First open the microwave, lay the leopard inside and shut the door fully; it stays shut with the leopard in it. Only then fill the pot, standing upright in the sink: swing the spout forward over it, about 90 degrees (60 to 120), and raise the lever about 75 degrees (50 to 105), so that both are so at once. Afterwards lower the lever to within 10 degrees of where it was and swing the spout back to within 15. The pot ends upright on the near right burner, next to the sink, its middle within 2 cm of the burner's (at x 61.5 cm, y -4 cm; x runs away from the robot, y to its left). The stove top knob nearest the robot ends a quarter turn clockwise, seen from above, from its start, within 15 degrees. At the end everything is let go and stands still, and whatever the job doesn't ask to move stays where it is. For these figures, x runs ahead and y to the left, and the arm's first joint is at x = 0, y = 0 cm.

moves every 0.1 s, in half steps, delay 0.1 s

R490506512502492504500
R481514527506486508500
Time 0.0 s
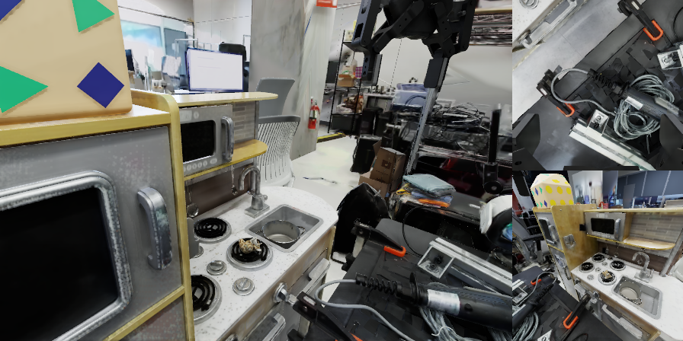C521 R548502340502600496599499516085

R461526551512472516493
R448538574517460524493
R431550594521448529487
R421560610525438535487
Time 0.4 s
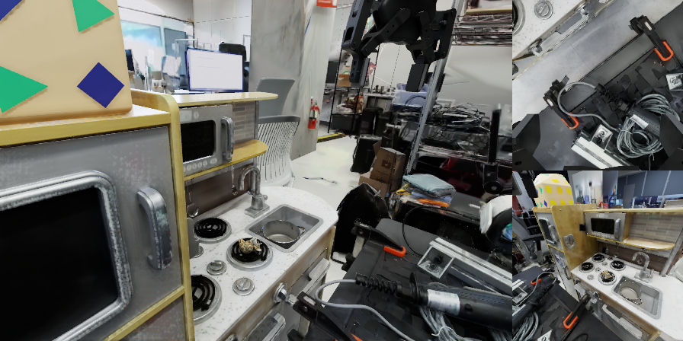C521 R543504347495600502596505528080

R414564621527432537486
R410568625529428539489
R408568627529428539487
R408570627529428541489
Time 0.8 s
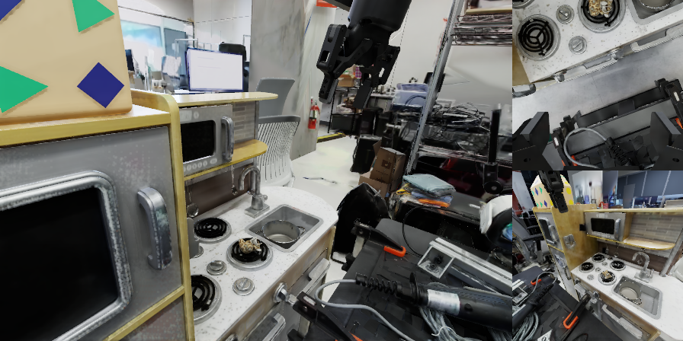C521 R532511361477597509582514555068

R408570627529428541487
R408570627529426541489
R408570627529426541487
R408570627531426541489
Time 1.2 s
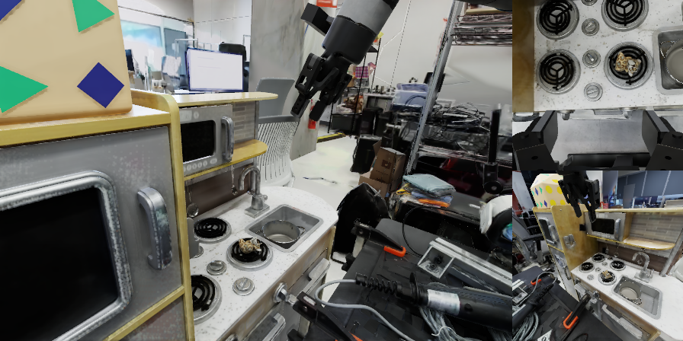C521 R520519377458590511558518579057

R408568627531426541487
R408566629531428543489
R408566629531428543487
R408566629529428543489
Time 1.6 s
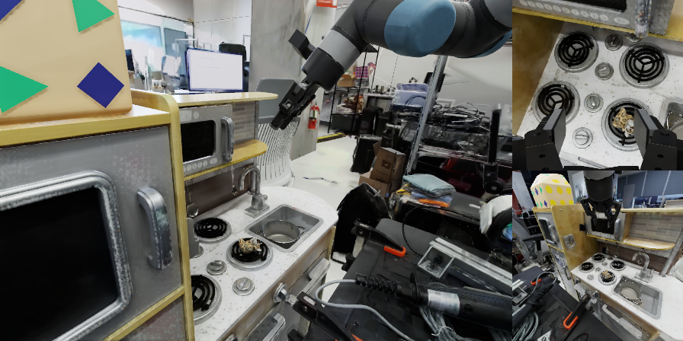C521 R509527392440580506528514595045

R414562621527432539489
R421558610525438535490
R437548590521450529492
R450540569517462524494
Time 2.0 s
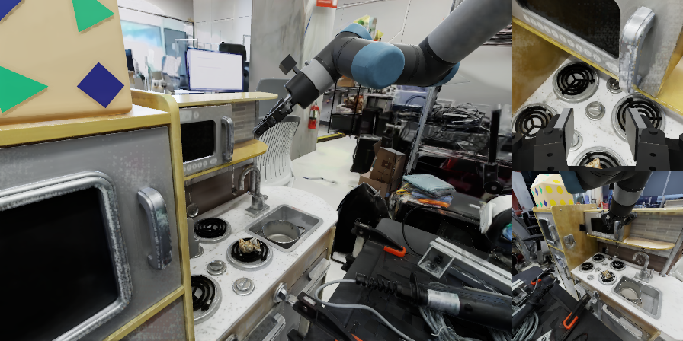C521 R498533406428569495499505600036

R469528547510474516500
R483518529506484510500
R492512514502492506500
R496508506
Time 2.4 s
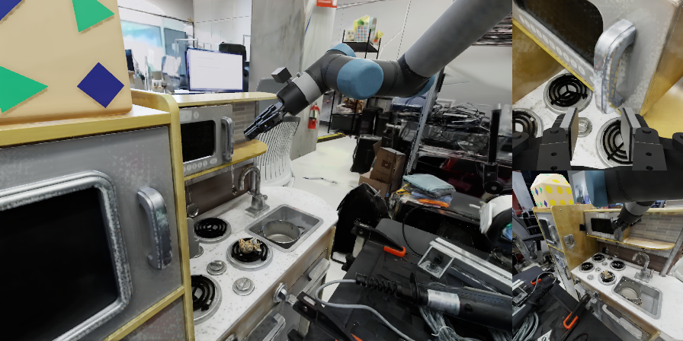C521 R494536412424565491488500599032

R500506502
R500504502
hold
hold
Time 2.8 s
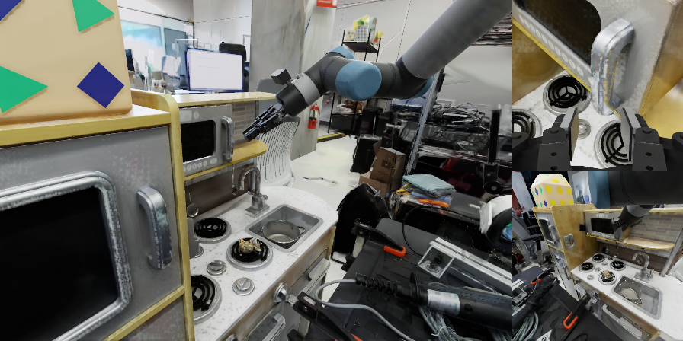C521 R494537412424564490487500599032

hold
R488508498
R474514495
R458520493
R448526492
R444526490
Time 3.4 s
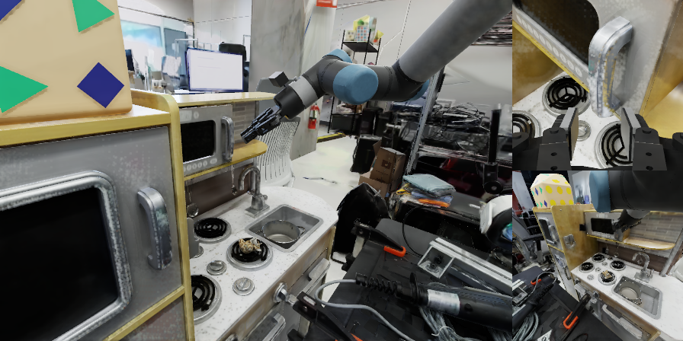C521 R491539412424564490488501599032

R444526490
R458520491
R472512495
R493506482502504498500
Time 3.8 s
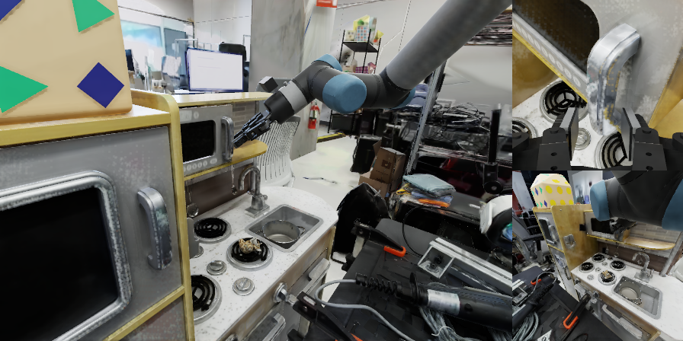C521 R486542411424564490488501599032

R513502470502506498500
R529502455502510498500
R538500445500512500500
R546498435500516500500
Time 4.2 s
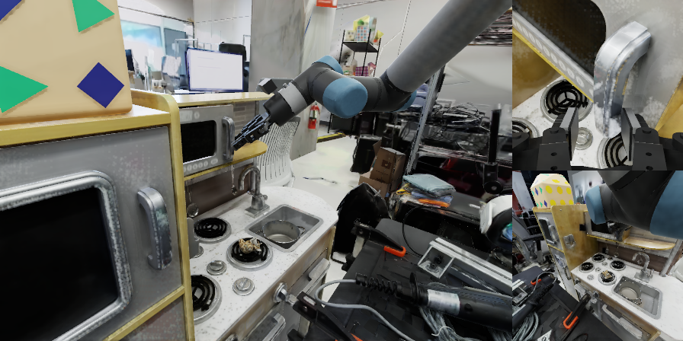C521 R487542408424564492491501600032

R552496426500518500500
R558496414502520500500
R561496402502522500500
R561496392502524500500
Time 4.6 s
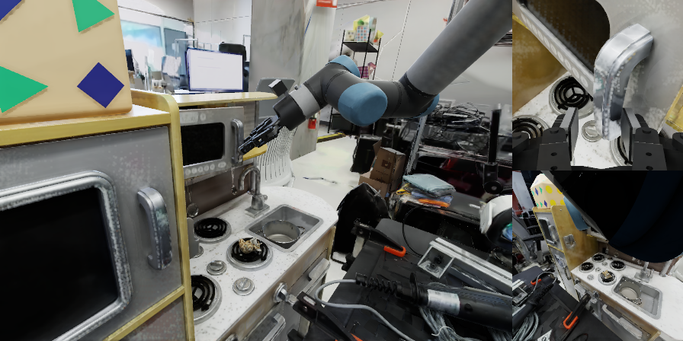C521 R494542399423564498498501600032

R559496386502526500500
R553496380500530500500
R546496377500532500500
R538496375500538498500
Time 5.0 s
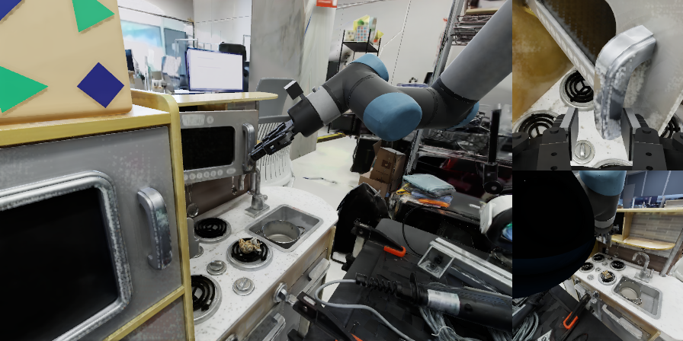C521 R500542386424564507509501600032

R530496373502542498500
R522496369502546500500
R516496369502548500500
R508496368502550500500
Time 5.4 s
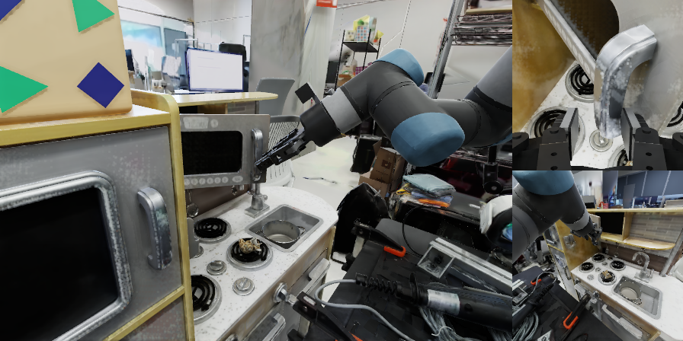C521 R504543371427565520527500596032

R502494368502552500500
R494494368502552502500
R488494368502552502500
R480494371502552502500
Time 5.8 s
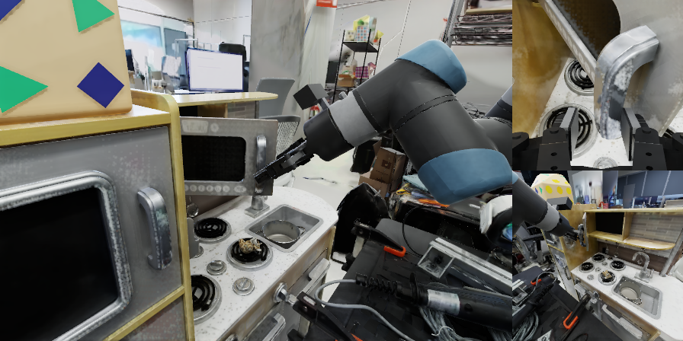C521 R503543356433565535547500588032

R474494371500552502500
R475494389500546502500
R475494403500540502500
R482494432502526502500
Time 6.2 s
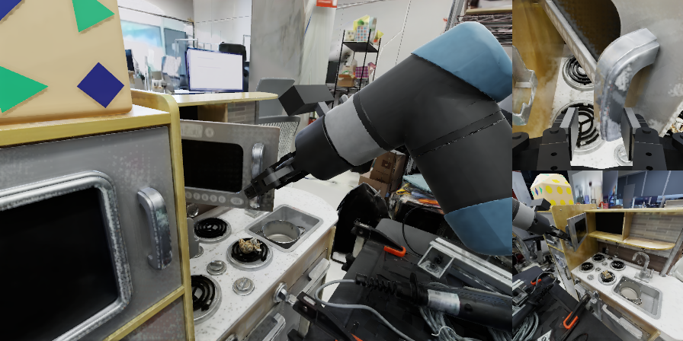C521 R500543342442566548564500577032

R489494456502516502500
R493496476502508502500
R498496488
R498496494
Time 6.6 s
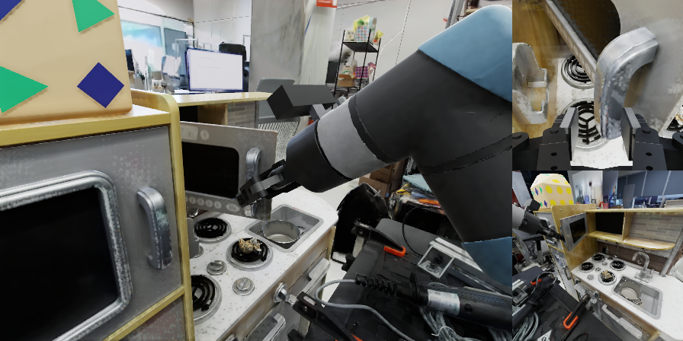C521 R499542337445565552569500573032

R500496496
R500496496
R500498498
hold
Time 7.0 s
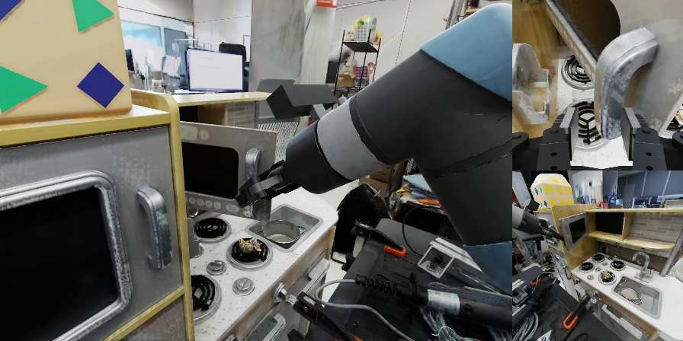C521 R499542336445565553569500572032

hold
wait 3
R516496486
R531492471
R549488465498498498506
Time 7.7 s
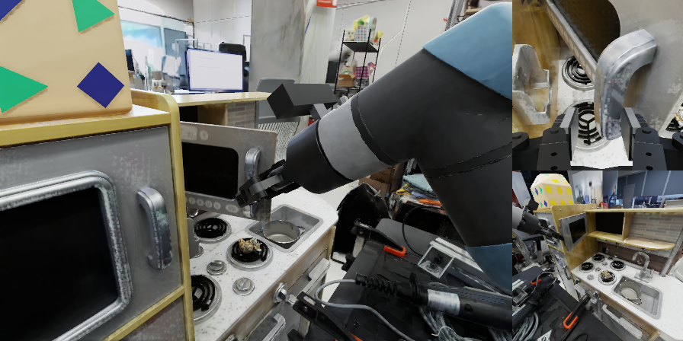C521 R500542336445564553569500572032

R563486462498498498506
R568490494496492492506
R571496526492486488506
R578504576487476482500
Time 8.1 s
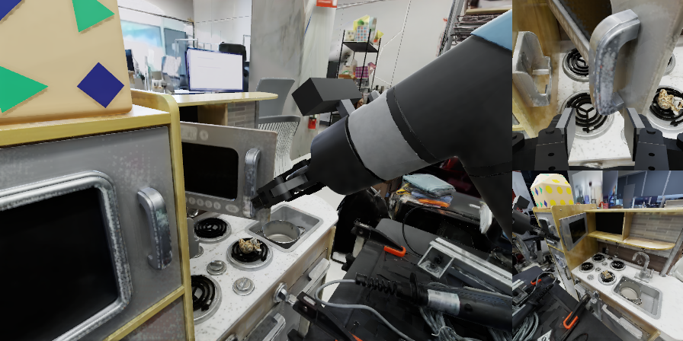C521 R507540333445566551568500574038

R585512614483468478500
R586524646481458475500
R587534666481450473500
R569556672483442474507
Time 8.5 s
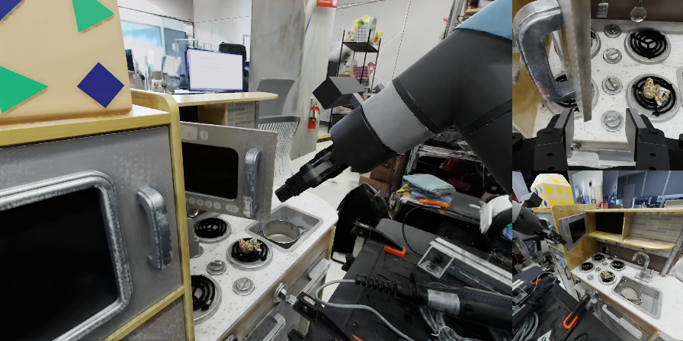C521 R517543347446575538556498583038

R553576677485434476507
R523602667489428482515
R499624658494424484515
R476642647496420488517
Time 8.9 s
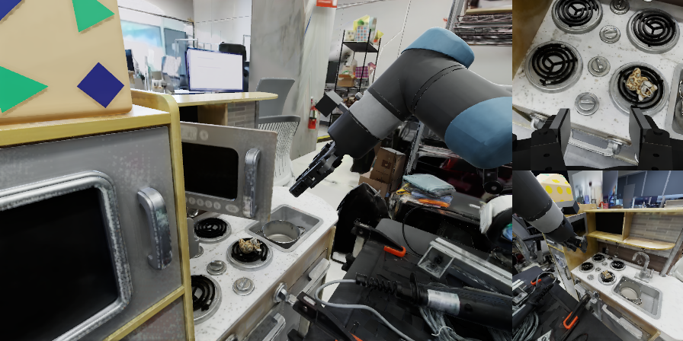C521 R522553367446582518530499595045

R462654639498420490516
R454662633498418492517
R448666630498418492515
R449660620500422494516
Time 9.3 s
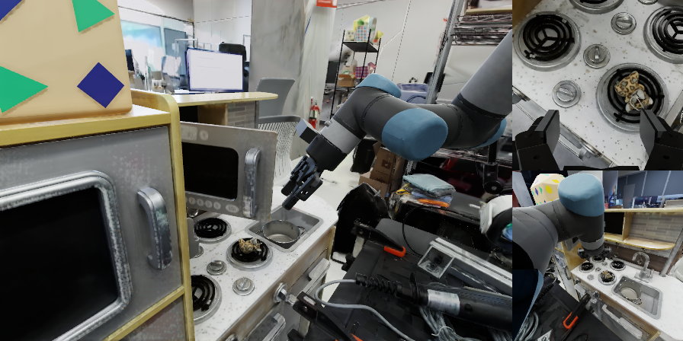C521 R517571384447585499497499600060

R451650609500428494513
R461624589500442494511
R468598571500454496509
R479566547500468496500
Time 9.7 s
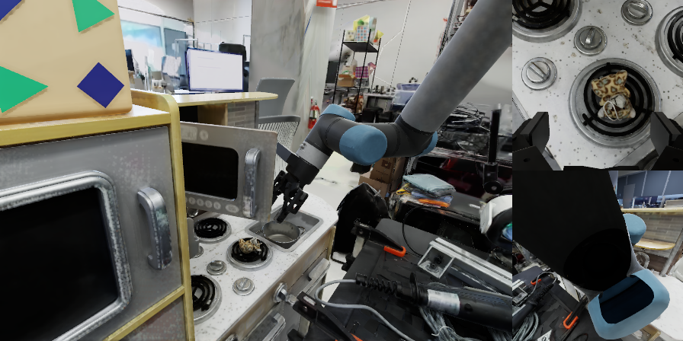C521 R512587396452586485469499595074

R487540526498480498500
R492522514498490498500
R496512506
R498508502
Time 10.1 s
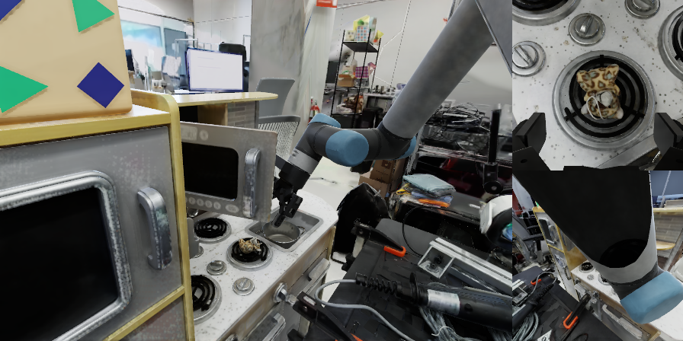C521 R510592400454587481462500592077

R498504502
hold
hold
hold
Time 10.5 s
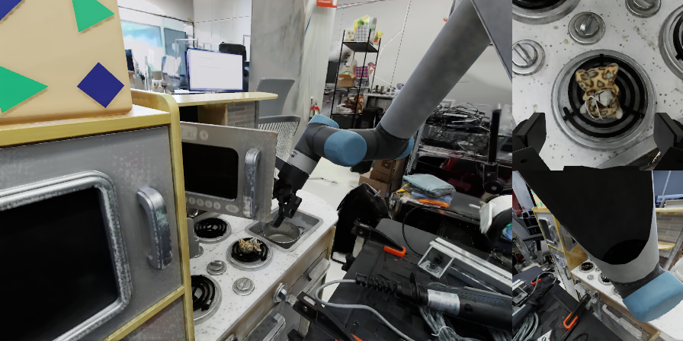C521 R510592400454587480461501592077

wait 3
R492516494500496500500
R482534491500494500500
R468558485502490500500
R457576481502486500500
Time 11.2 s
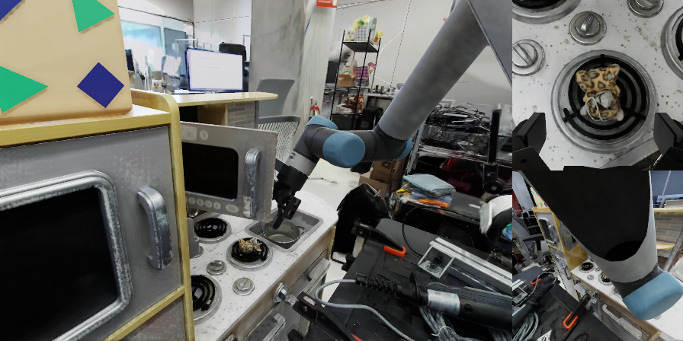C521 R509595399455587479460501592077

R449590479502484500495
R445596478500484500495
R451588479500486502495
R457576483500488502490
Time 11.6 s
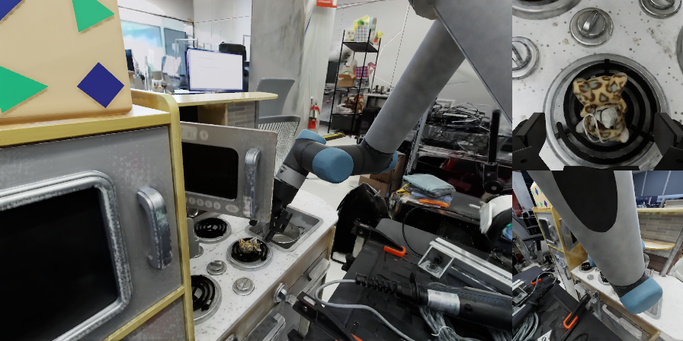C521 R503606397456587477454501589073

R470552487500490502500
R480532493500494500500
R488518496
R494508498500498500504
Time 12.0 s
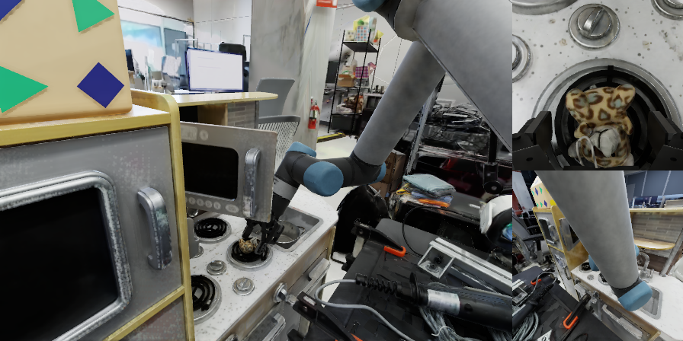C521 R499612395457587475451501587067

R498504500500500500505
R498502500500500500505
R500500500502500500505
hold
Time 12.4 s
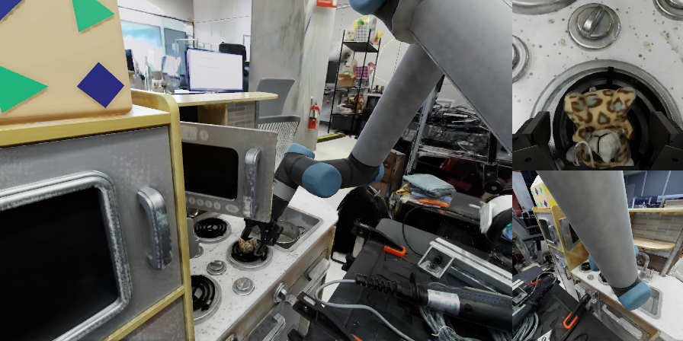C521 R499612395457587475451501587072

R500500500502500500460
R502500500500500500460
R502500500500500500460
R502498498
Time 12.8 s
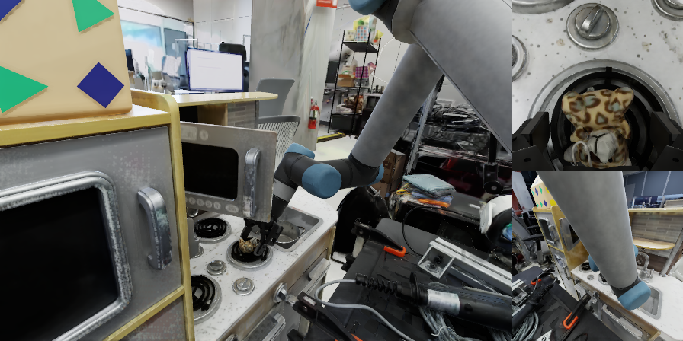C521 R499612395457587476451500587061

R502498498498500500460
R502498500498500500460
R502498500500500500466
R500496502500500500468
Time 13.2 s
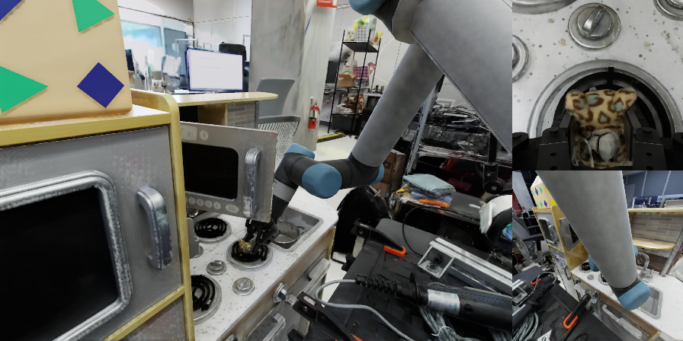C521 R499612395457587475451501587032

R500476504500500502468
R500456504500500502468
R498420502500504504490
R496388500500508506490
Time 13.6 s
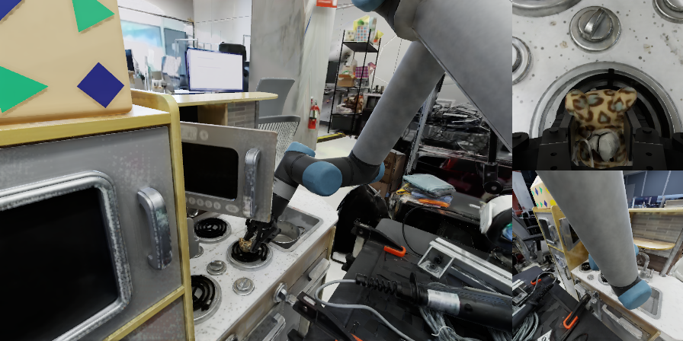C521 R499609395457587475451501587032

R488362492500526516490
R482348487499542524490
R475350481499556534490
R471358479497566540490
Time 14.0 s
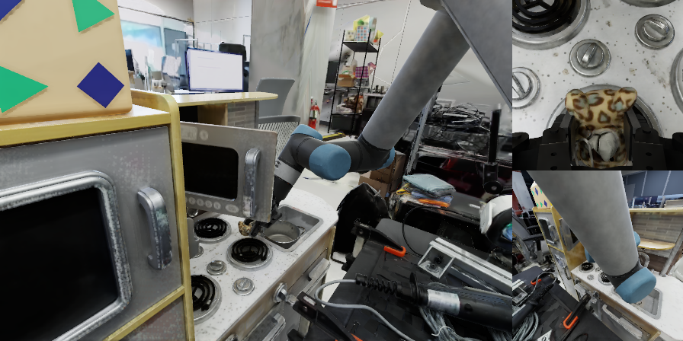C521 R498593394448583480461498592032

R471368477497572544490
R469374477497574546490
R469378477497574546490
R467380477497574548490
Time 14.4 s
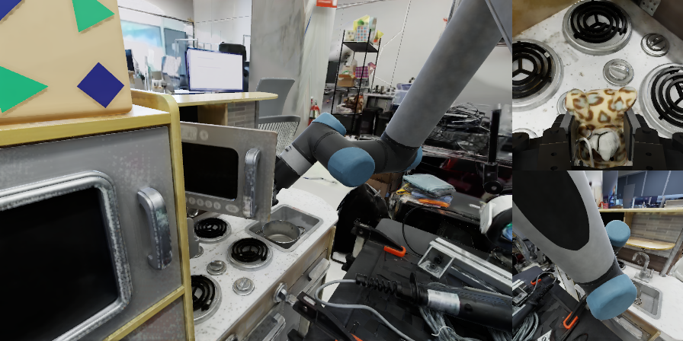C521 R494578392431572498491494599032

R461380481499574548490
R453380481499574550490
R440384490501570550475
R428386498503568550476
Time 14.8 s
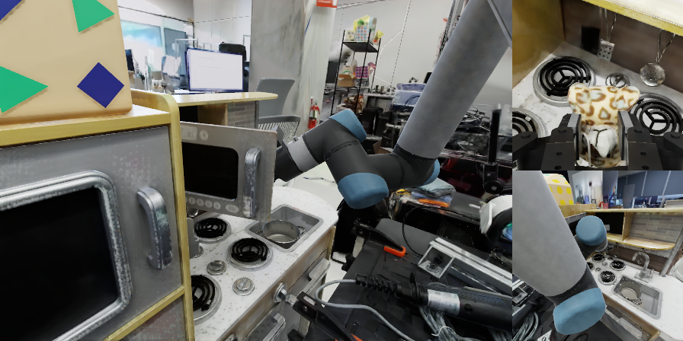C521 R489563390421558522524495597024

R414400511507556546476
R403410523511548542476
R411430527511536534490
R421446526511526528490
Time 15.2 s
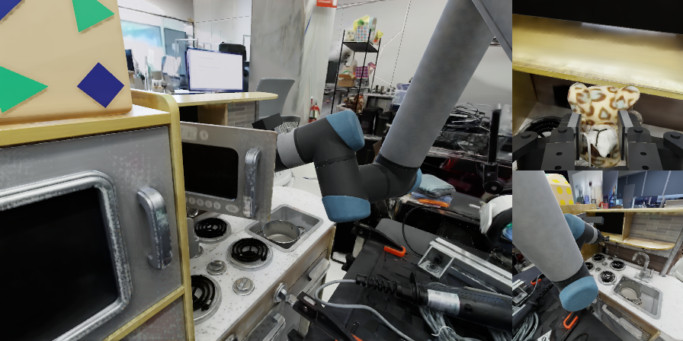C521 R479552392420542542546499589024

R444466518507516520490
R464480511504510512490
R478490505502506506490
R488496502
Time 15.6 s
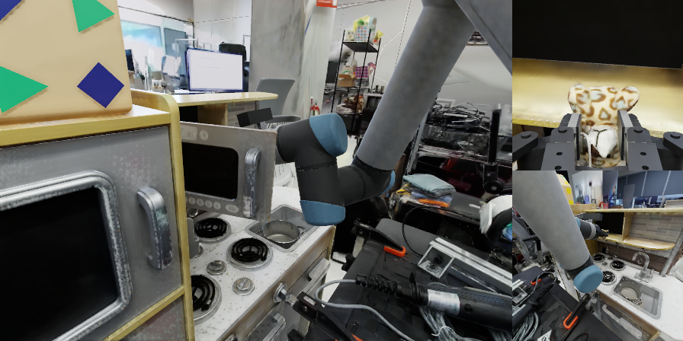C521 R473547394420535549552500585023

R492500500
R494502500
R496502500
hold
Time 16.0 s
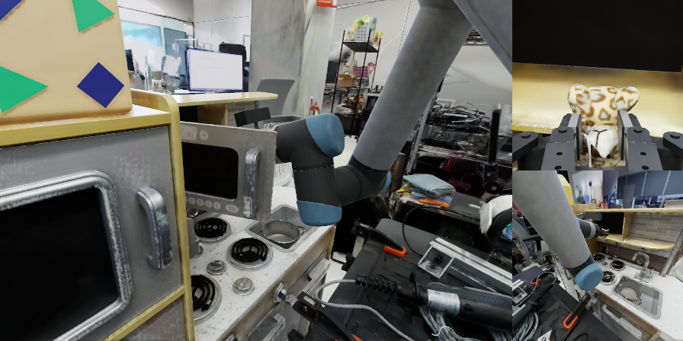C521 R472547395421535550553500585023

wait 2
R486500508
R472502517
R443504536
R419506550
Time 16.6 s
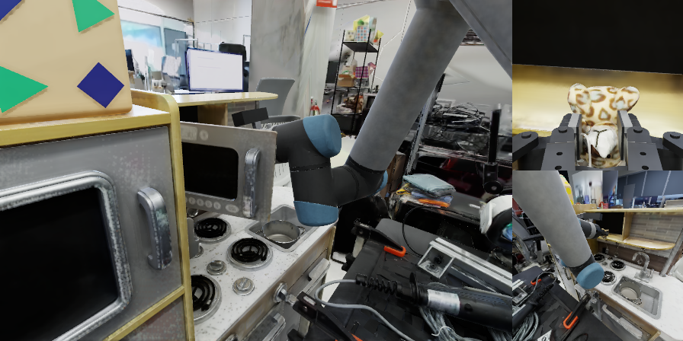C521 R470547396420534550553500585023

R400506561
R388508569
R398514563
R410520555
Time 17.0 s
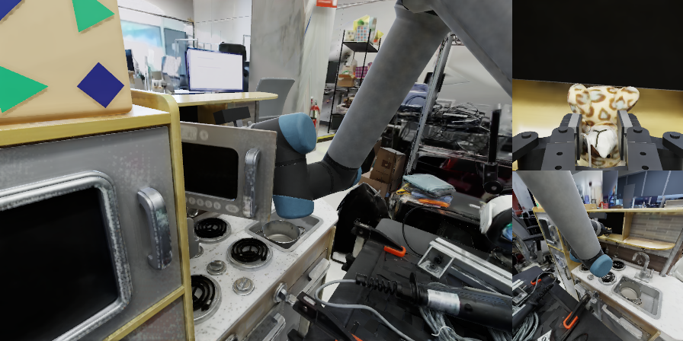C521 R458548403420534550553500585023

R433524540498498500490
R451528529
R471524519
R482518511
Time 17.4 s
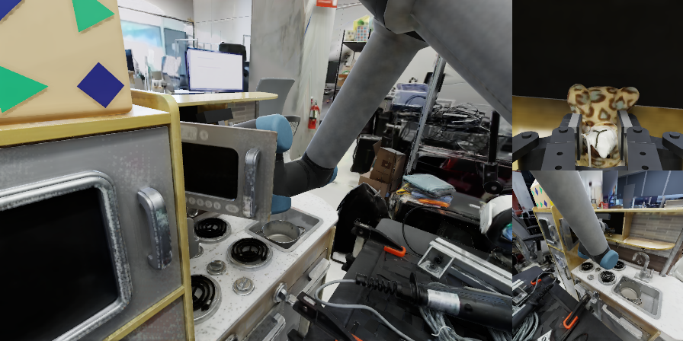C521 R450551408420534549553500585023

R490510506
R496506502
hold
hold
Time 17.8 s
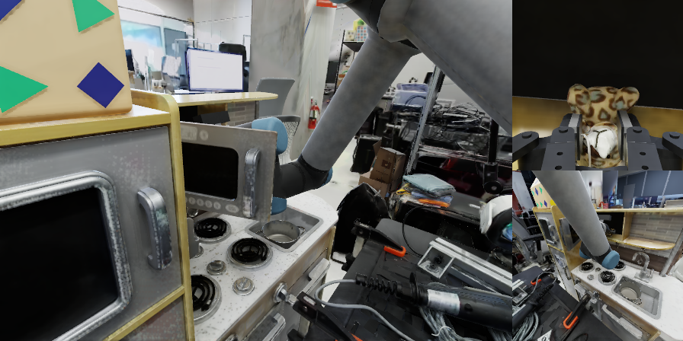C521 R449552409420535549552500585023

hold
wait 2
R500500500500500502540
R502500500500500502540
R502498500502500502540
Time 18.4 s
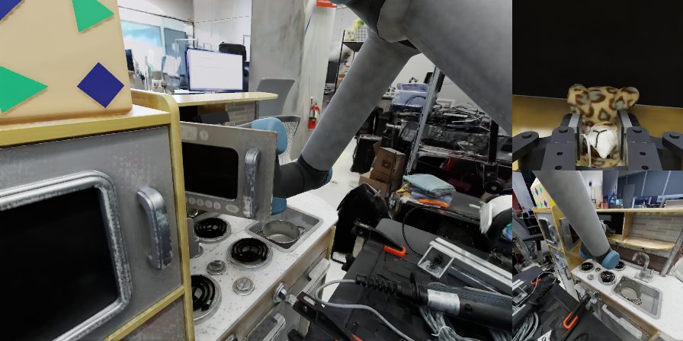C521 R448552409420535549552501585023

R502498500502500500540
R502498502502500500539
R502500502500502500525
R520498491500502500511
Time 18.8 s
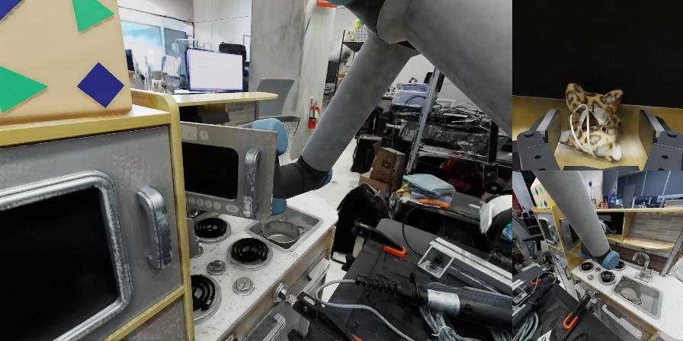C521 R448552408420534549552500585063

R537494481
R571488458
R598480441
R622464422498500498491
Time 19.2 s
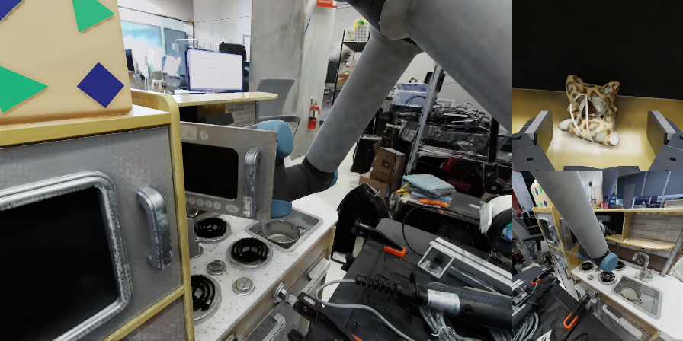C521 R454552405420534549553501585067

R637450408496502494491
R635420400492504486477
R627394396487506480477
R613370397483508472466
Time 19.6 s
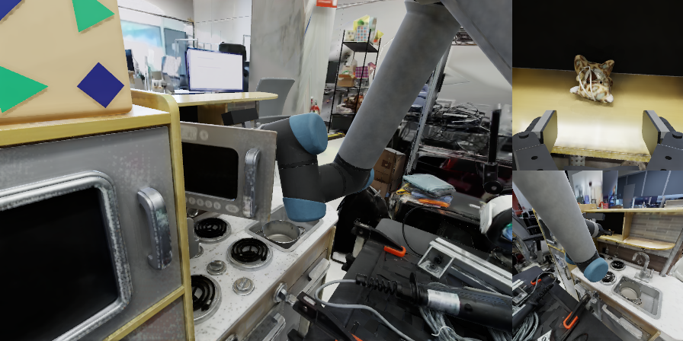C521 R470546395422538549554501584058

R601356399479510469468
R589352389477514467464
R579352382477516465468
R560366358477520469471
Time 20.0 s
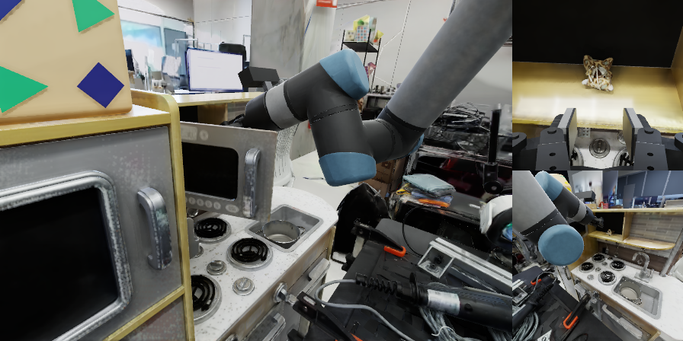C521 R481528383430552549558501582027

R545380341479524471479
R525400325481528477485
R513416318483530478489
R505438330485530482493
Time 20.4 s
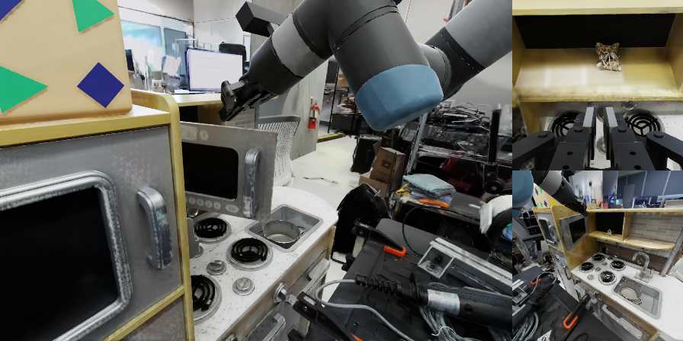C521 R485515365442564550566501575005

R499454344488526486495
R502488374492520490500
R503520400494516494500
R508554430498510496500
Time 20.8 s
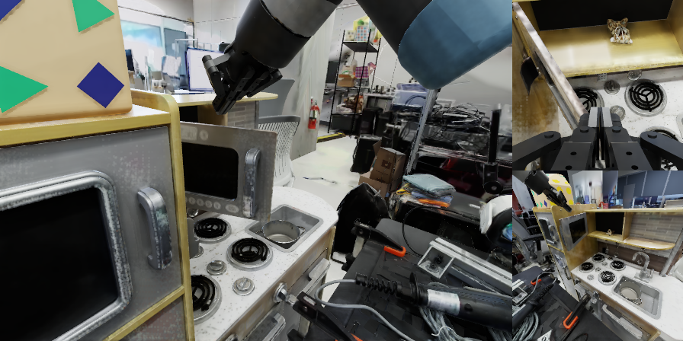C521 R485511347451570552574501568001

R511582450498506498500
R513586466
R513582476
R510558484
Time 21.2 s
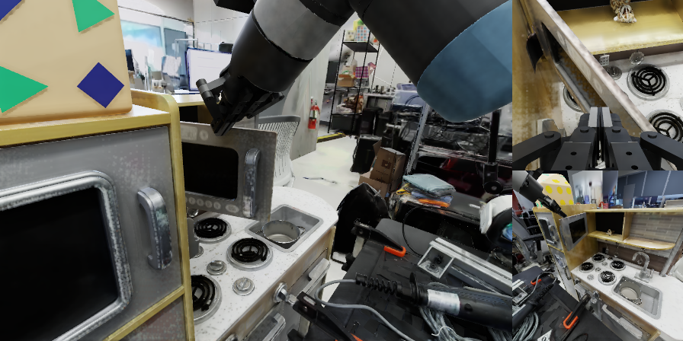C521 R487520342453571553575501566001

R508538488
R504522492
R502512494
R502506496
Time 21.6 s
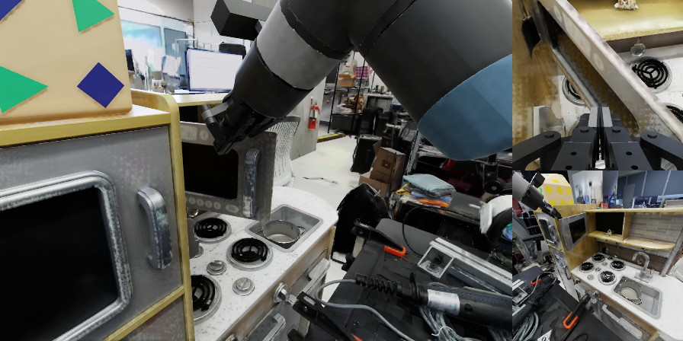C521 R487525341453571553576501566001

R502504496
R502502496
hold
hold
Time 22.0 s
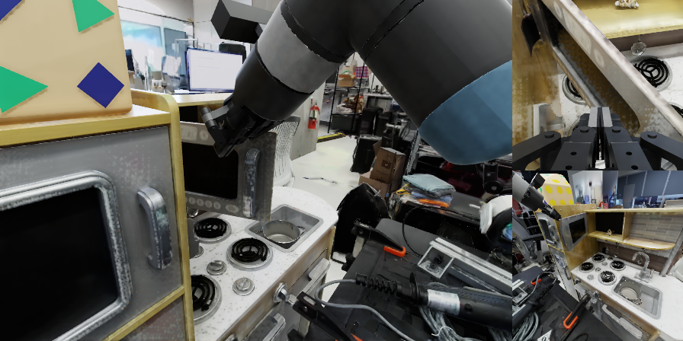C521 R487525340453571553575501566001

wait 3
R504498516
R507498534
R512498554
R514496570
R517496590
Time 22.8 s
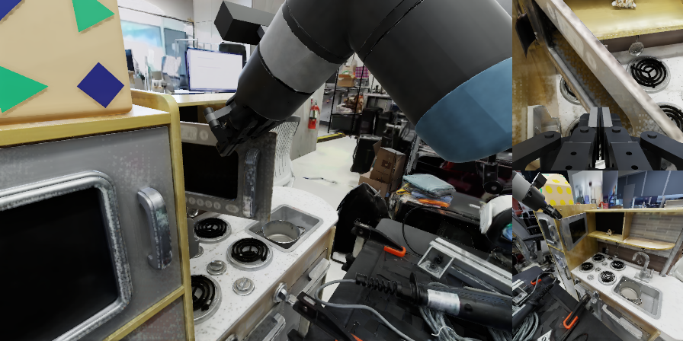C521 R489525344454571553575500566001

R515498606
R510498626
R504498640
R492496652
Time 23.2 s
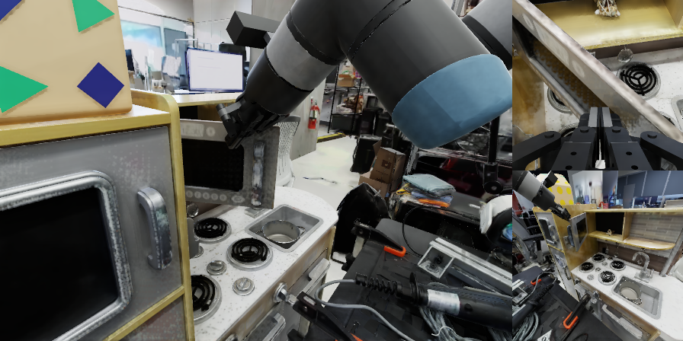C521 R490525356454571553575500566001

R485496661
R473496663
R465498663
R456498653
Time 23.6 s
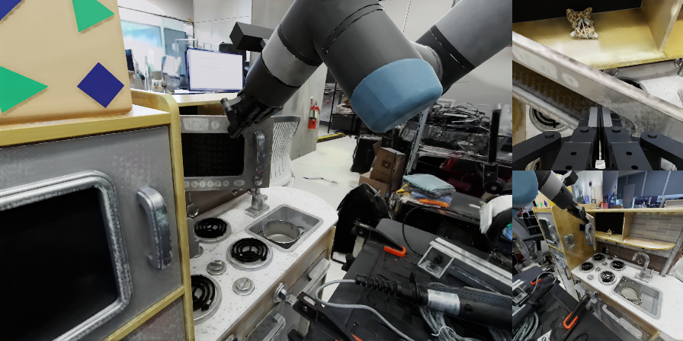C521 R488525375454571553575500566001

R450500646
R448500628
R447500614
R451500595
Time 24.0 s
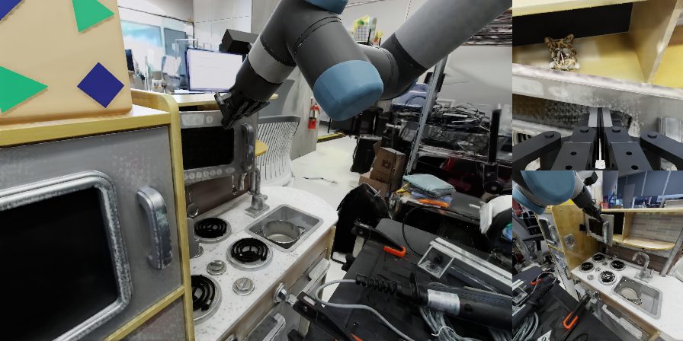C521 R482525391453571553575501566001

R456500581
R462500565
R468500553
R473500543
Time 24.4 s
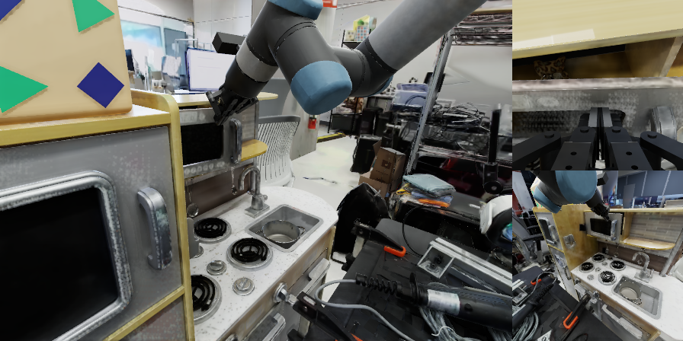C521 R477525400453571553575500566001

R477500535
R485500526
R491500518
R494500512
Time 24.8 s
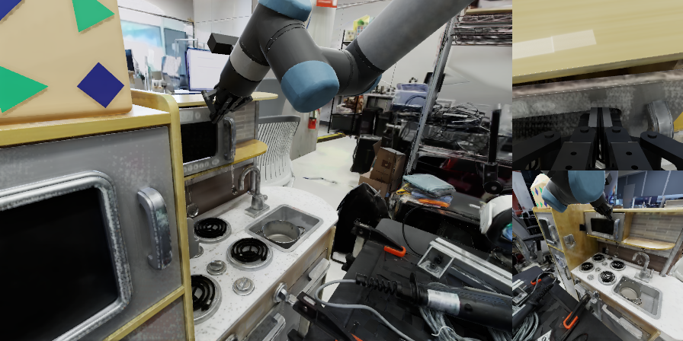C521 R474525403453571553575500566001

R498502510
R500502508
R500502506
R500500502
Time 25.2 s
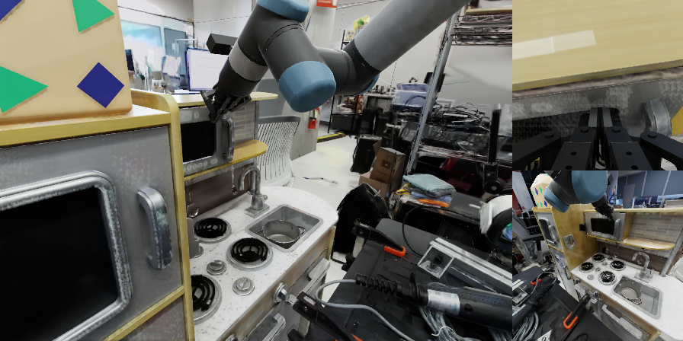C521 R474525404453571553575501566001

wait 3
R520512491
R538526485498500498499
R565552478496502496499
R587572473494504494499
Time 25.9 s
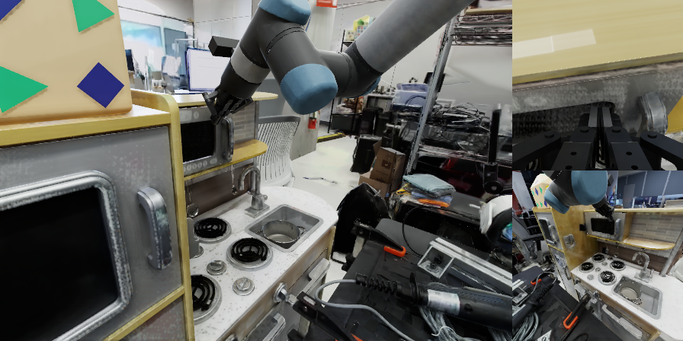C521 R476527403454571553576501566001

R590608491494518498499
R586636509494530502499
R571660538496544506499
R558678560498554510499
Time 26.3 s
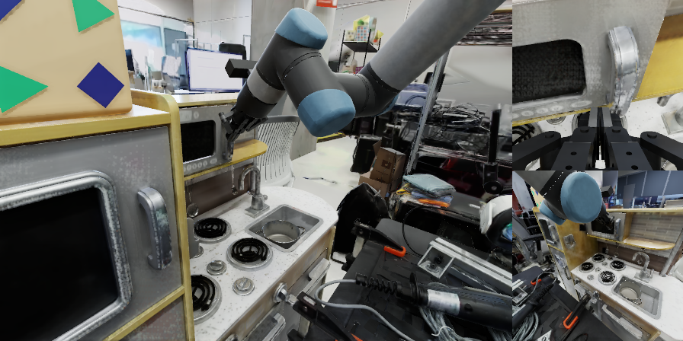C521 R487540403458573554580502559001

R542684583502558516514
R531686599507560520509
R519680617515558528524
R510672632519558531524
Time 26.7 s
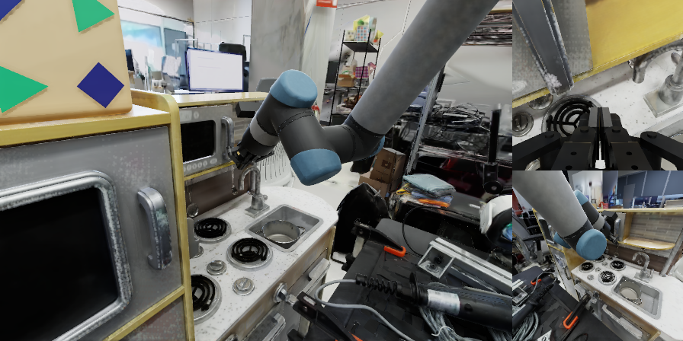C521 R491562414468570564592507538010

R504658634523552533527
R500644632525548531526
R499616610521538527523
R501592588519530521517
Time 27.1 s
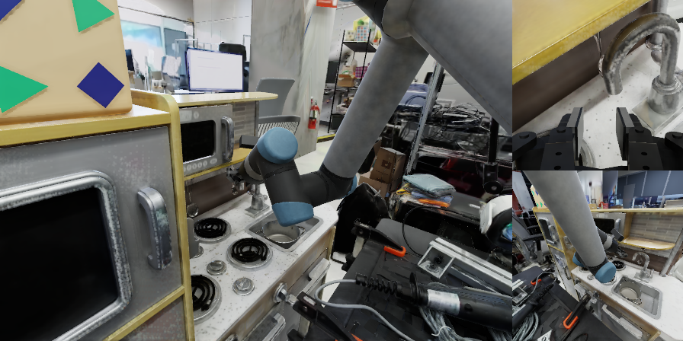C521 R491581430474559576597517519033

R502560558512520514509
R501538534508514510505
R503520518504508504500
R502510508
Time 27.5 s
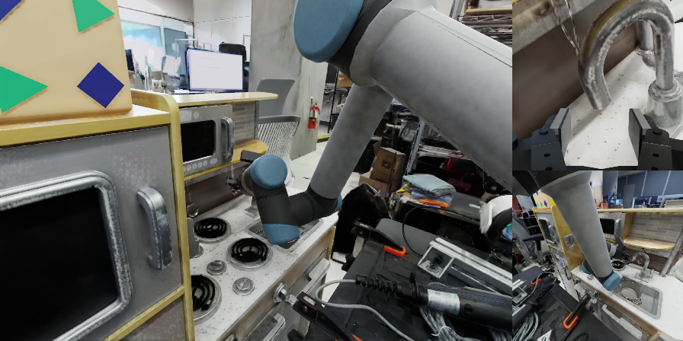C521 R491588437477554581597522512042

R502504504
hold
hold
hold
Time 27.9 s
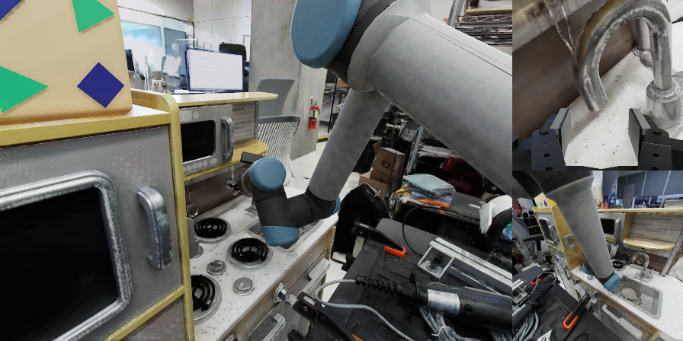C521 R491588438478554581597522511042

hold
R496502512506500504500
R493504526510502506500
R489504540516504508500
R488506552520506507500
R490506554520506507495
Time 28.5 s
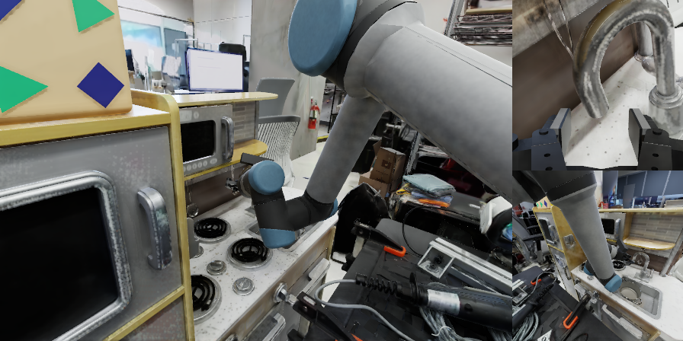C521 R490589441478549584597524511042

R490506552520506507495
R493504538516506506487
R497502526510504504487
R504502508502496496490
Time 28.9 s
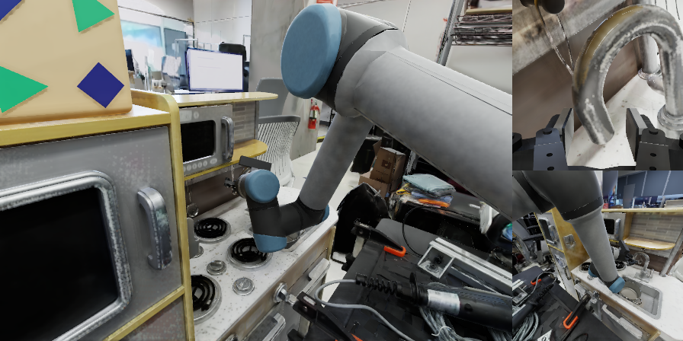C521 R489589446479542588596526511037

R512502494494488488491
R523502481483476476500
R533500471475466469500
R543498469473452463500
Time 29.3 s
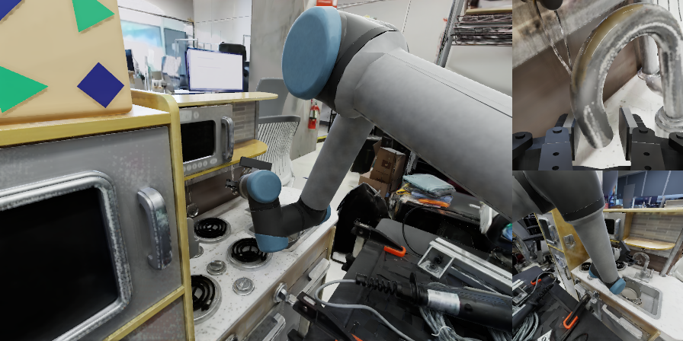C521 R491590445476546585597520516029

R551498466473442459500
R559498470475430459500
R563496474477424459500
R573496482475420463500
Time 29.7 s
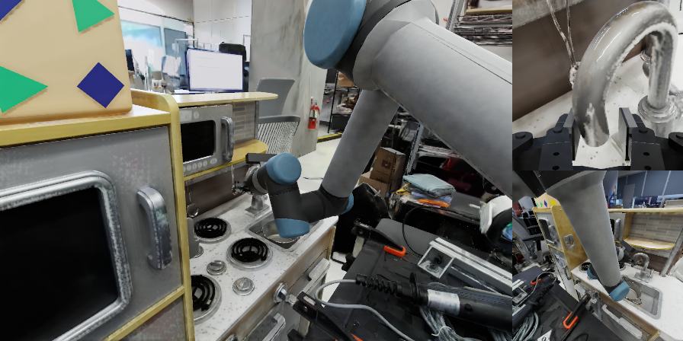C521 R497591442466561572592506538029

R582494488475418467500
R590494501477420475500
R594492513481424481500
R585492520486438486500
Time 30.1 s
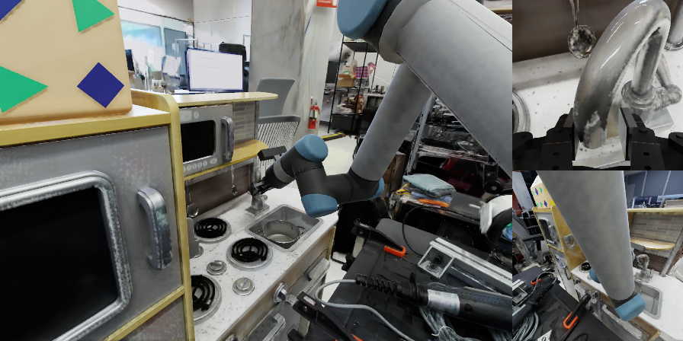C521 R506592441455573551575500566029

R573492524492450492500
R551492519494466496500
R530490513498480498500
R516490508500488500500
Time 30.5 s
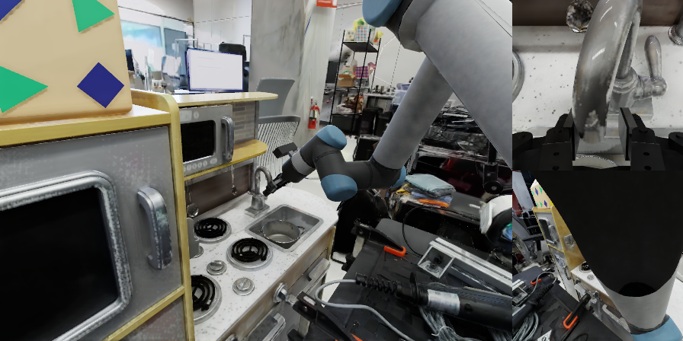C521 R514592443449577539561501580029

R508490506
R504490504
R502490504
R500490504
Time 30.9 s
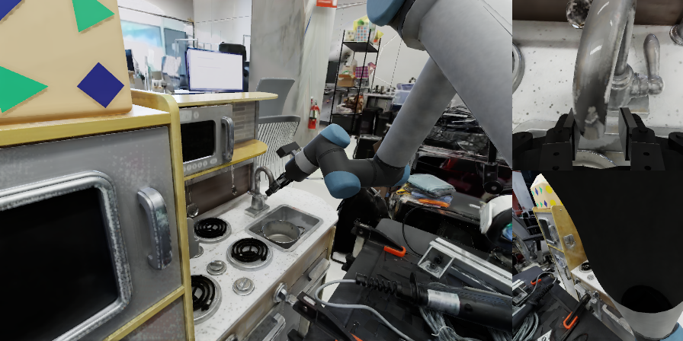C521 R515592444448577537558500581029

R500492502
R500496502
hold
hold
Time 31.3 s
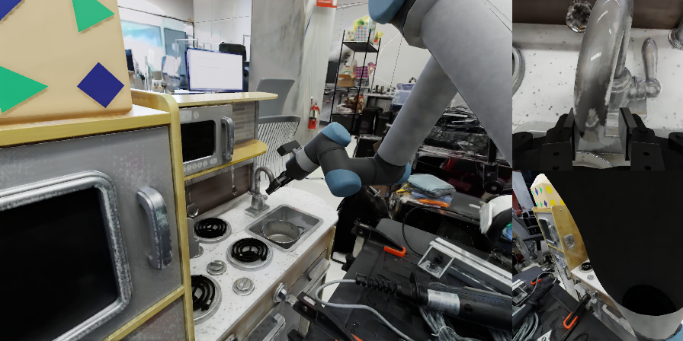C521 R515590444447576538558500581029

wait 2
R516500486498498498500
R533500473498494496500
R555500462496488496508
R573500456496484496508
R577504480498480498509
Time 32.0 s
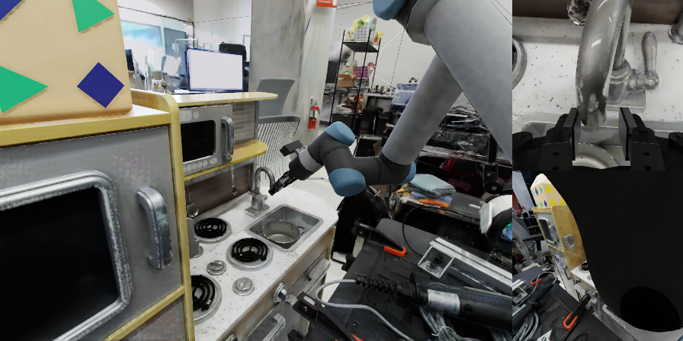C521 R520590441447577535556500583029

R576506506500480502509
R567514548500480506500
R560518580500480510500
R529528599487484518500
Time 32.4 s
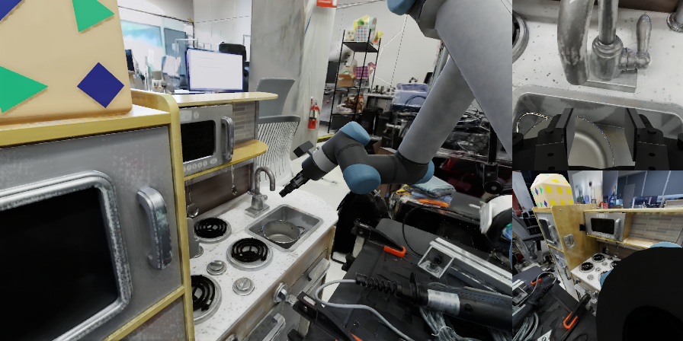C521 R529591444444577531549500587037

R499534606473486523500
R461542603455490529500
R431546600439494536500
R411550595429496538500
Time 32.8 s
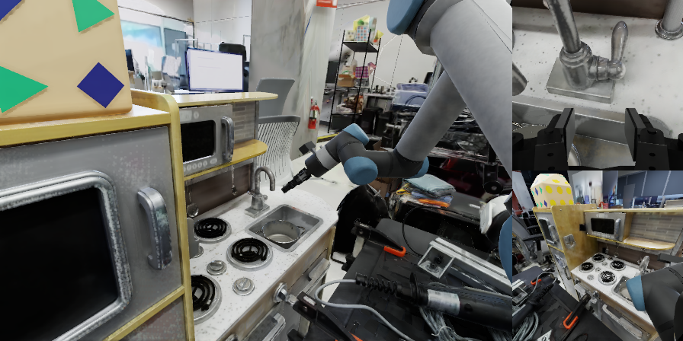C521 R528594457435573518543516589037

R399552593423498540500
R396550585425498538495
R400546577429498534495
R418538560441498528495
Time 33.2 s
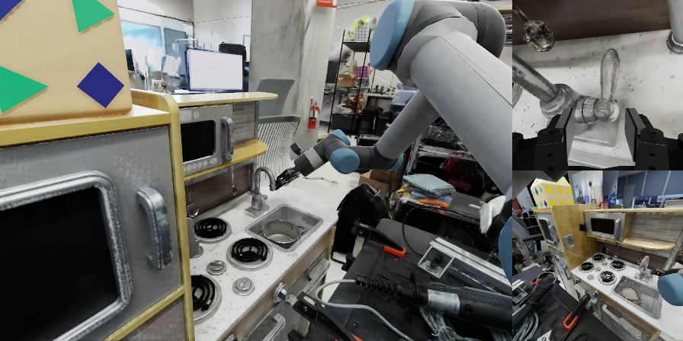C521 R516599469423564497537548579037

R433532546453498521490
R453524527466498515500
R470520513478500509500
R480516503488500504500
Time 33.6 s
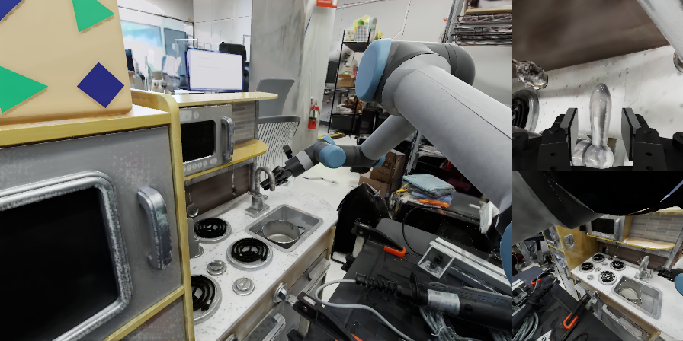C521 R509602475418556485532565569029

R488514496494500502504
R492512494496500502505
R494510494498498500505
R494510494498498500505
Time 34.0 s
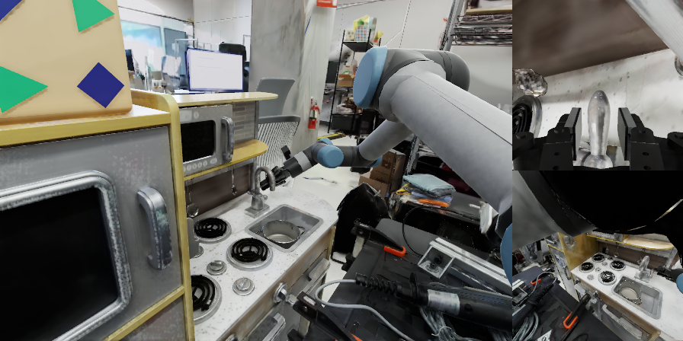C521 R508602475418554484531567568031

R496508494
R498504496
hold
hold
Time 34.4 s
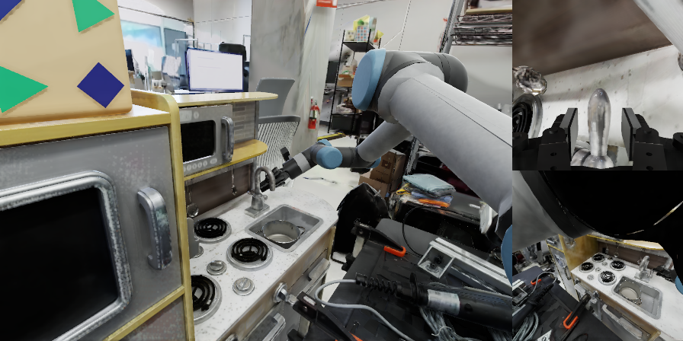C521 R507603474418554483531567567033

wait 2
R492506498
R482512497
R472518495
R464524493
R462524493
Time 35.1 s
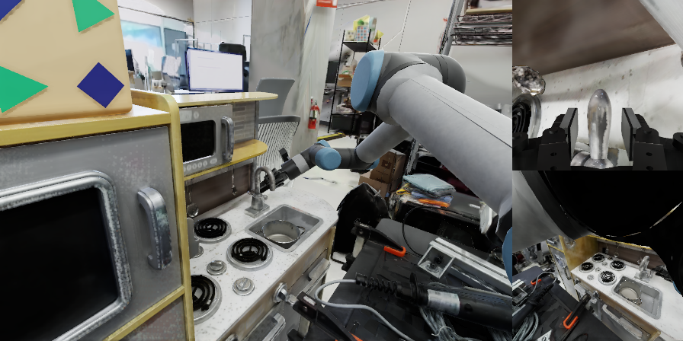C521 R505605474418555483531567568033

R462524493
R472518495
R482512497
R490500498508496504500
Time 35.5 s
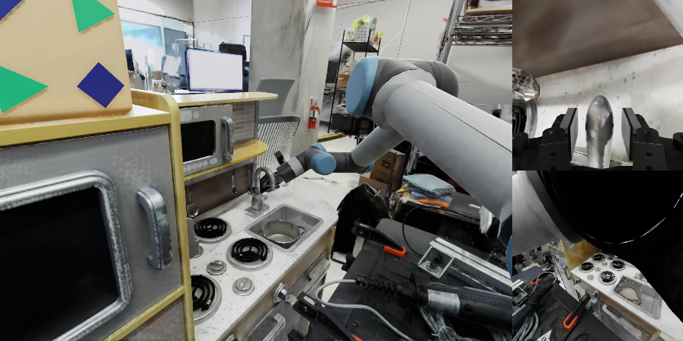C521 R501608473418555483531567568033

R496492498514492504500
R502480496530482507500
R508470492542474509500
R514458488554464512500
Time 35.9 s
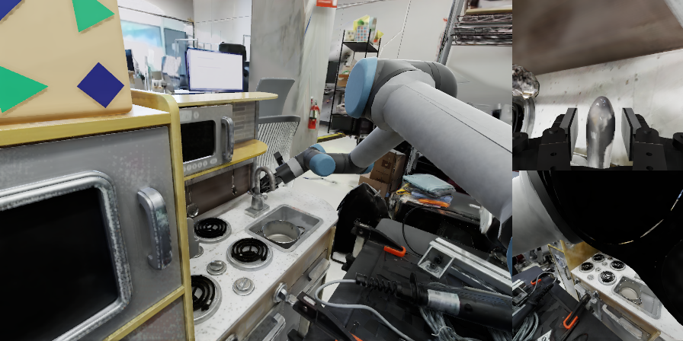C521 R501608472418555483526562574033

R522452485564458514500
R529450481570454514500
R537452479572454516500
R541458477574452516500
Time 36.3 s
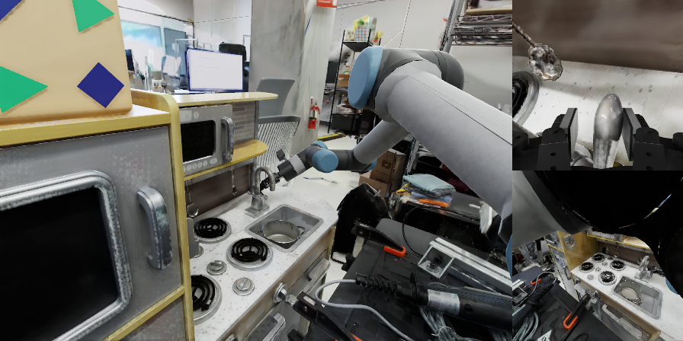C521 R503603470418554483508541591033

R543466475574452516500
R541474477570456514500
R539480479564458514500
R532484483552468510500
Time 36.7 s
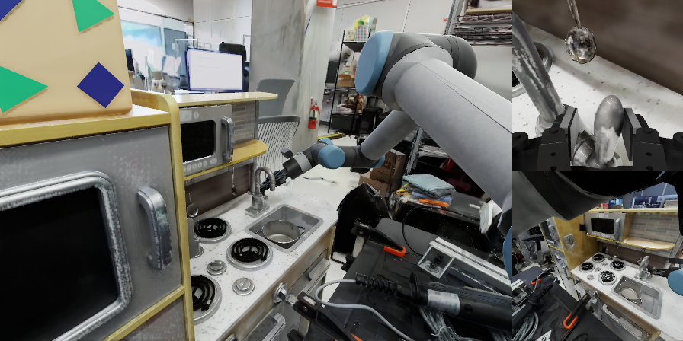C521 R508600466418554483488512599033

R526486489542474509500
R520488493528484505500
R514490500518490503500
R510490502510496502500
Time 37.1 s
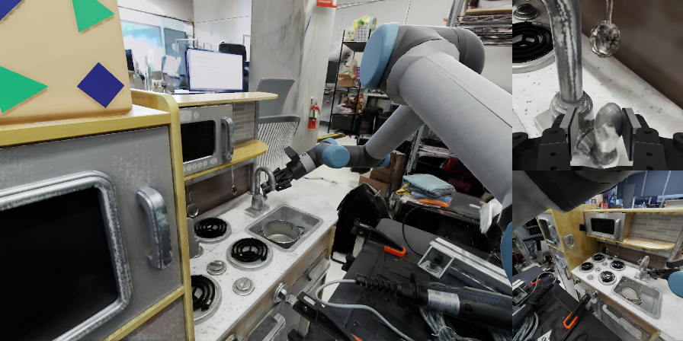C521 R510600464418554483477496597033

R508490504506498502500
R506490504
R504490506
R504492504
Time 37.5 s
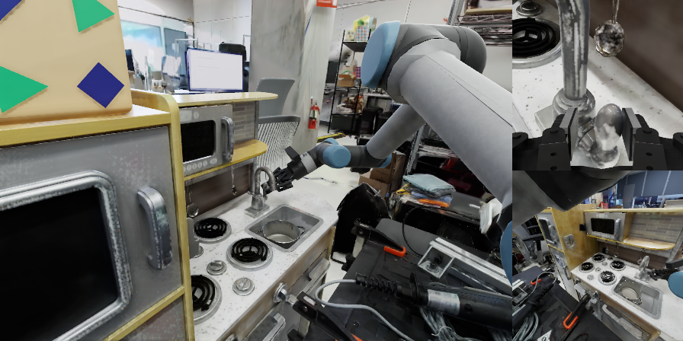C521 R511599464418554483476494597033

R502494504
R502496502
hold
hold
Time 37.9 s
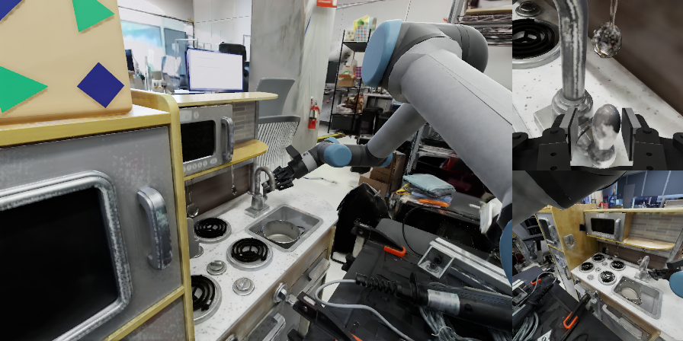C521 R511598465417554484476493597033

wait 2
R494502502490506498500
R490502506482510497500
R480504513466522493500
R472506517452530489500
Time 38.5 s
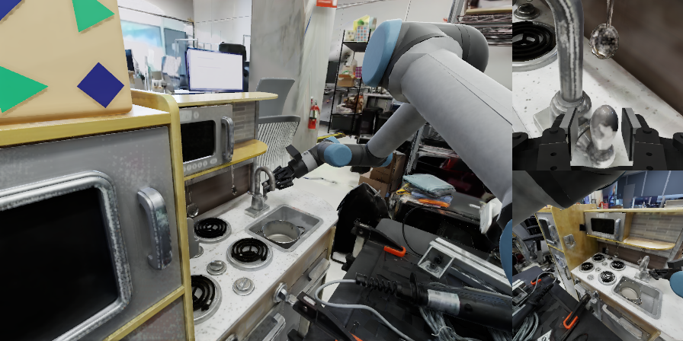C521 R511598466417554484479497598033

R465514521440538488500
R457522523430544486500
R455532525424548484500
R453540525420550484500
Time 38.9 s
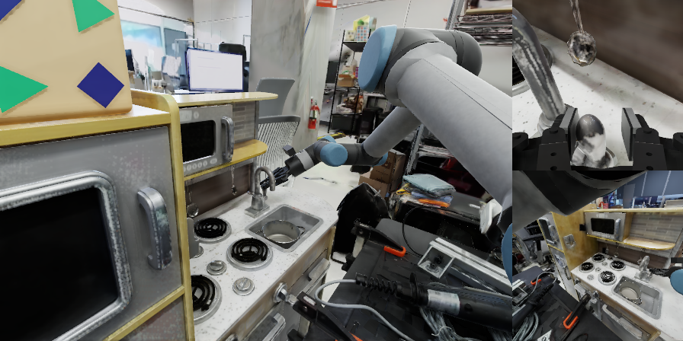C521 R507598469417554484496523597033

R457548523420552484500
R461556521418552484500
R468556515424550484500
R474556511428546486500
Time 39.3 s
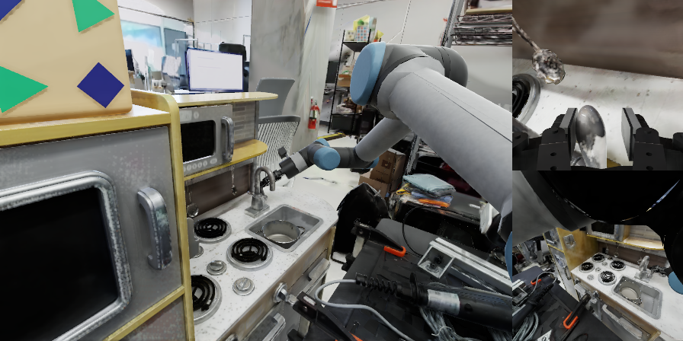C521 R503603472417554484519553583033

R480548507440538488500
R486542502452530491500
R490532500468520493500
R492524498480512497500
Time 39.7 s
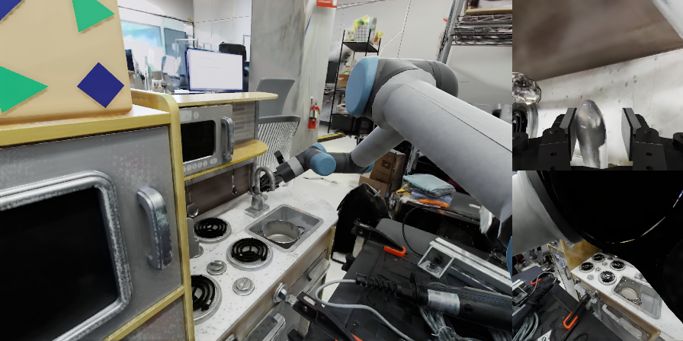C521 R501608473417554484533569564033

R494518496490506498500
R494514496494502498500
R494512494
R494510494
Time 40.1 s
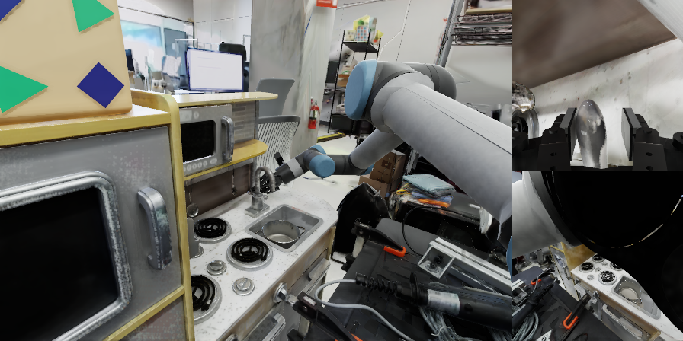C521 R501609473417554484536572560033

R496510494
R496508496
R498506498
hold
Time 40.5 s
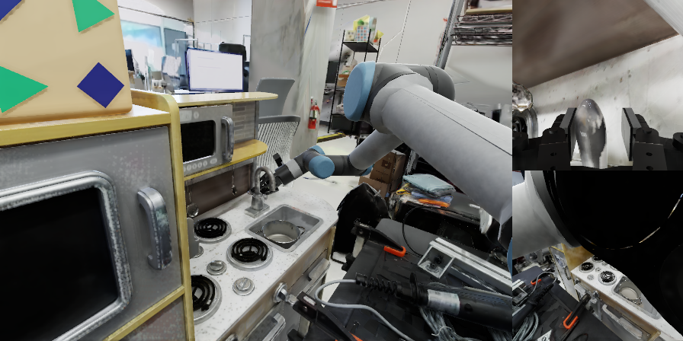C521 R500610473418554484536572559033

hold
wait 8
R518486503504498502500
R532474505506496502500
R552460498522492499495
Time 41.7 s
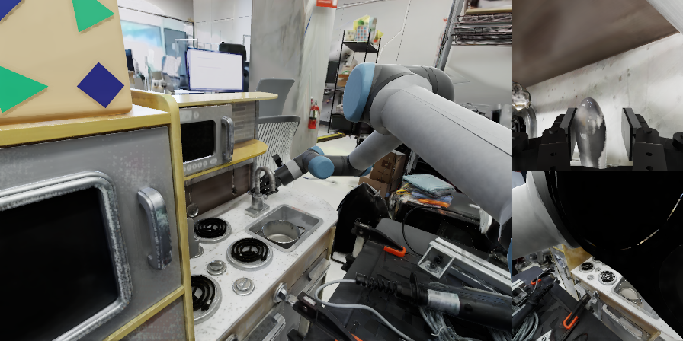C521 R501610473418554483535572560033

R564448492536488495495
R567446478554484490489
R565446468568480484489
R563448460575478482486
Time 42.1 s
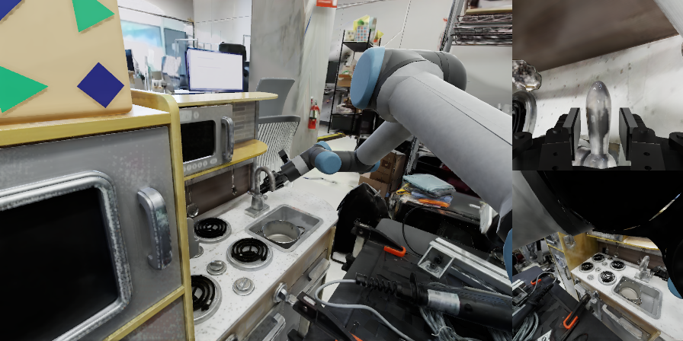C521 R508605471420558488533560573028

R561450456581478480487
R559450452583478480485
R557450450583478480486
R548448437573486478487
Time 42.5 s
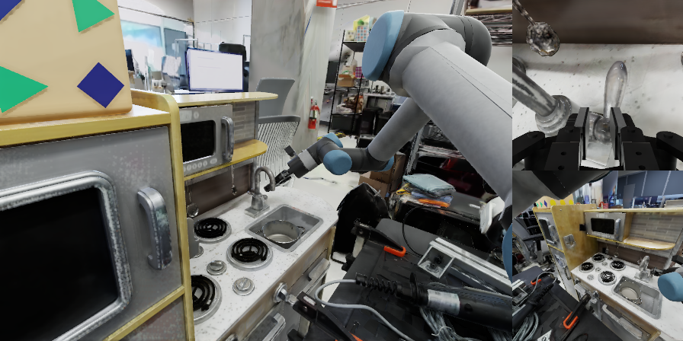C521 R515599466425567502529530591015

R542446425563494476489
R526448415543508479494
R513450410527518481500
R489462412514532486500
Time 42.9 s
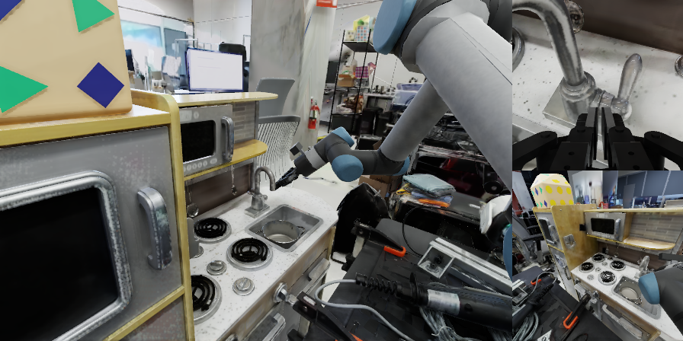C521 R520594457432571517529505596004

R472472417506544492500
R450480425504556496500
R434486432502564498500
R418488448506568506496
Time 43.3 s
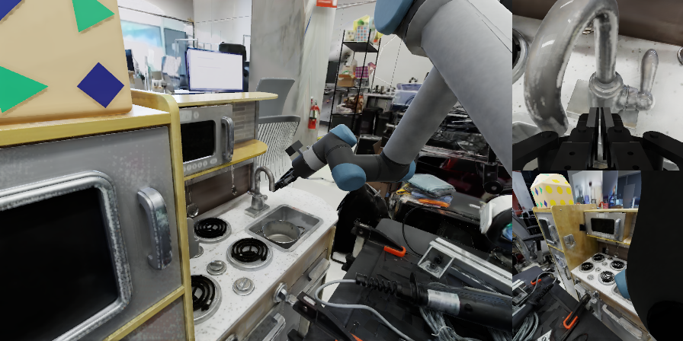C521 R516591447440573531547501588004

R409490461508570512514
R411492477512564516500
R416496488515556518500
R424498500517548518500
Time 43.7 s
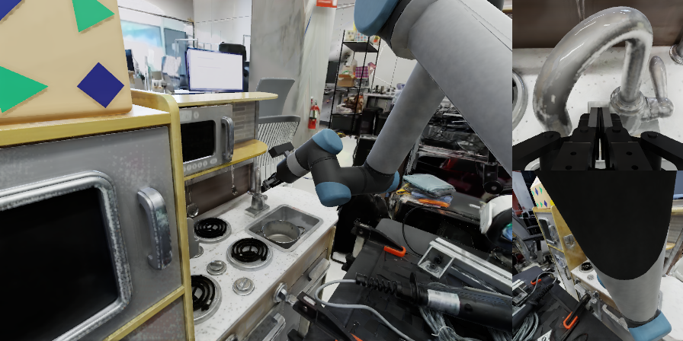C521 R506590444448570550569500572010

R432498510519542517494
R442498514516534516487
R450498515516530514487
R464500511512520510487
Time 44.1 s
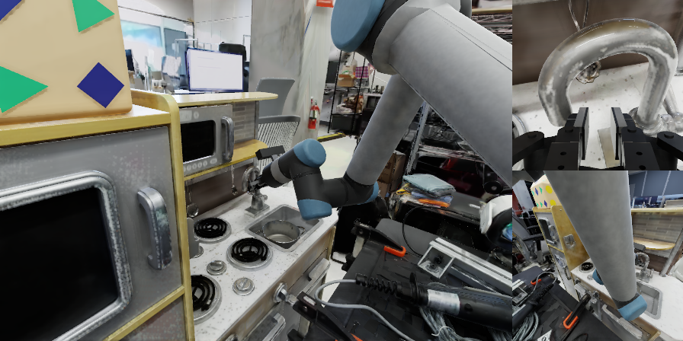C521 R498590445454562563581500559008

R476500507508512506500
R486502504504506504500
R492502502
R496502500
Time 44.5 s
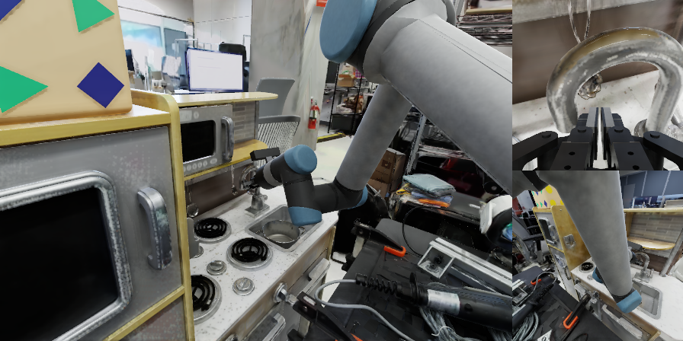C521 R496589446456559567584500555004

R496502498
hold
hold
hold
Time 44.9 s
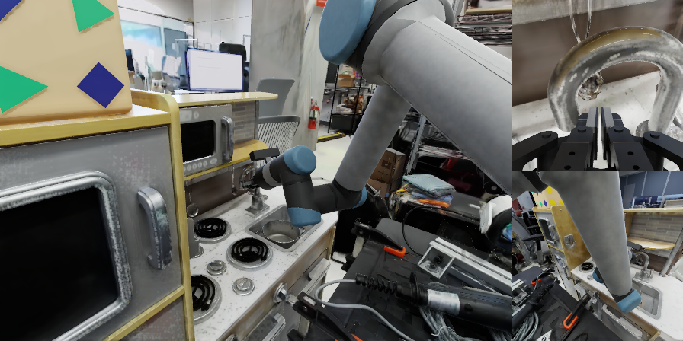C521 R495590446455559568584500555004

hold
hold
hold
R512500486494498496496
R521500471488494490514
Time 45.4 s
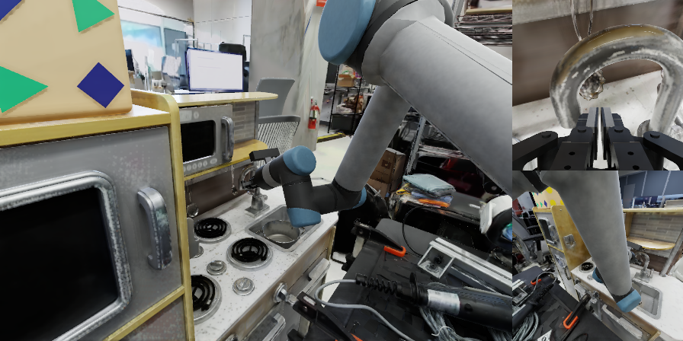C521 R495590446455559567584500555004

R541504455475488483500
R558504442467482477500
R585516453459474469511
R605526467453466465500
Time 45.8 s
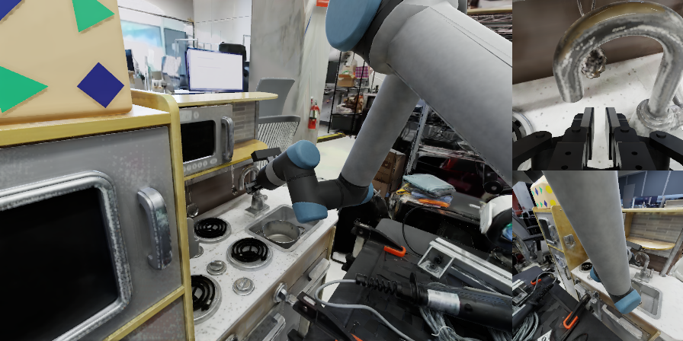C521 R500591440457569558580500559018

R624536486449460461504
R636544500445456462500
R644546510443454460514
R647548516443454462515
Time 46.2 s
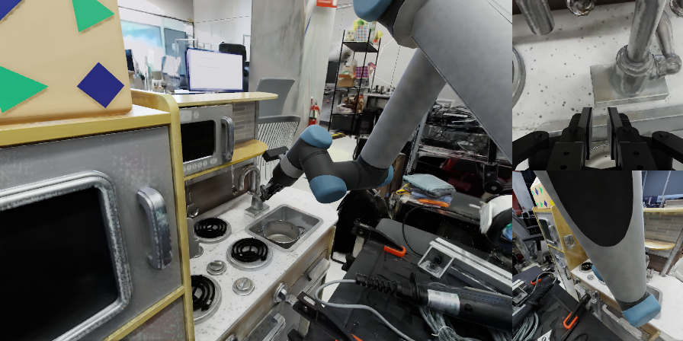C521 R514597438462586534569502572019

R639542518447456464514
R627538518451460467512
R604526515461468473509
R584518514469474479508
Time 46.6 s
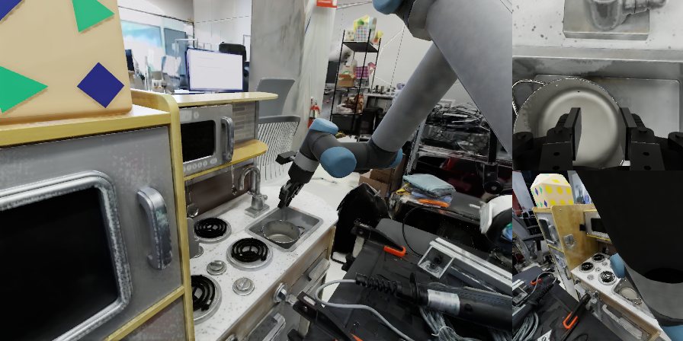C521 R530603440473596508556509582031

R558512510480484487500
R536508507488490492500
R522504503494494496500
R512502504
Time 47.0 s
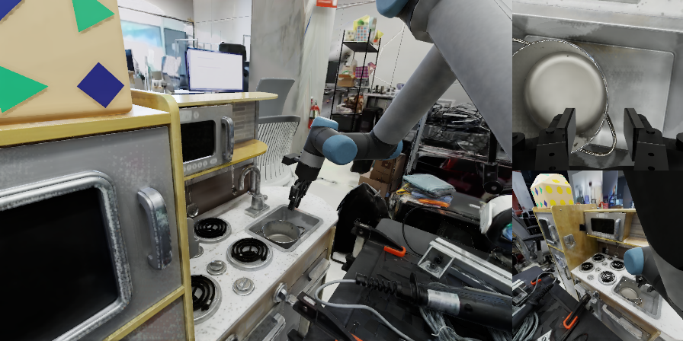C521 R536605441478597499551513585036

R508500502
R508500502
R506500502
R504500502
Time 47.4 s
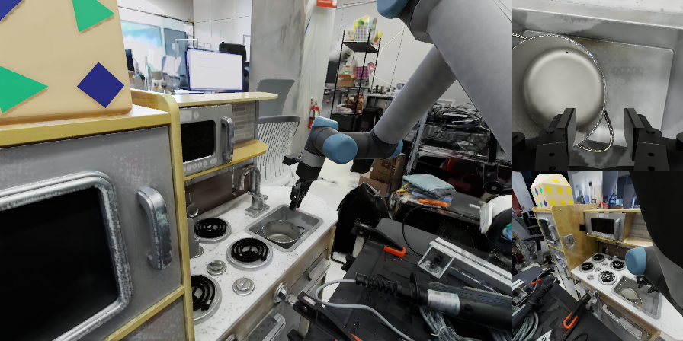C521 R537605441478598498550513585036

hold
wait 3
R494520500
R490540500
R484564500
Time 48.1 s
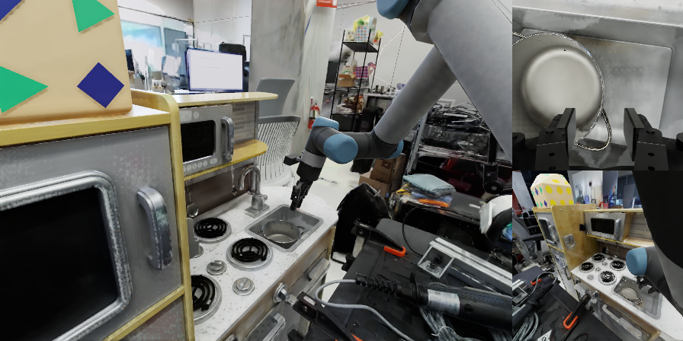C521 R537606442478598498550513585036

R480584499
R476596499500500500493
R474604499500500500493
R474596499500500500492
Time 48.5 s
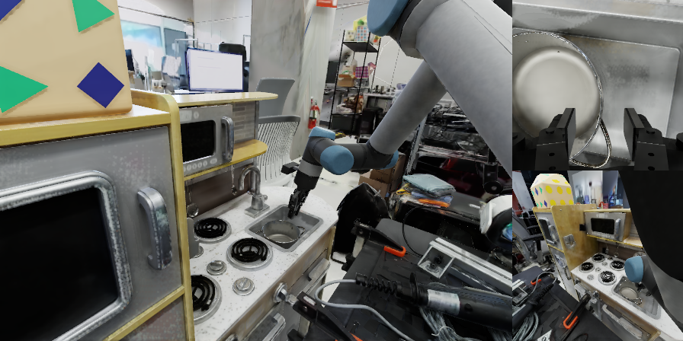C521 R535616442478598498551513585036

R476584499
R482560499
R486538498
R490520498
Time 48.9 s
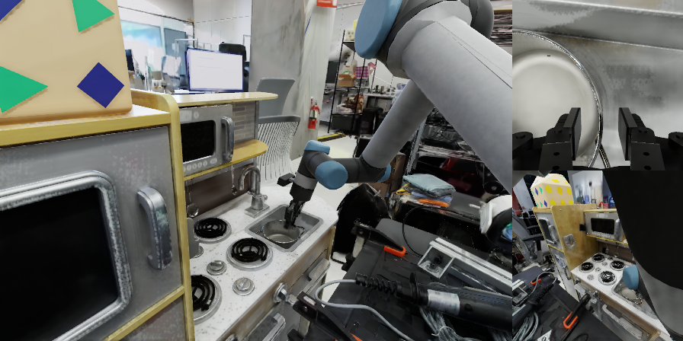C521 R533625442478598498551514585028

R492510498
R494504498
hold
hold
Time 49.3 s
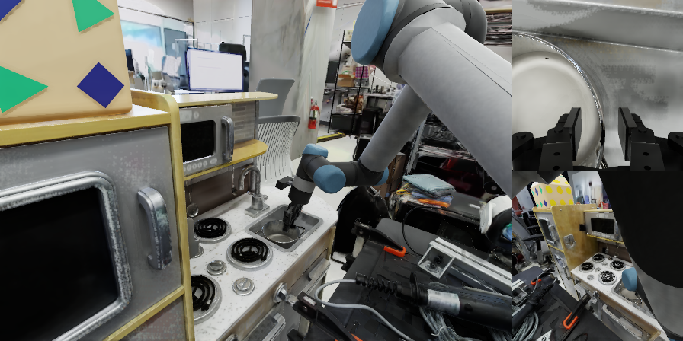C521 R532627442478598498551513585028

hold
R502496500
R502496500
R502496500
R502496500
R502496500
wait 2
R502498502500500500472
R502500502500500500472
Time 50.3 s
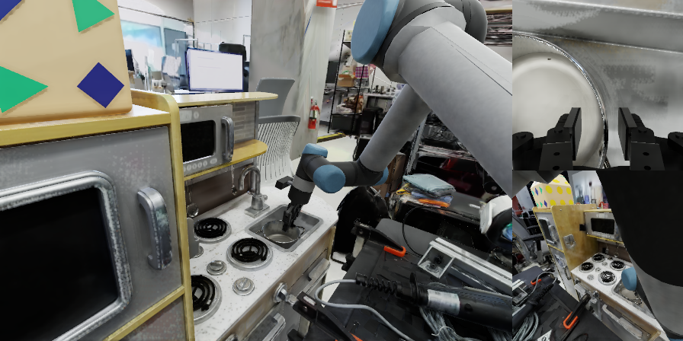C521 R532627441478598498551513585028

R502500502500500500472
hold
R500476502500500500482
R500454500500500500495
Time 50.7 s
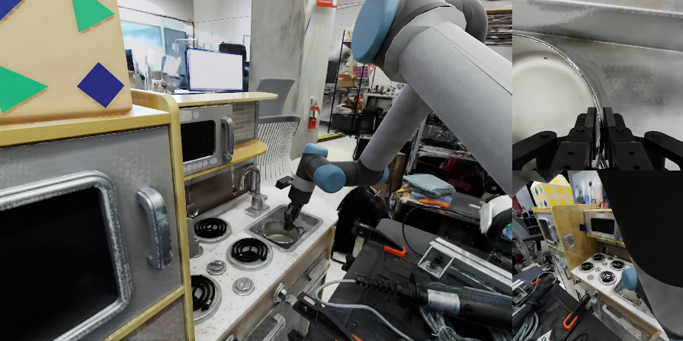C521 R532626441478598498551513585005

R500416500500500500495
R500384500500500500495
R498364496
R494354492
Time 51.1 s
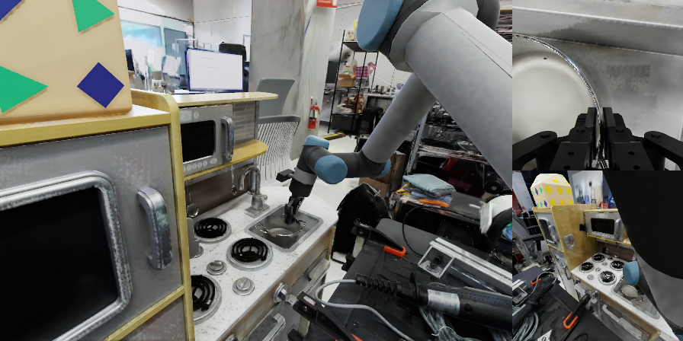C521 R532616442478598498551513585005

R479376471
R463398451
R440434422
R421464400
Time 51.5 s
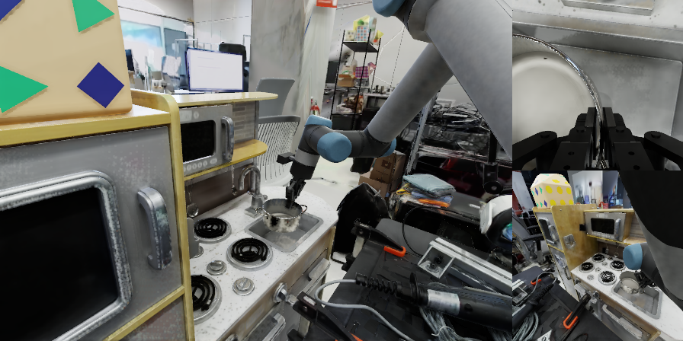C521 R530601438478598498551513585005

R407486383
R398498373
R396504371
R396506371
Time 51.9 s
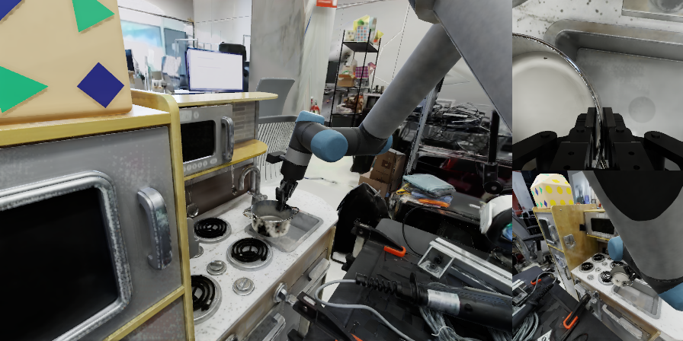C521 R519600425478598498551514585005

R411506389
R425506406
R448504435
R467502459
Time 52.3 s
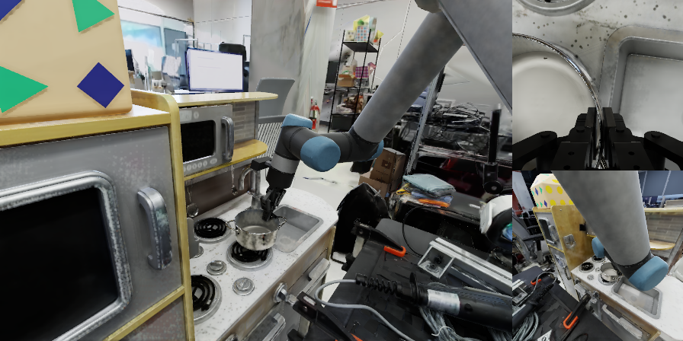C521 R509600412478598498551514585005

R481502477
R490500486
R494500492
hold
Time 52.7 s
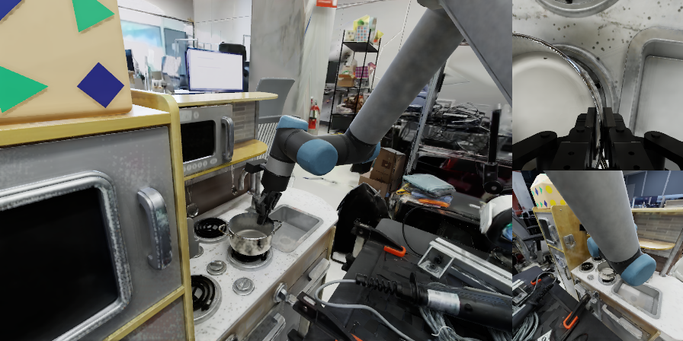C521 R507600409478598498551513585005

hold
R502500504
R502500504
R502500504
R502500504
R502500504
R502500504
hold
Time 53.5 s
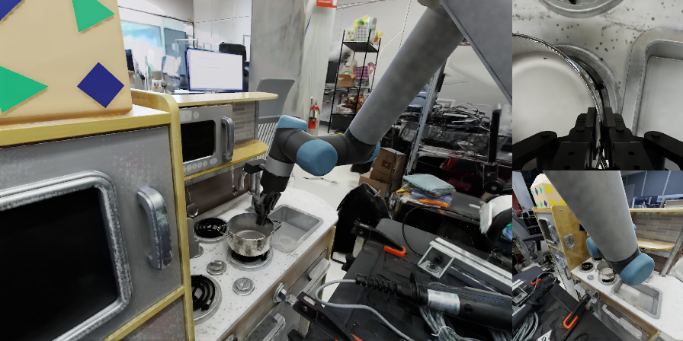C521 R507600409478598498550513585005

hold
hold
R500512502
R502524502
R502534502
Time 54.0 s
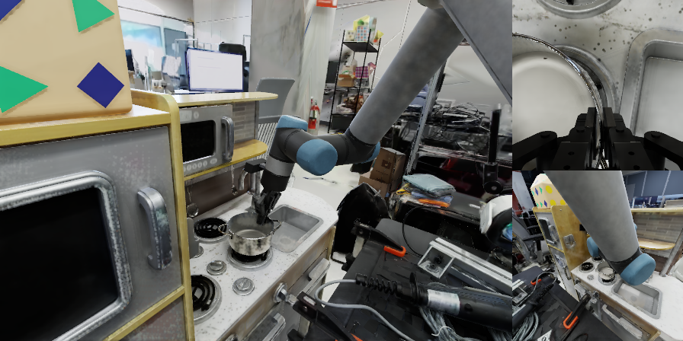C521 R507601409478598498551513585005

R502540502
R502534502
R502524500
R502516500
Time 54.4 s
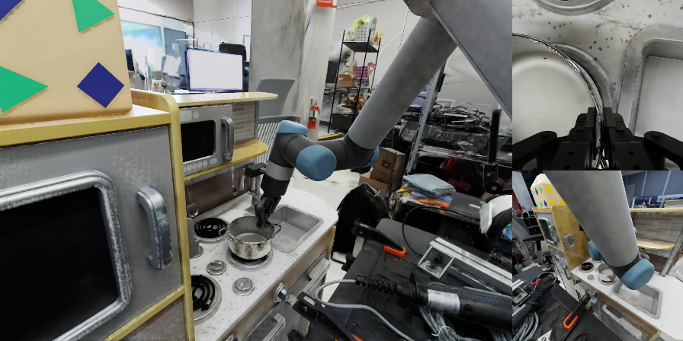C521 R507604410478598498551513585005

R500510498
R500508498
R500506498
R500504498
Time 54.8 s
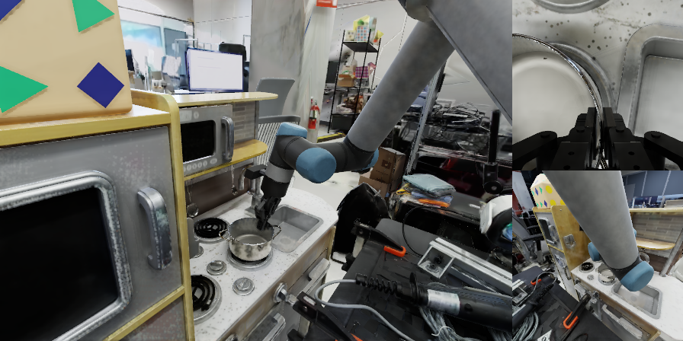C521 R507605410478598498551513585005

hold
hold
R500502498500500500526
R500502498500500500526
R500502498500500500526
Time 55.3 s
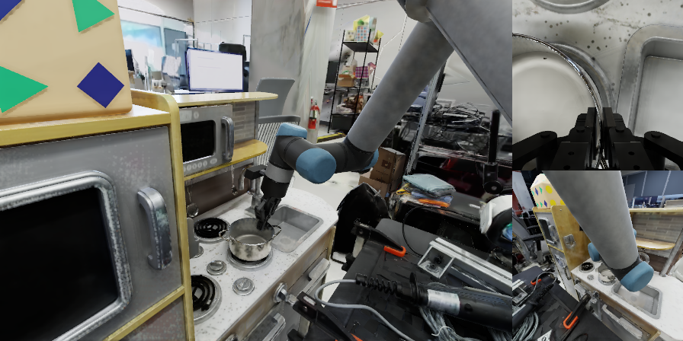C521 R507605410478598498551513585005

R500502498498500500526
R506480498498500500517
R510460498
R514434494500496498500
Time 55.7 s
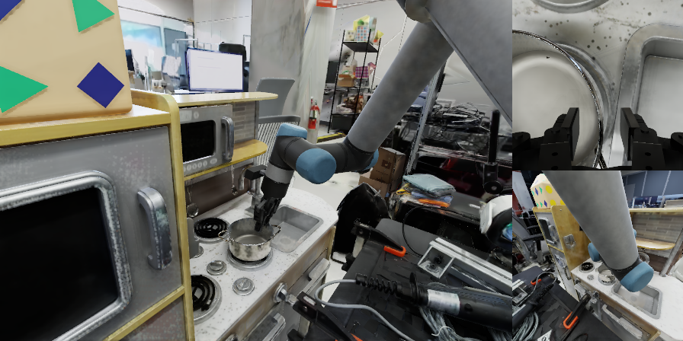C521 R507605410478598498551514585031

R516416490502490498500
R509424466506470494500
R504436444508452492500
R493454412512424488500
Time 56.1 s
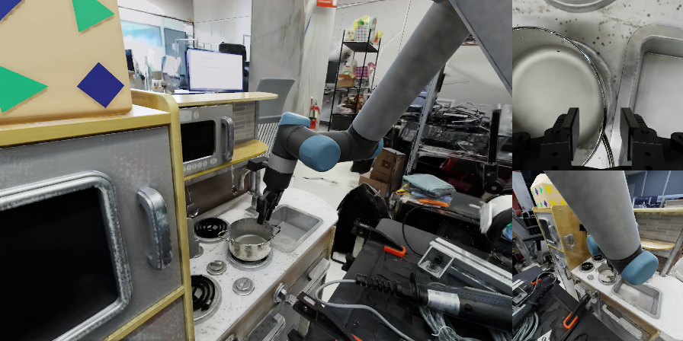C521 R509596408480598497545512589031

R487468386516402484500
R478478369517384481500
R474486361517372481500
R468494365516366484500
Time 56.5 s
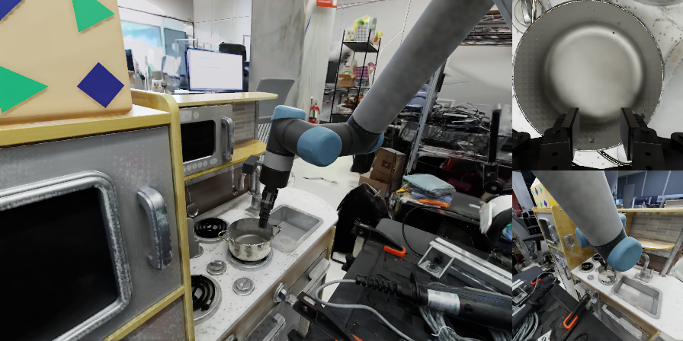C521 R507594394488599497506504600031

R464502369514364486500
R460510379512362488500
R457516387512360490500
R457518401510370492500
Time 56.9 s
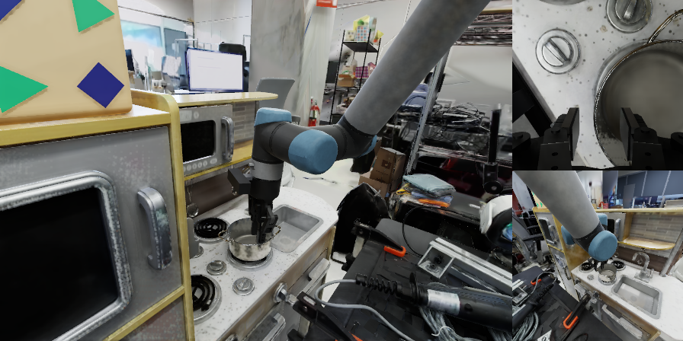C521 R503595379496600497451500587031

R457518411508378492500
R466518427506400494500
R472516441504420494500
R483510458502448496500
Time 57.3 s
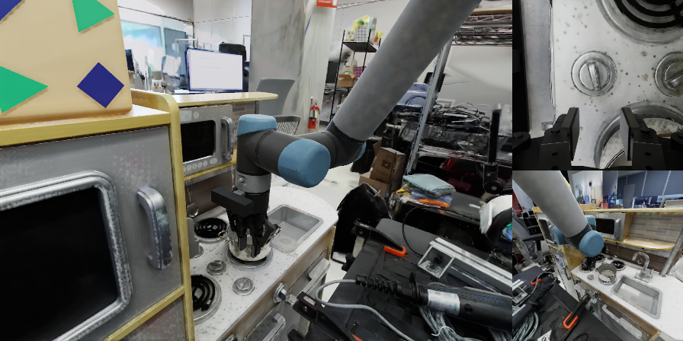C521 R498597370499600499416500554031

R489506474502468498500
R496504484500482498500
R498502490500492500500
R500502492
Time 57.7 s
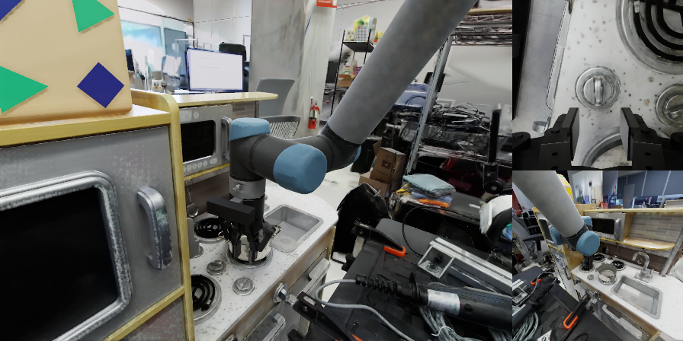C521 R497597367500600500410500543031

R500500494
R500500494
R500500496
hold
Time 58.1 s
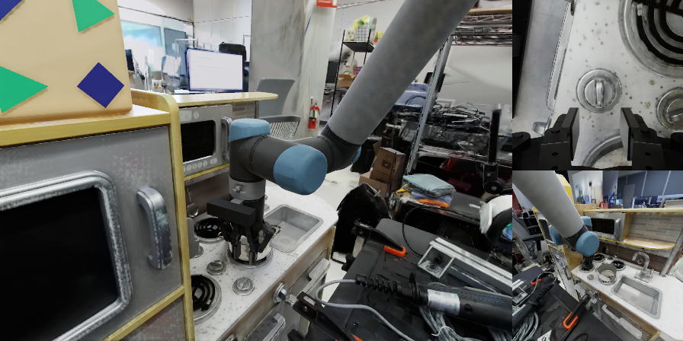C521 R497598367500600500409500542031

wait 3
R498522502
R498546502500502500500
R498576502500504500500
R498598502
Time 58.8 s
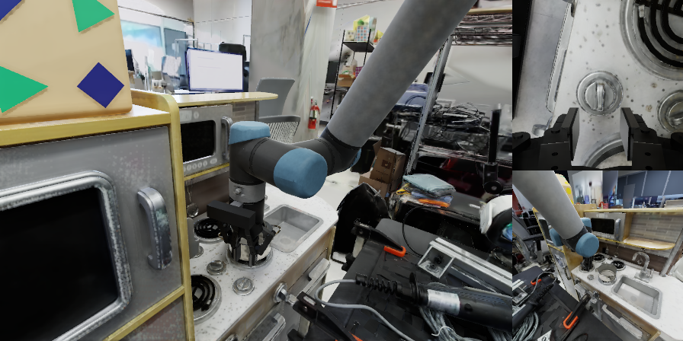C521 R497601366500600500410500543031

R498596502
R500588502
R500562502
R500540502
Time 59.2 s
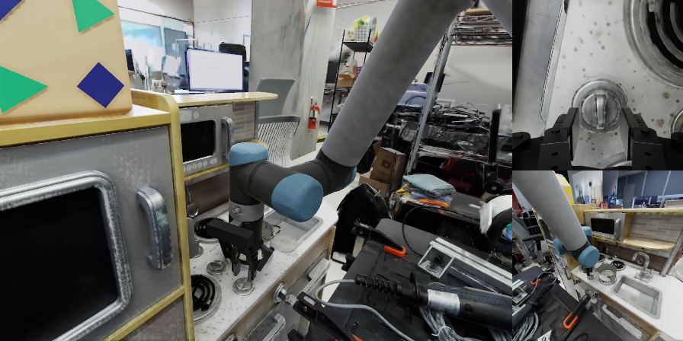C521 R497612366500600500410500544031

R498522502
R498512504
R498506504
hold
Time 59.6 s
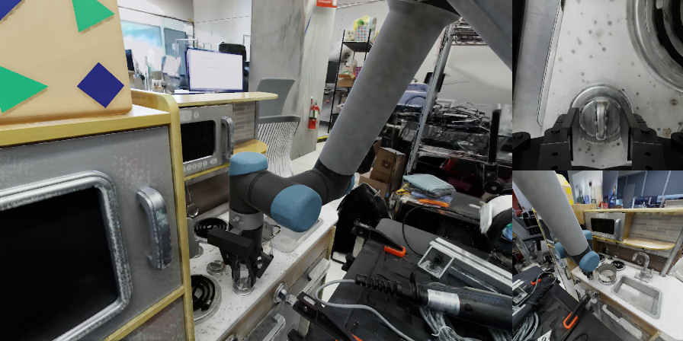C521 R497615366500600500410500544031

hold
hold
R500496500
R502496500
R502496500
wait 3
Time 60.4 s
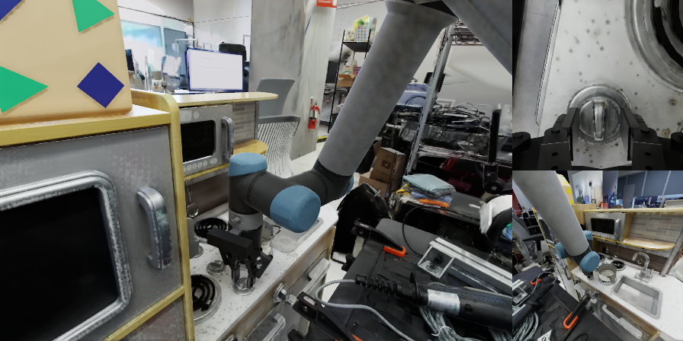C521 R497615367500600500410500544031

R502498500500514500492
R502500500500524500492
R502500500500548500484
R500500500500568500484
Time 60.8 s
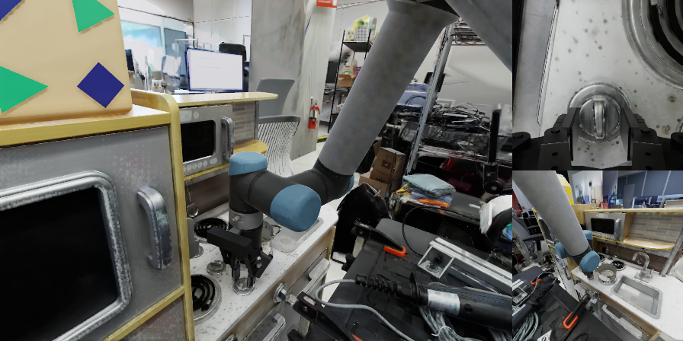C521 R497614367500600500413500549025

R500500500500590500490
R500500500500606500492
R500500500500618498500
R500500500500624498500
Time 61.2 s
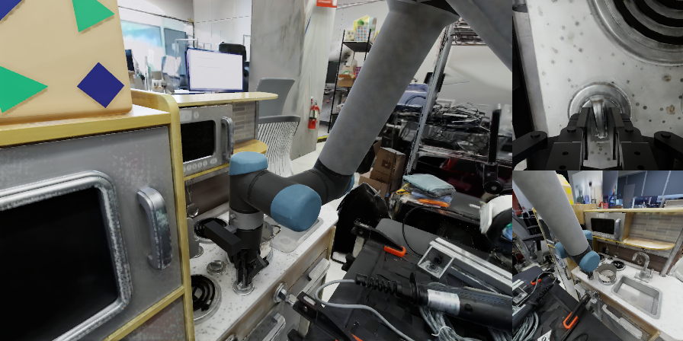C521 R497614367500600500438500578015

R500500500500628498500
R498500500502628500500
R498500500502628500500
R498500500502628500500
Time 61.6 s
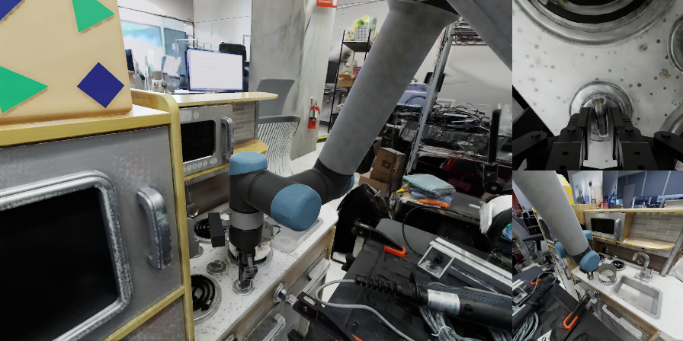C521 R497614367501600499487501599015

R498500500502620500500
R498500500500612500500
R498500500500590500500
R498500500500572500500
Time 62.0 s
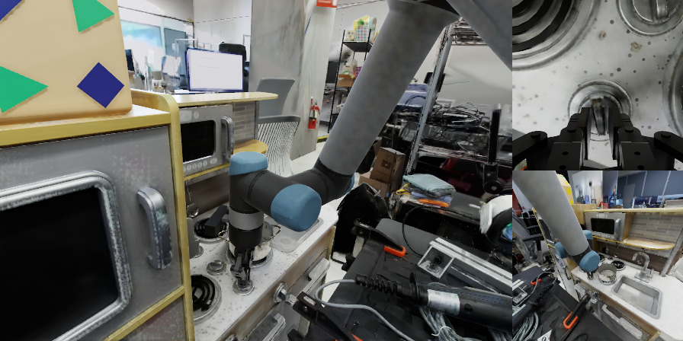C521 R497614367500600500536500593015

R498500500500548500500
R498500500500530500500
R498500500500516500500
R498500500500508500500
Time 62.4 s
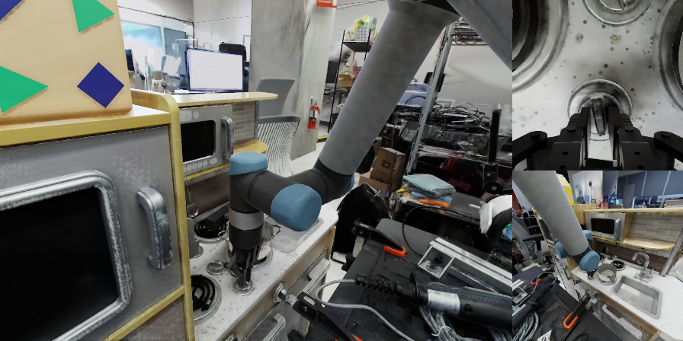C521 R497614367501600499553500585015

hold
R498500500500500500509
R498500500500500500509
R498478500500500500509
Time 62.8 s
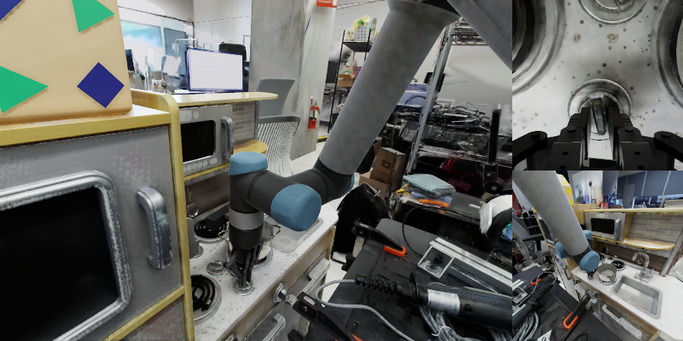C521 R497614367501600499554500584015

R498458500502500500509
R498418500502500500509
R500386498500498500506
R506380494500498500525
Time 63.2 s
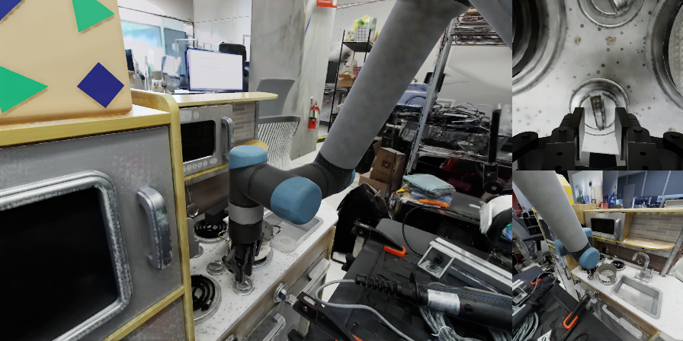C521 R497608367500600500555500584023

R510384490500498500525
R514398486500498500538
R516412484500500500536
R516424486500500500540
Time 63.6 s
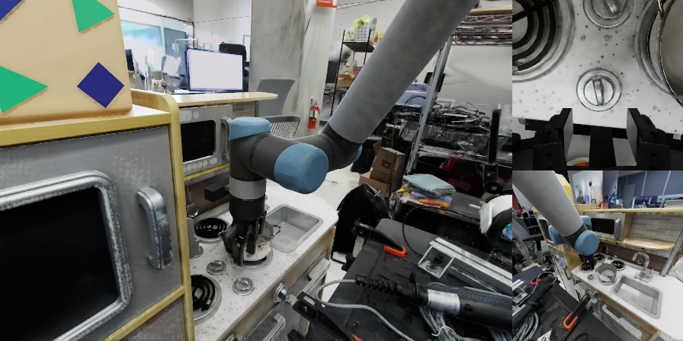C521 R497594366500600500554500584049

R516434486500500500531
R514448488500500500527
R512460490498500500519
R510476494498500498510
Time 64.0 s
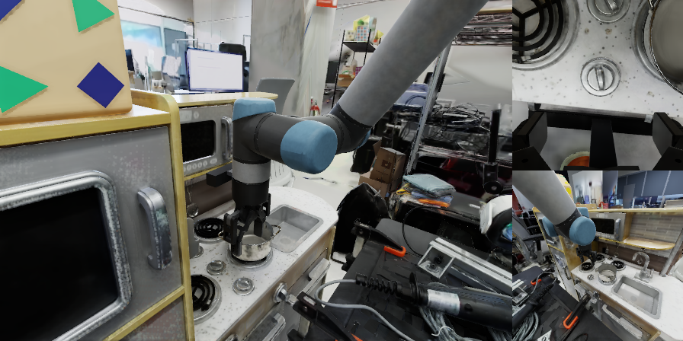C521 R499586365500600500554500584079

R508486496498500498506
R506494496
R504498498
hold
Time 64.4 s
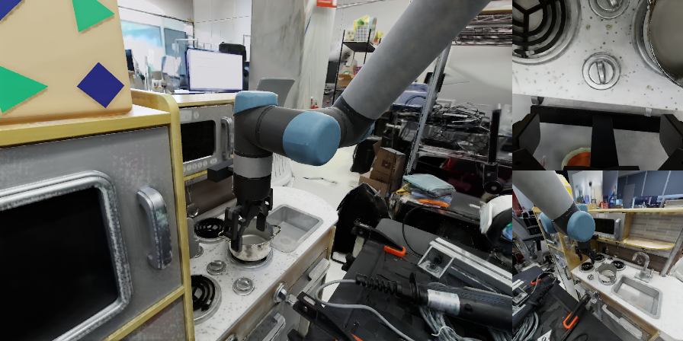C521 R499584364501600499555500584085

hold
hold
hold
hold
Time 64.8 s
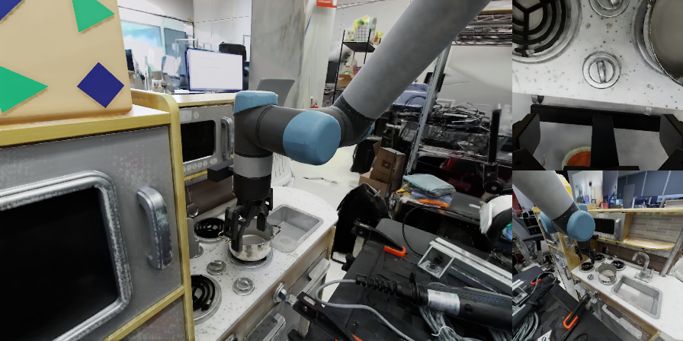C521 R499584364501600499555500584085

hold
hold
hold
hold
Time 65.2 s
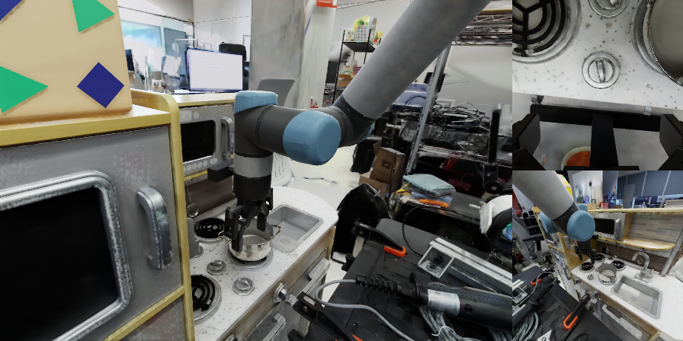C521 R499584364501600499554500584085

hold
hold
hold
hold
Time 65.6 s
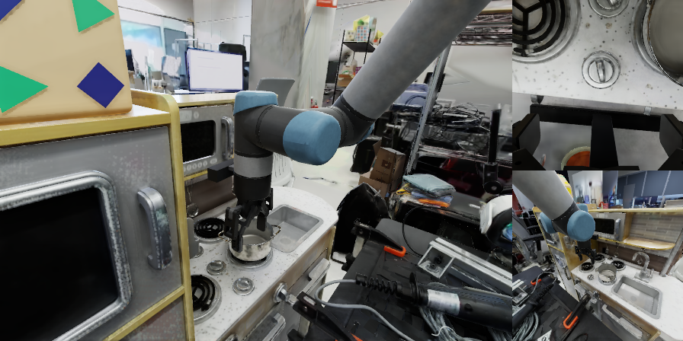C521 R499584364501600499554500584085

done
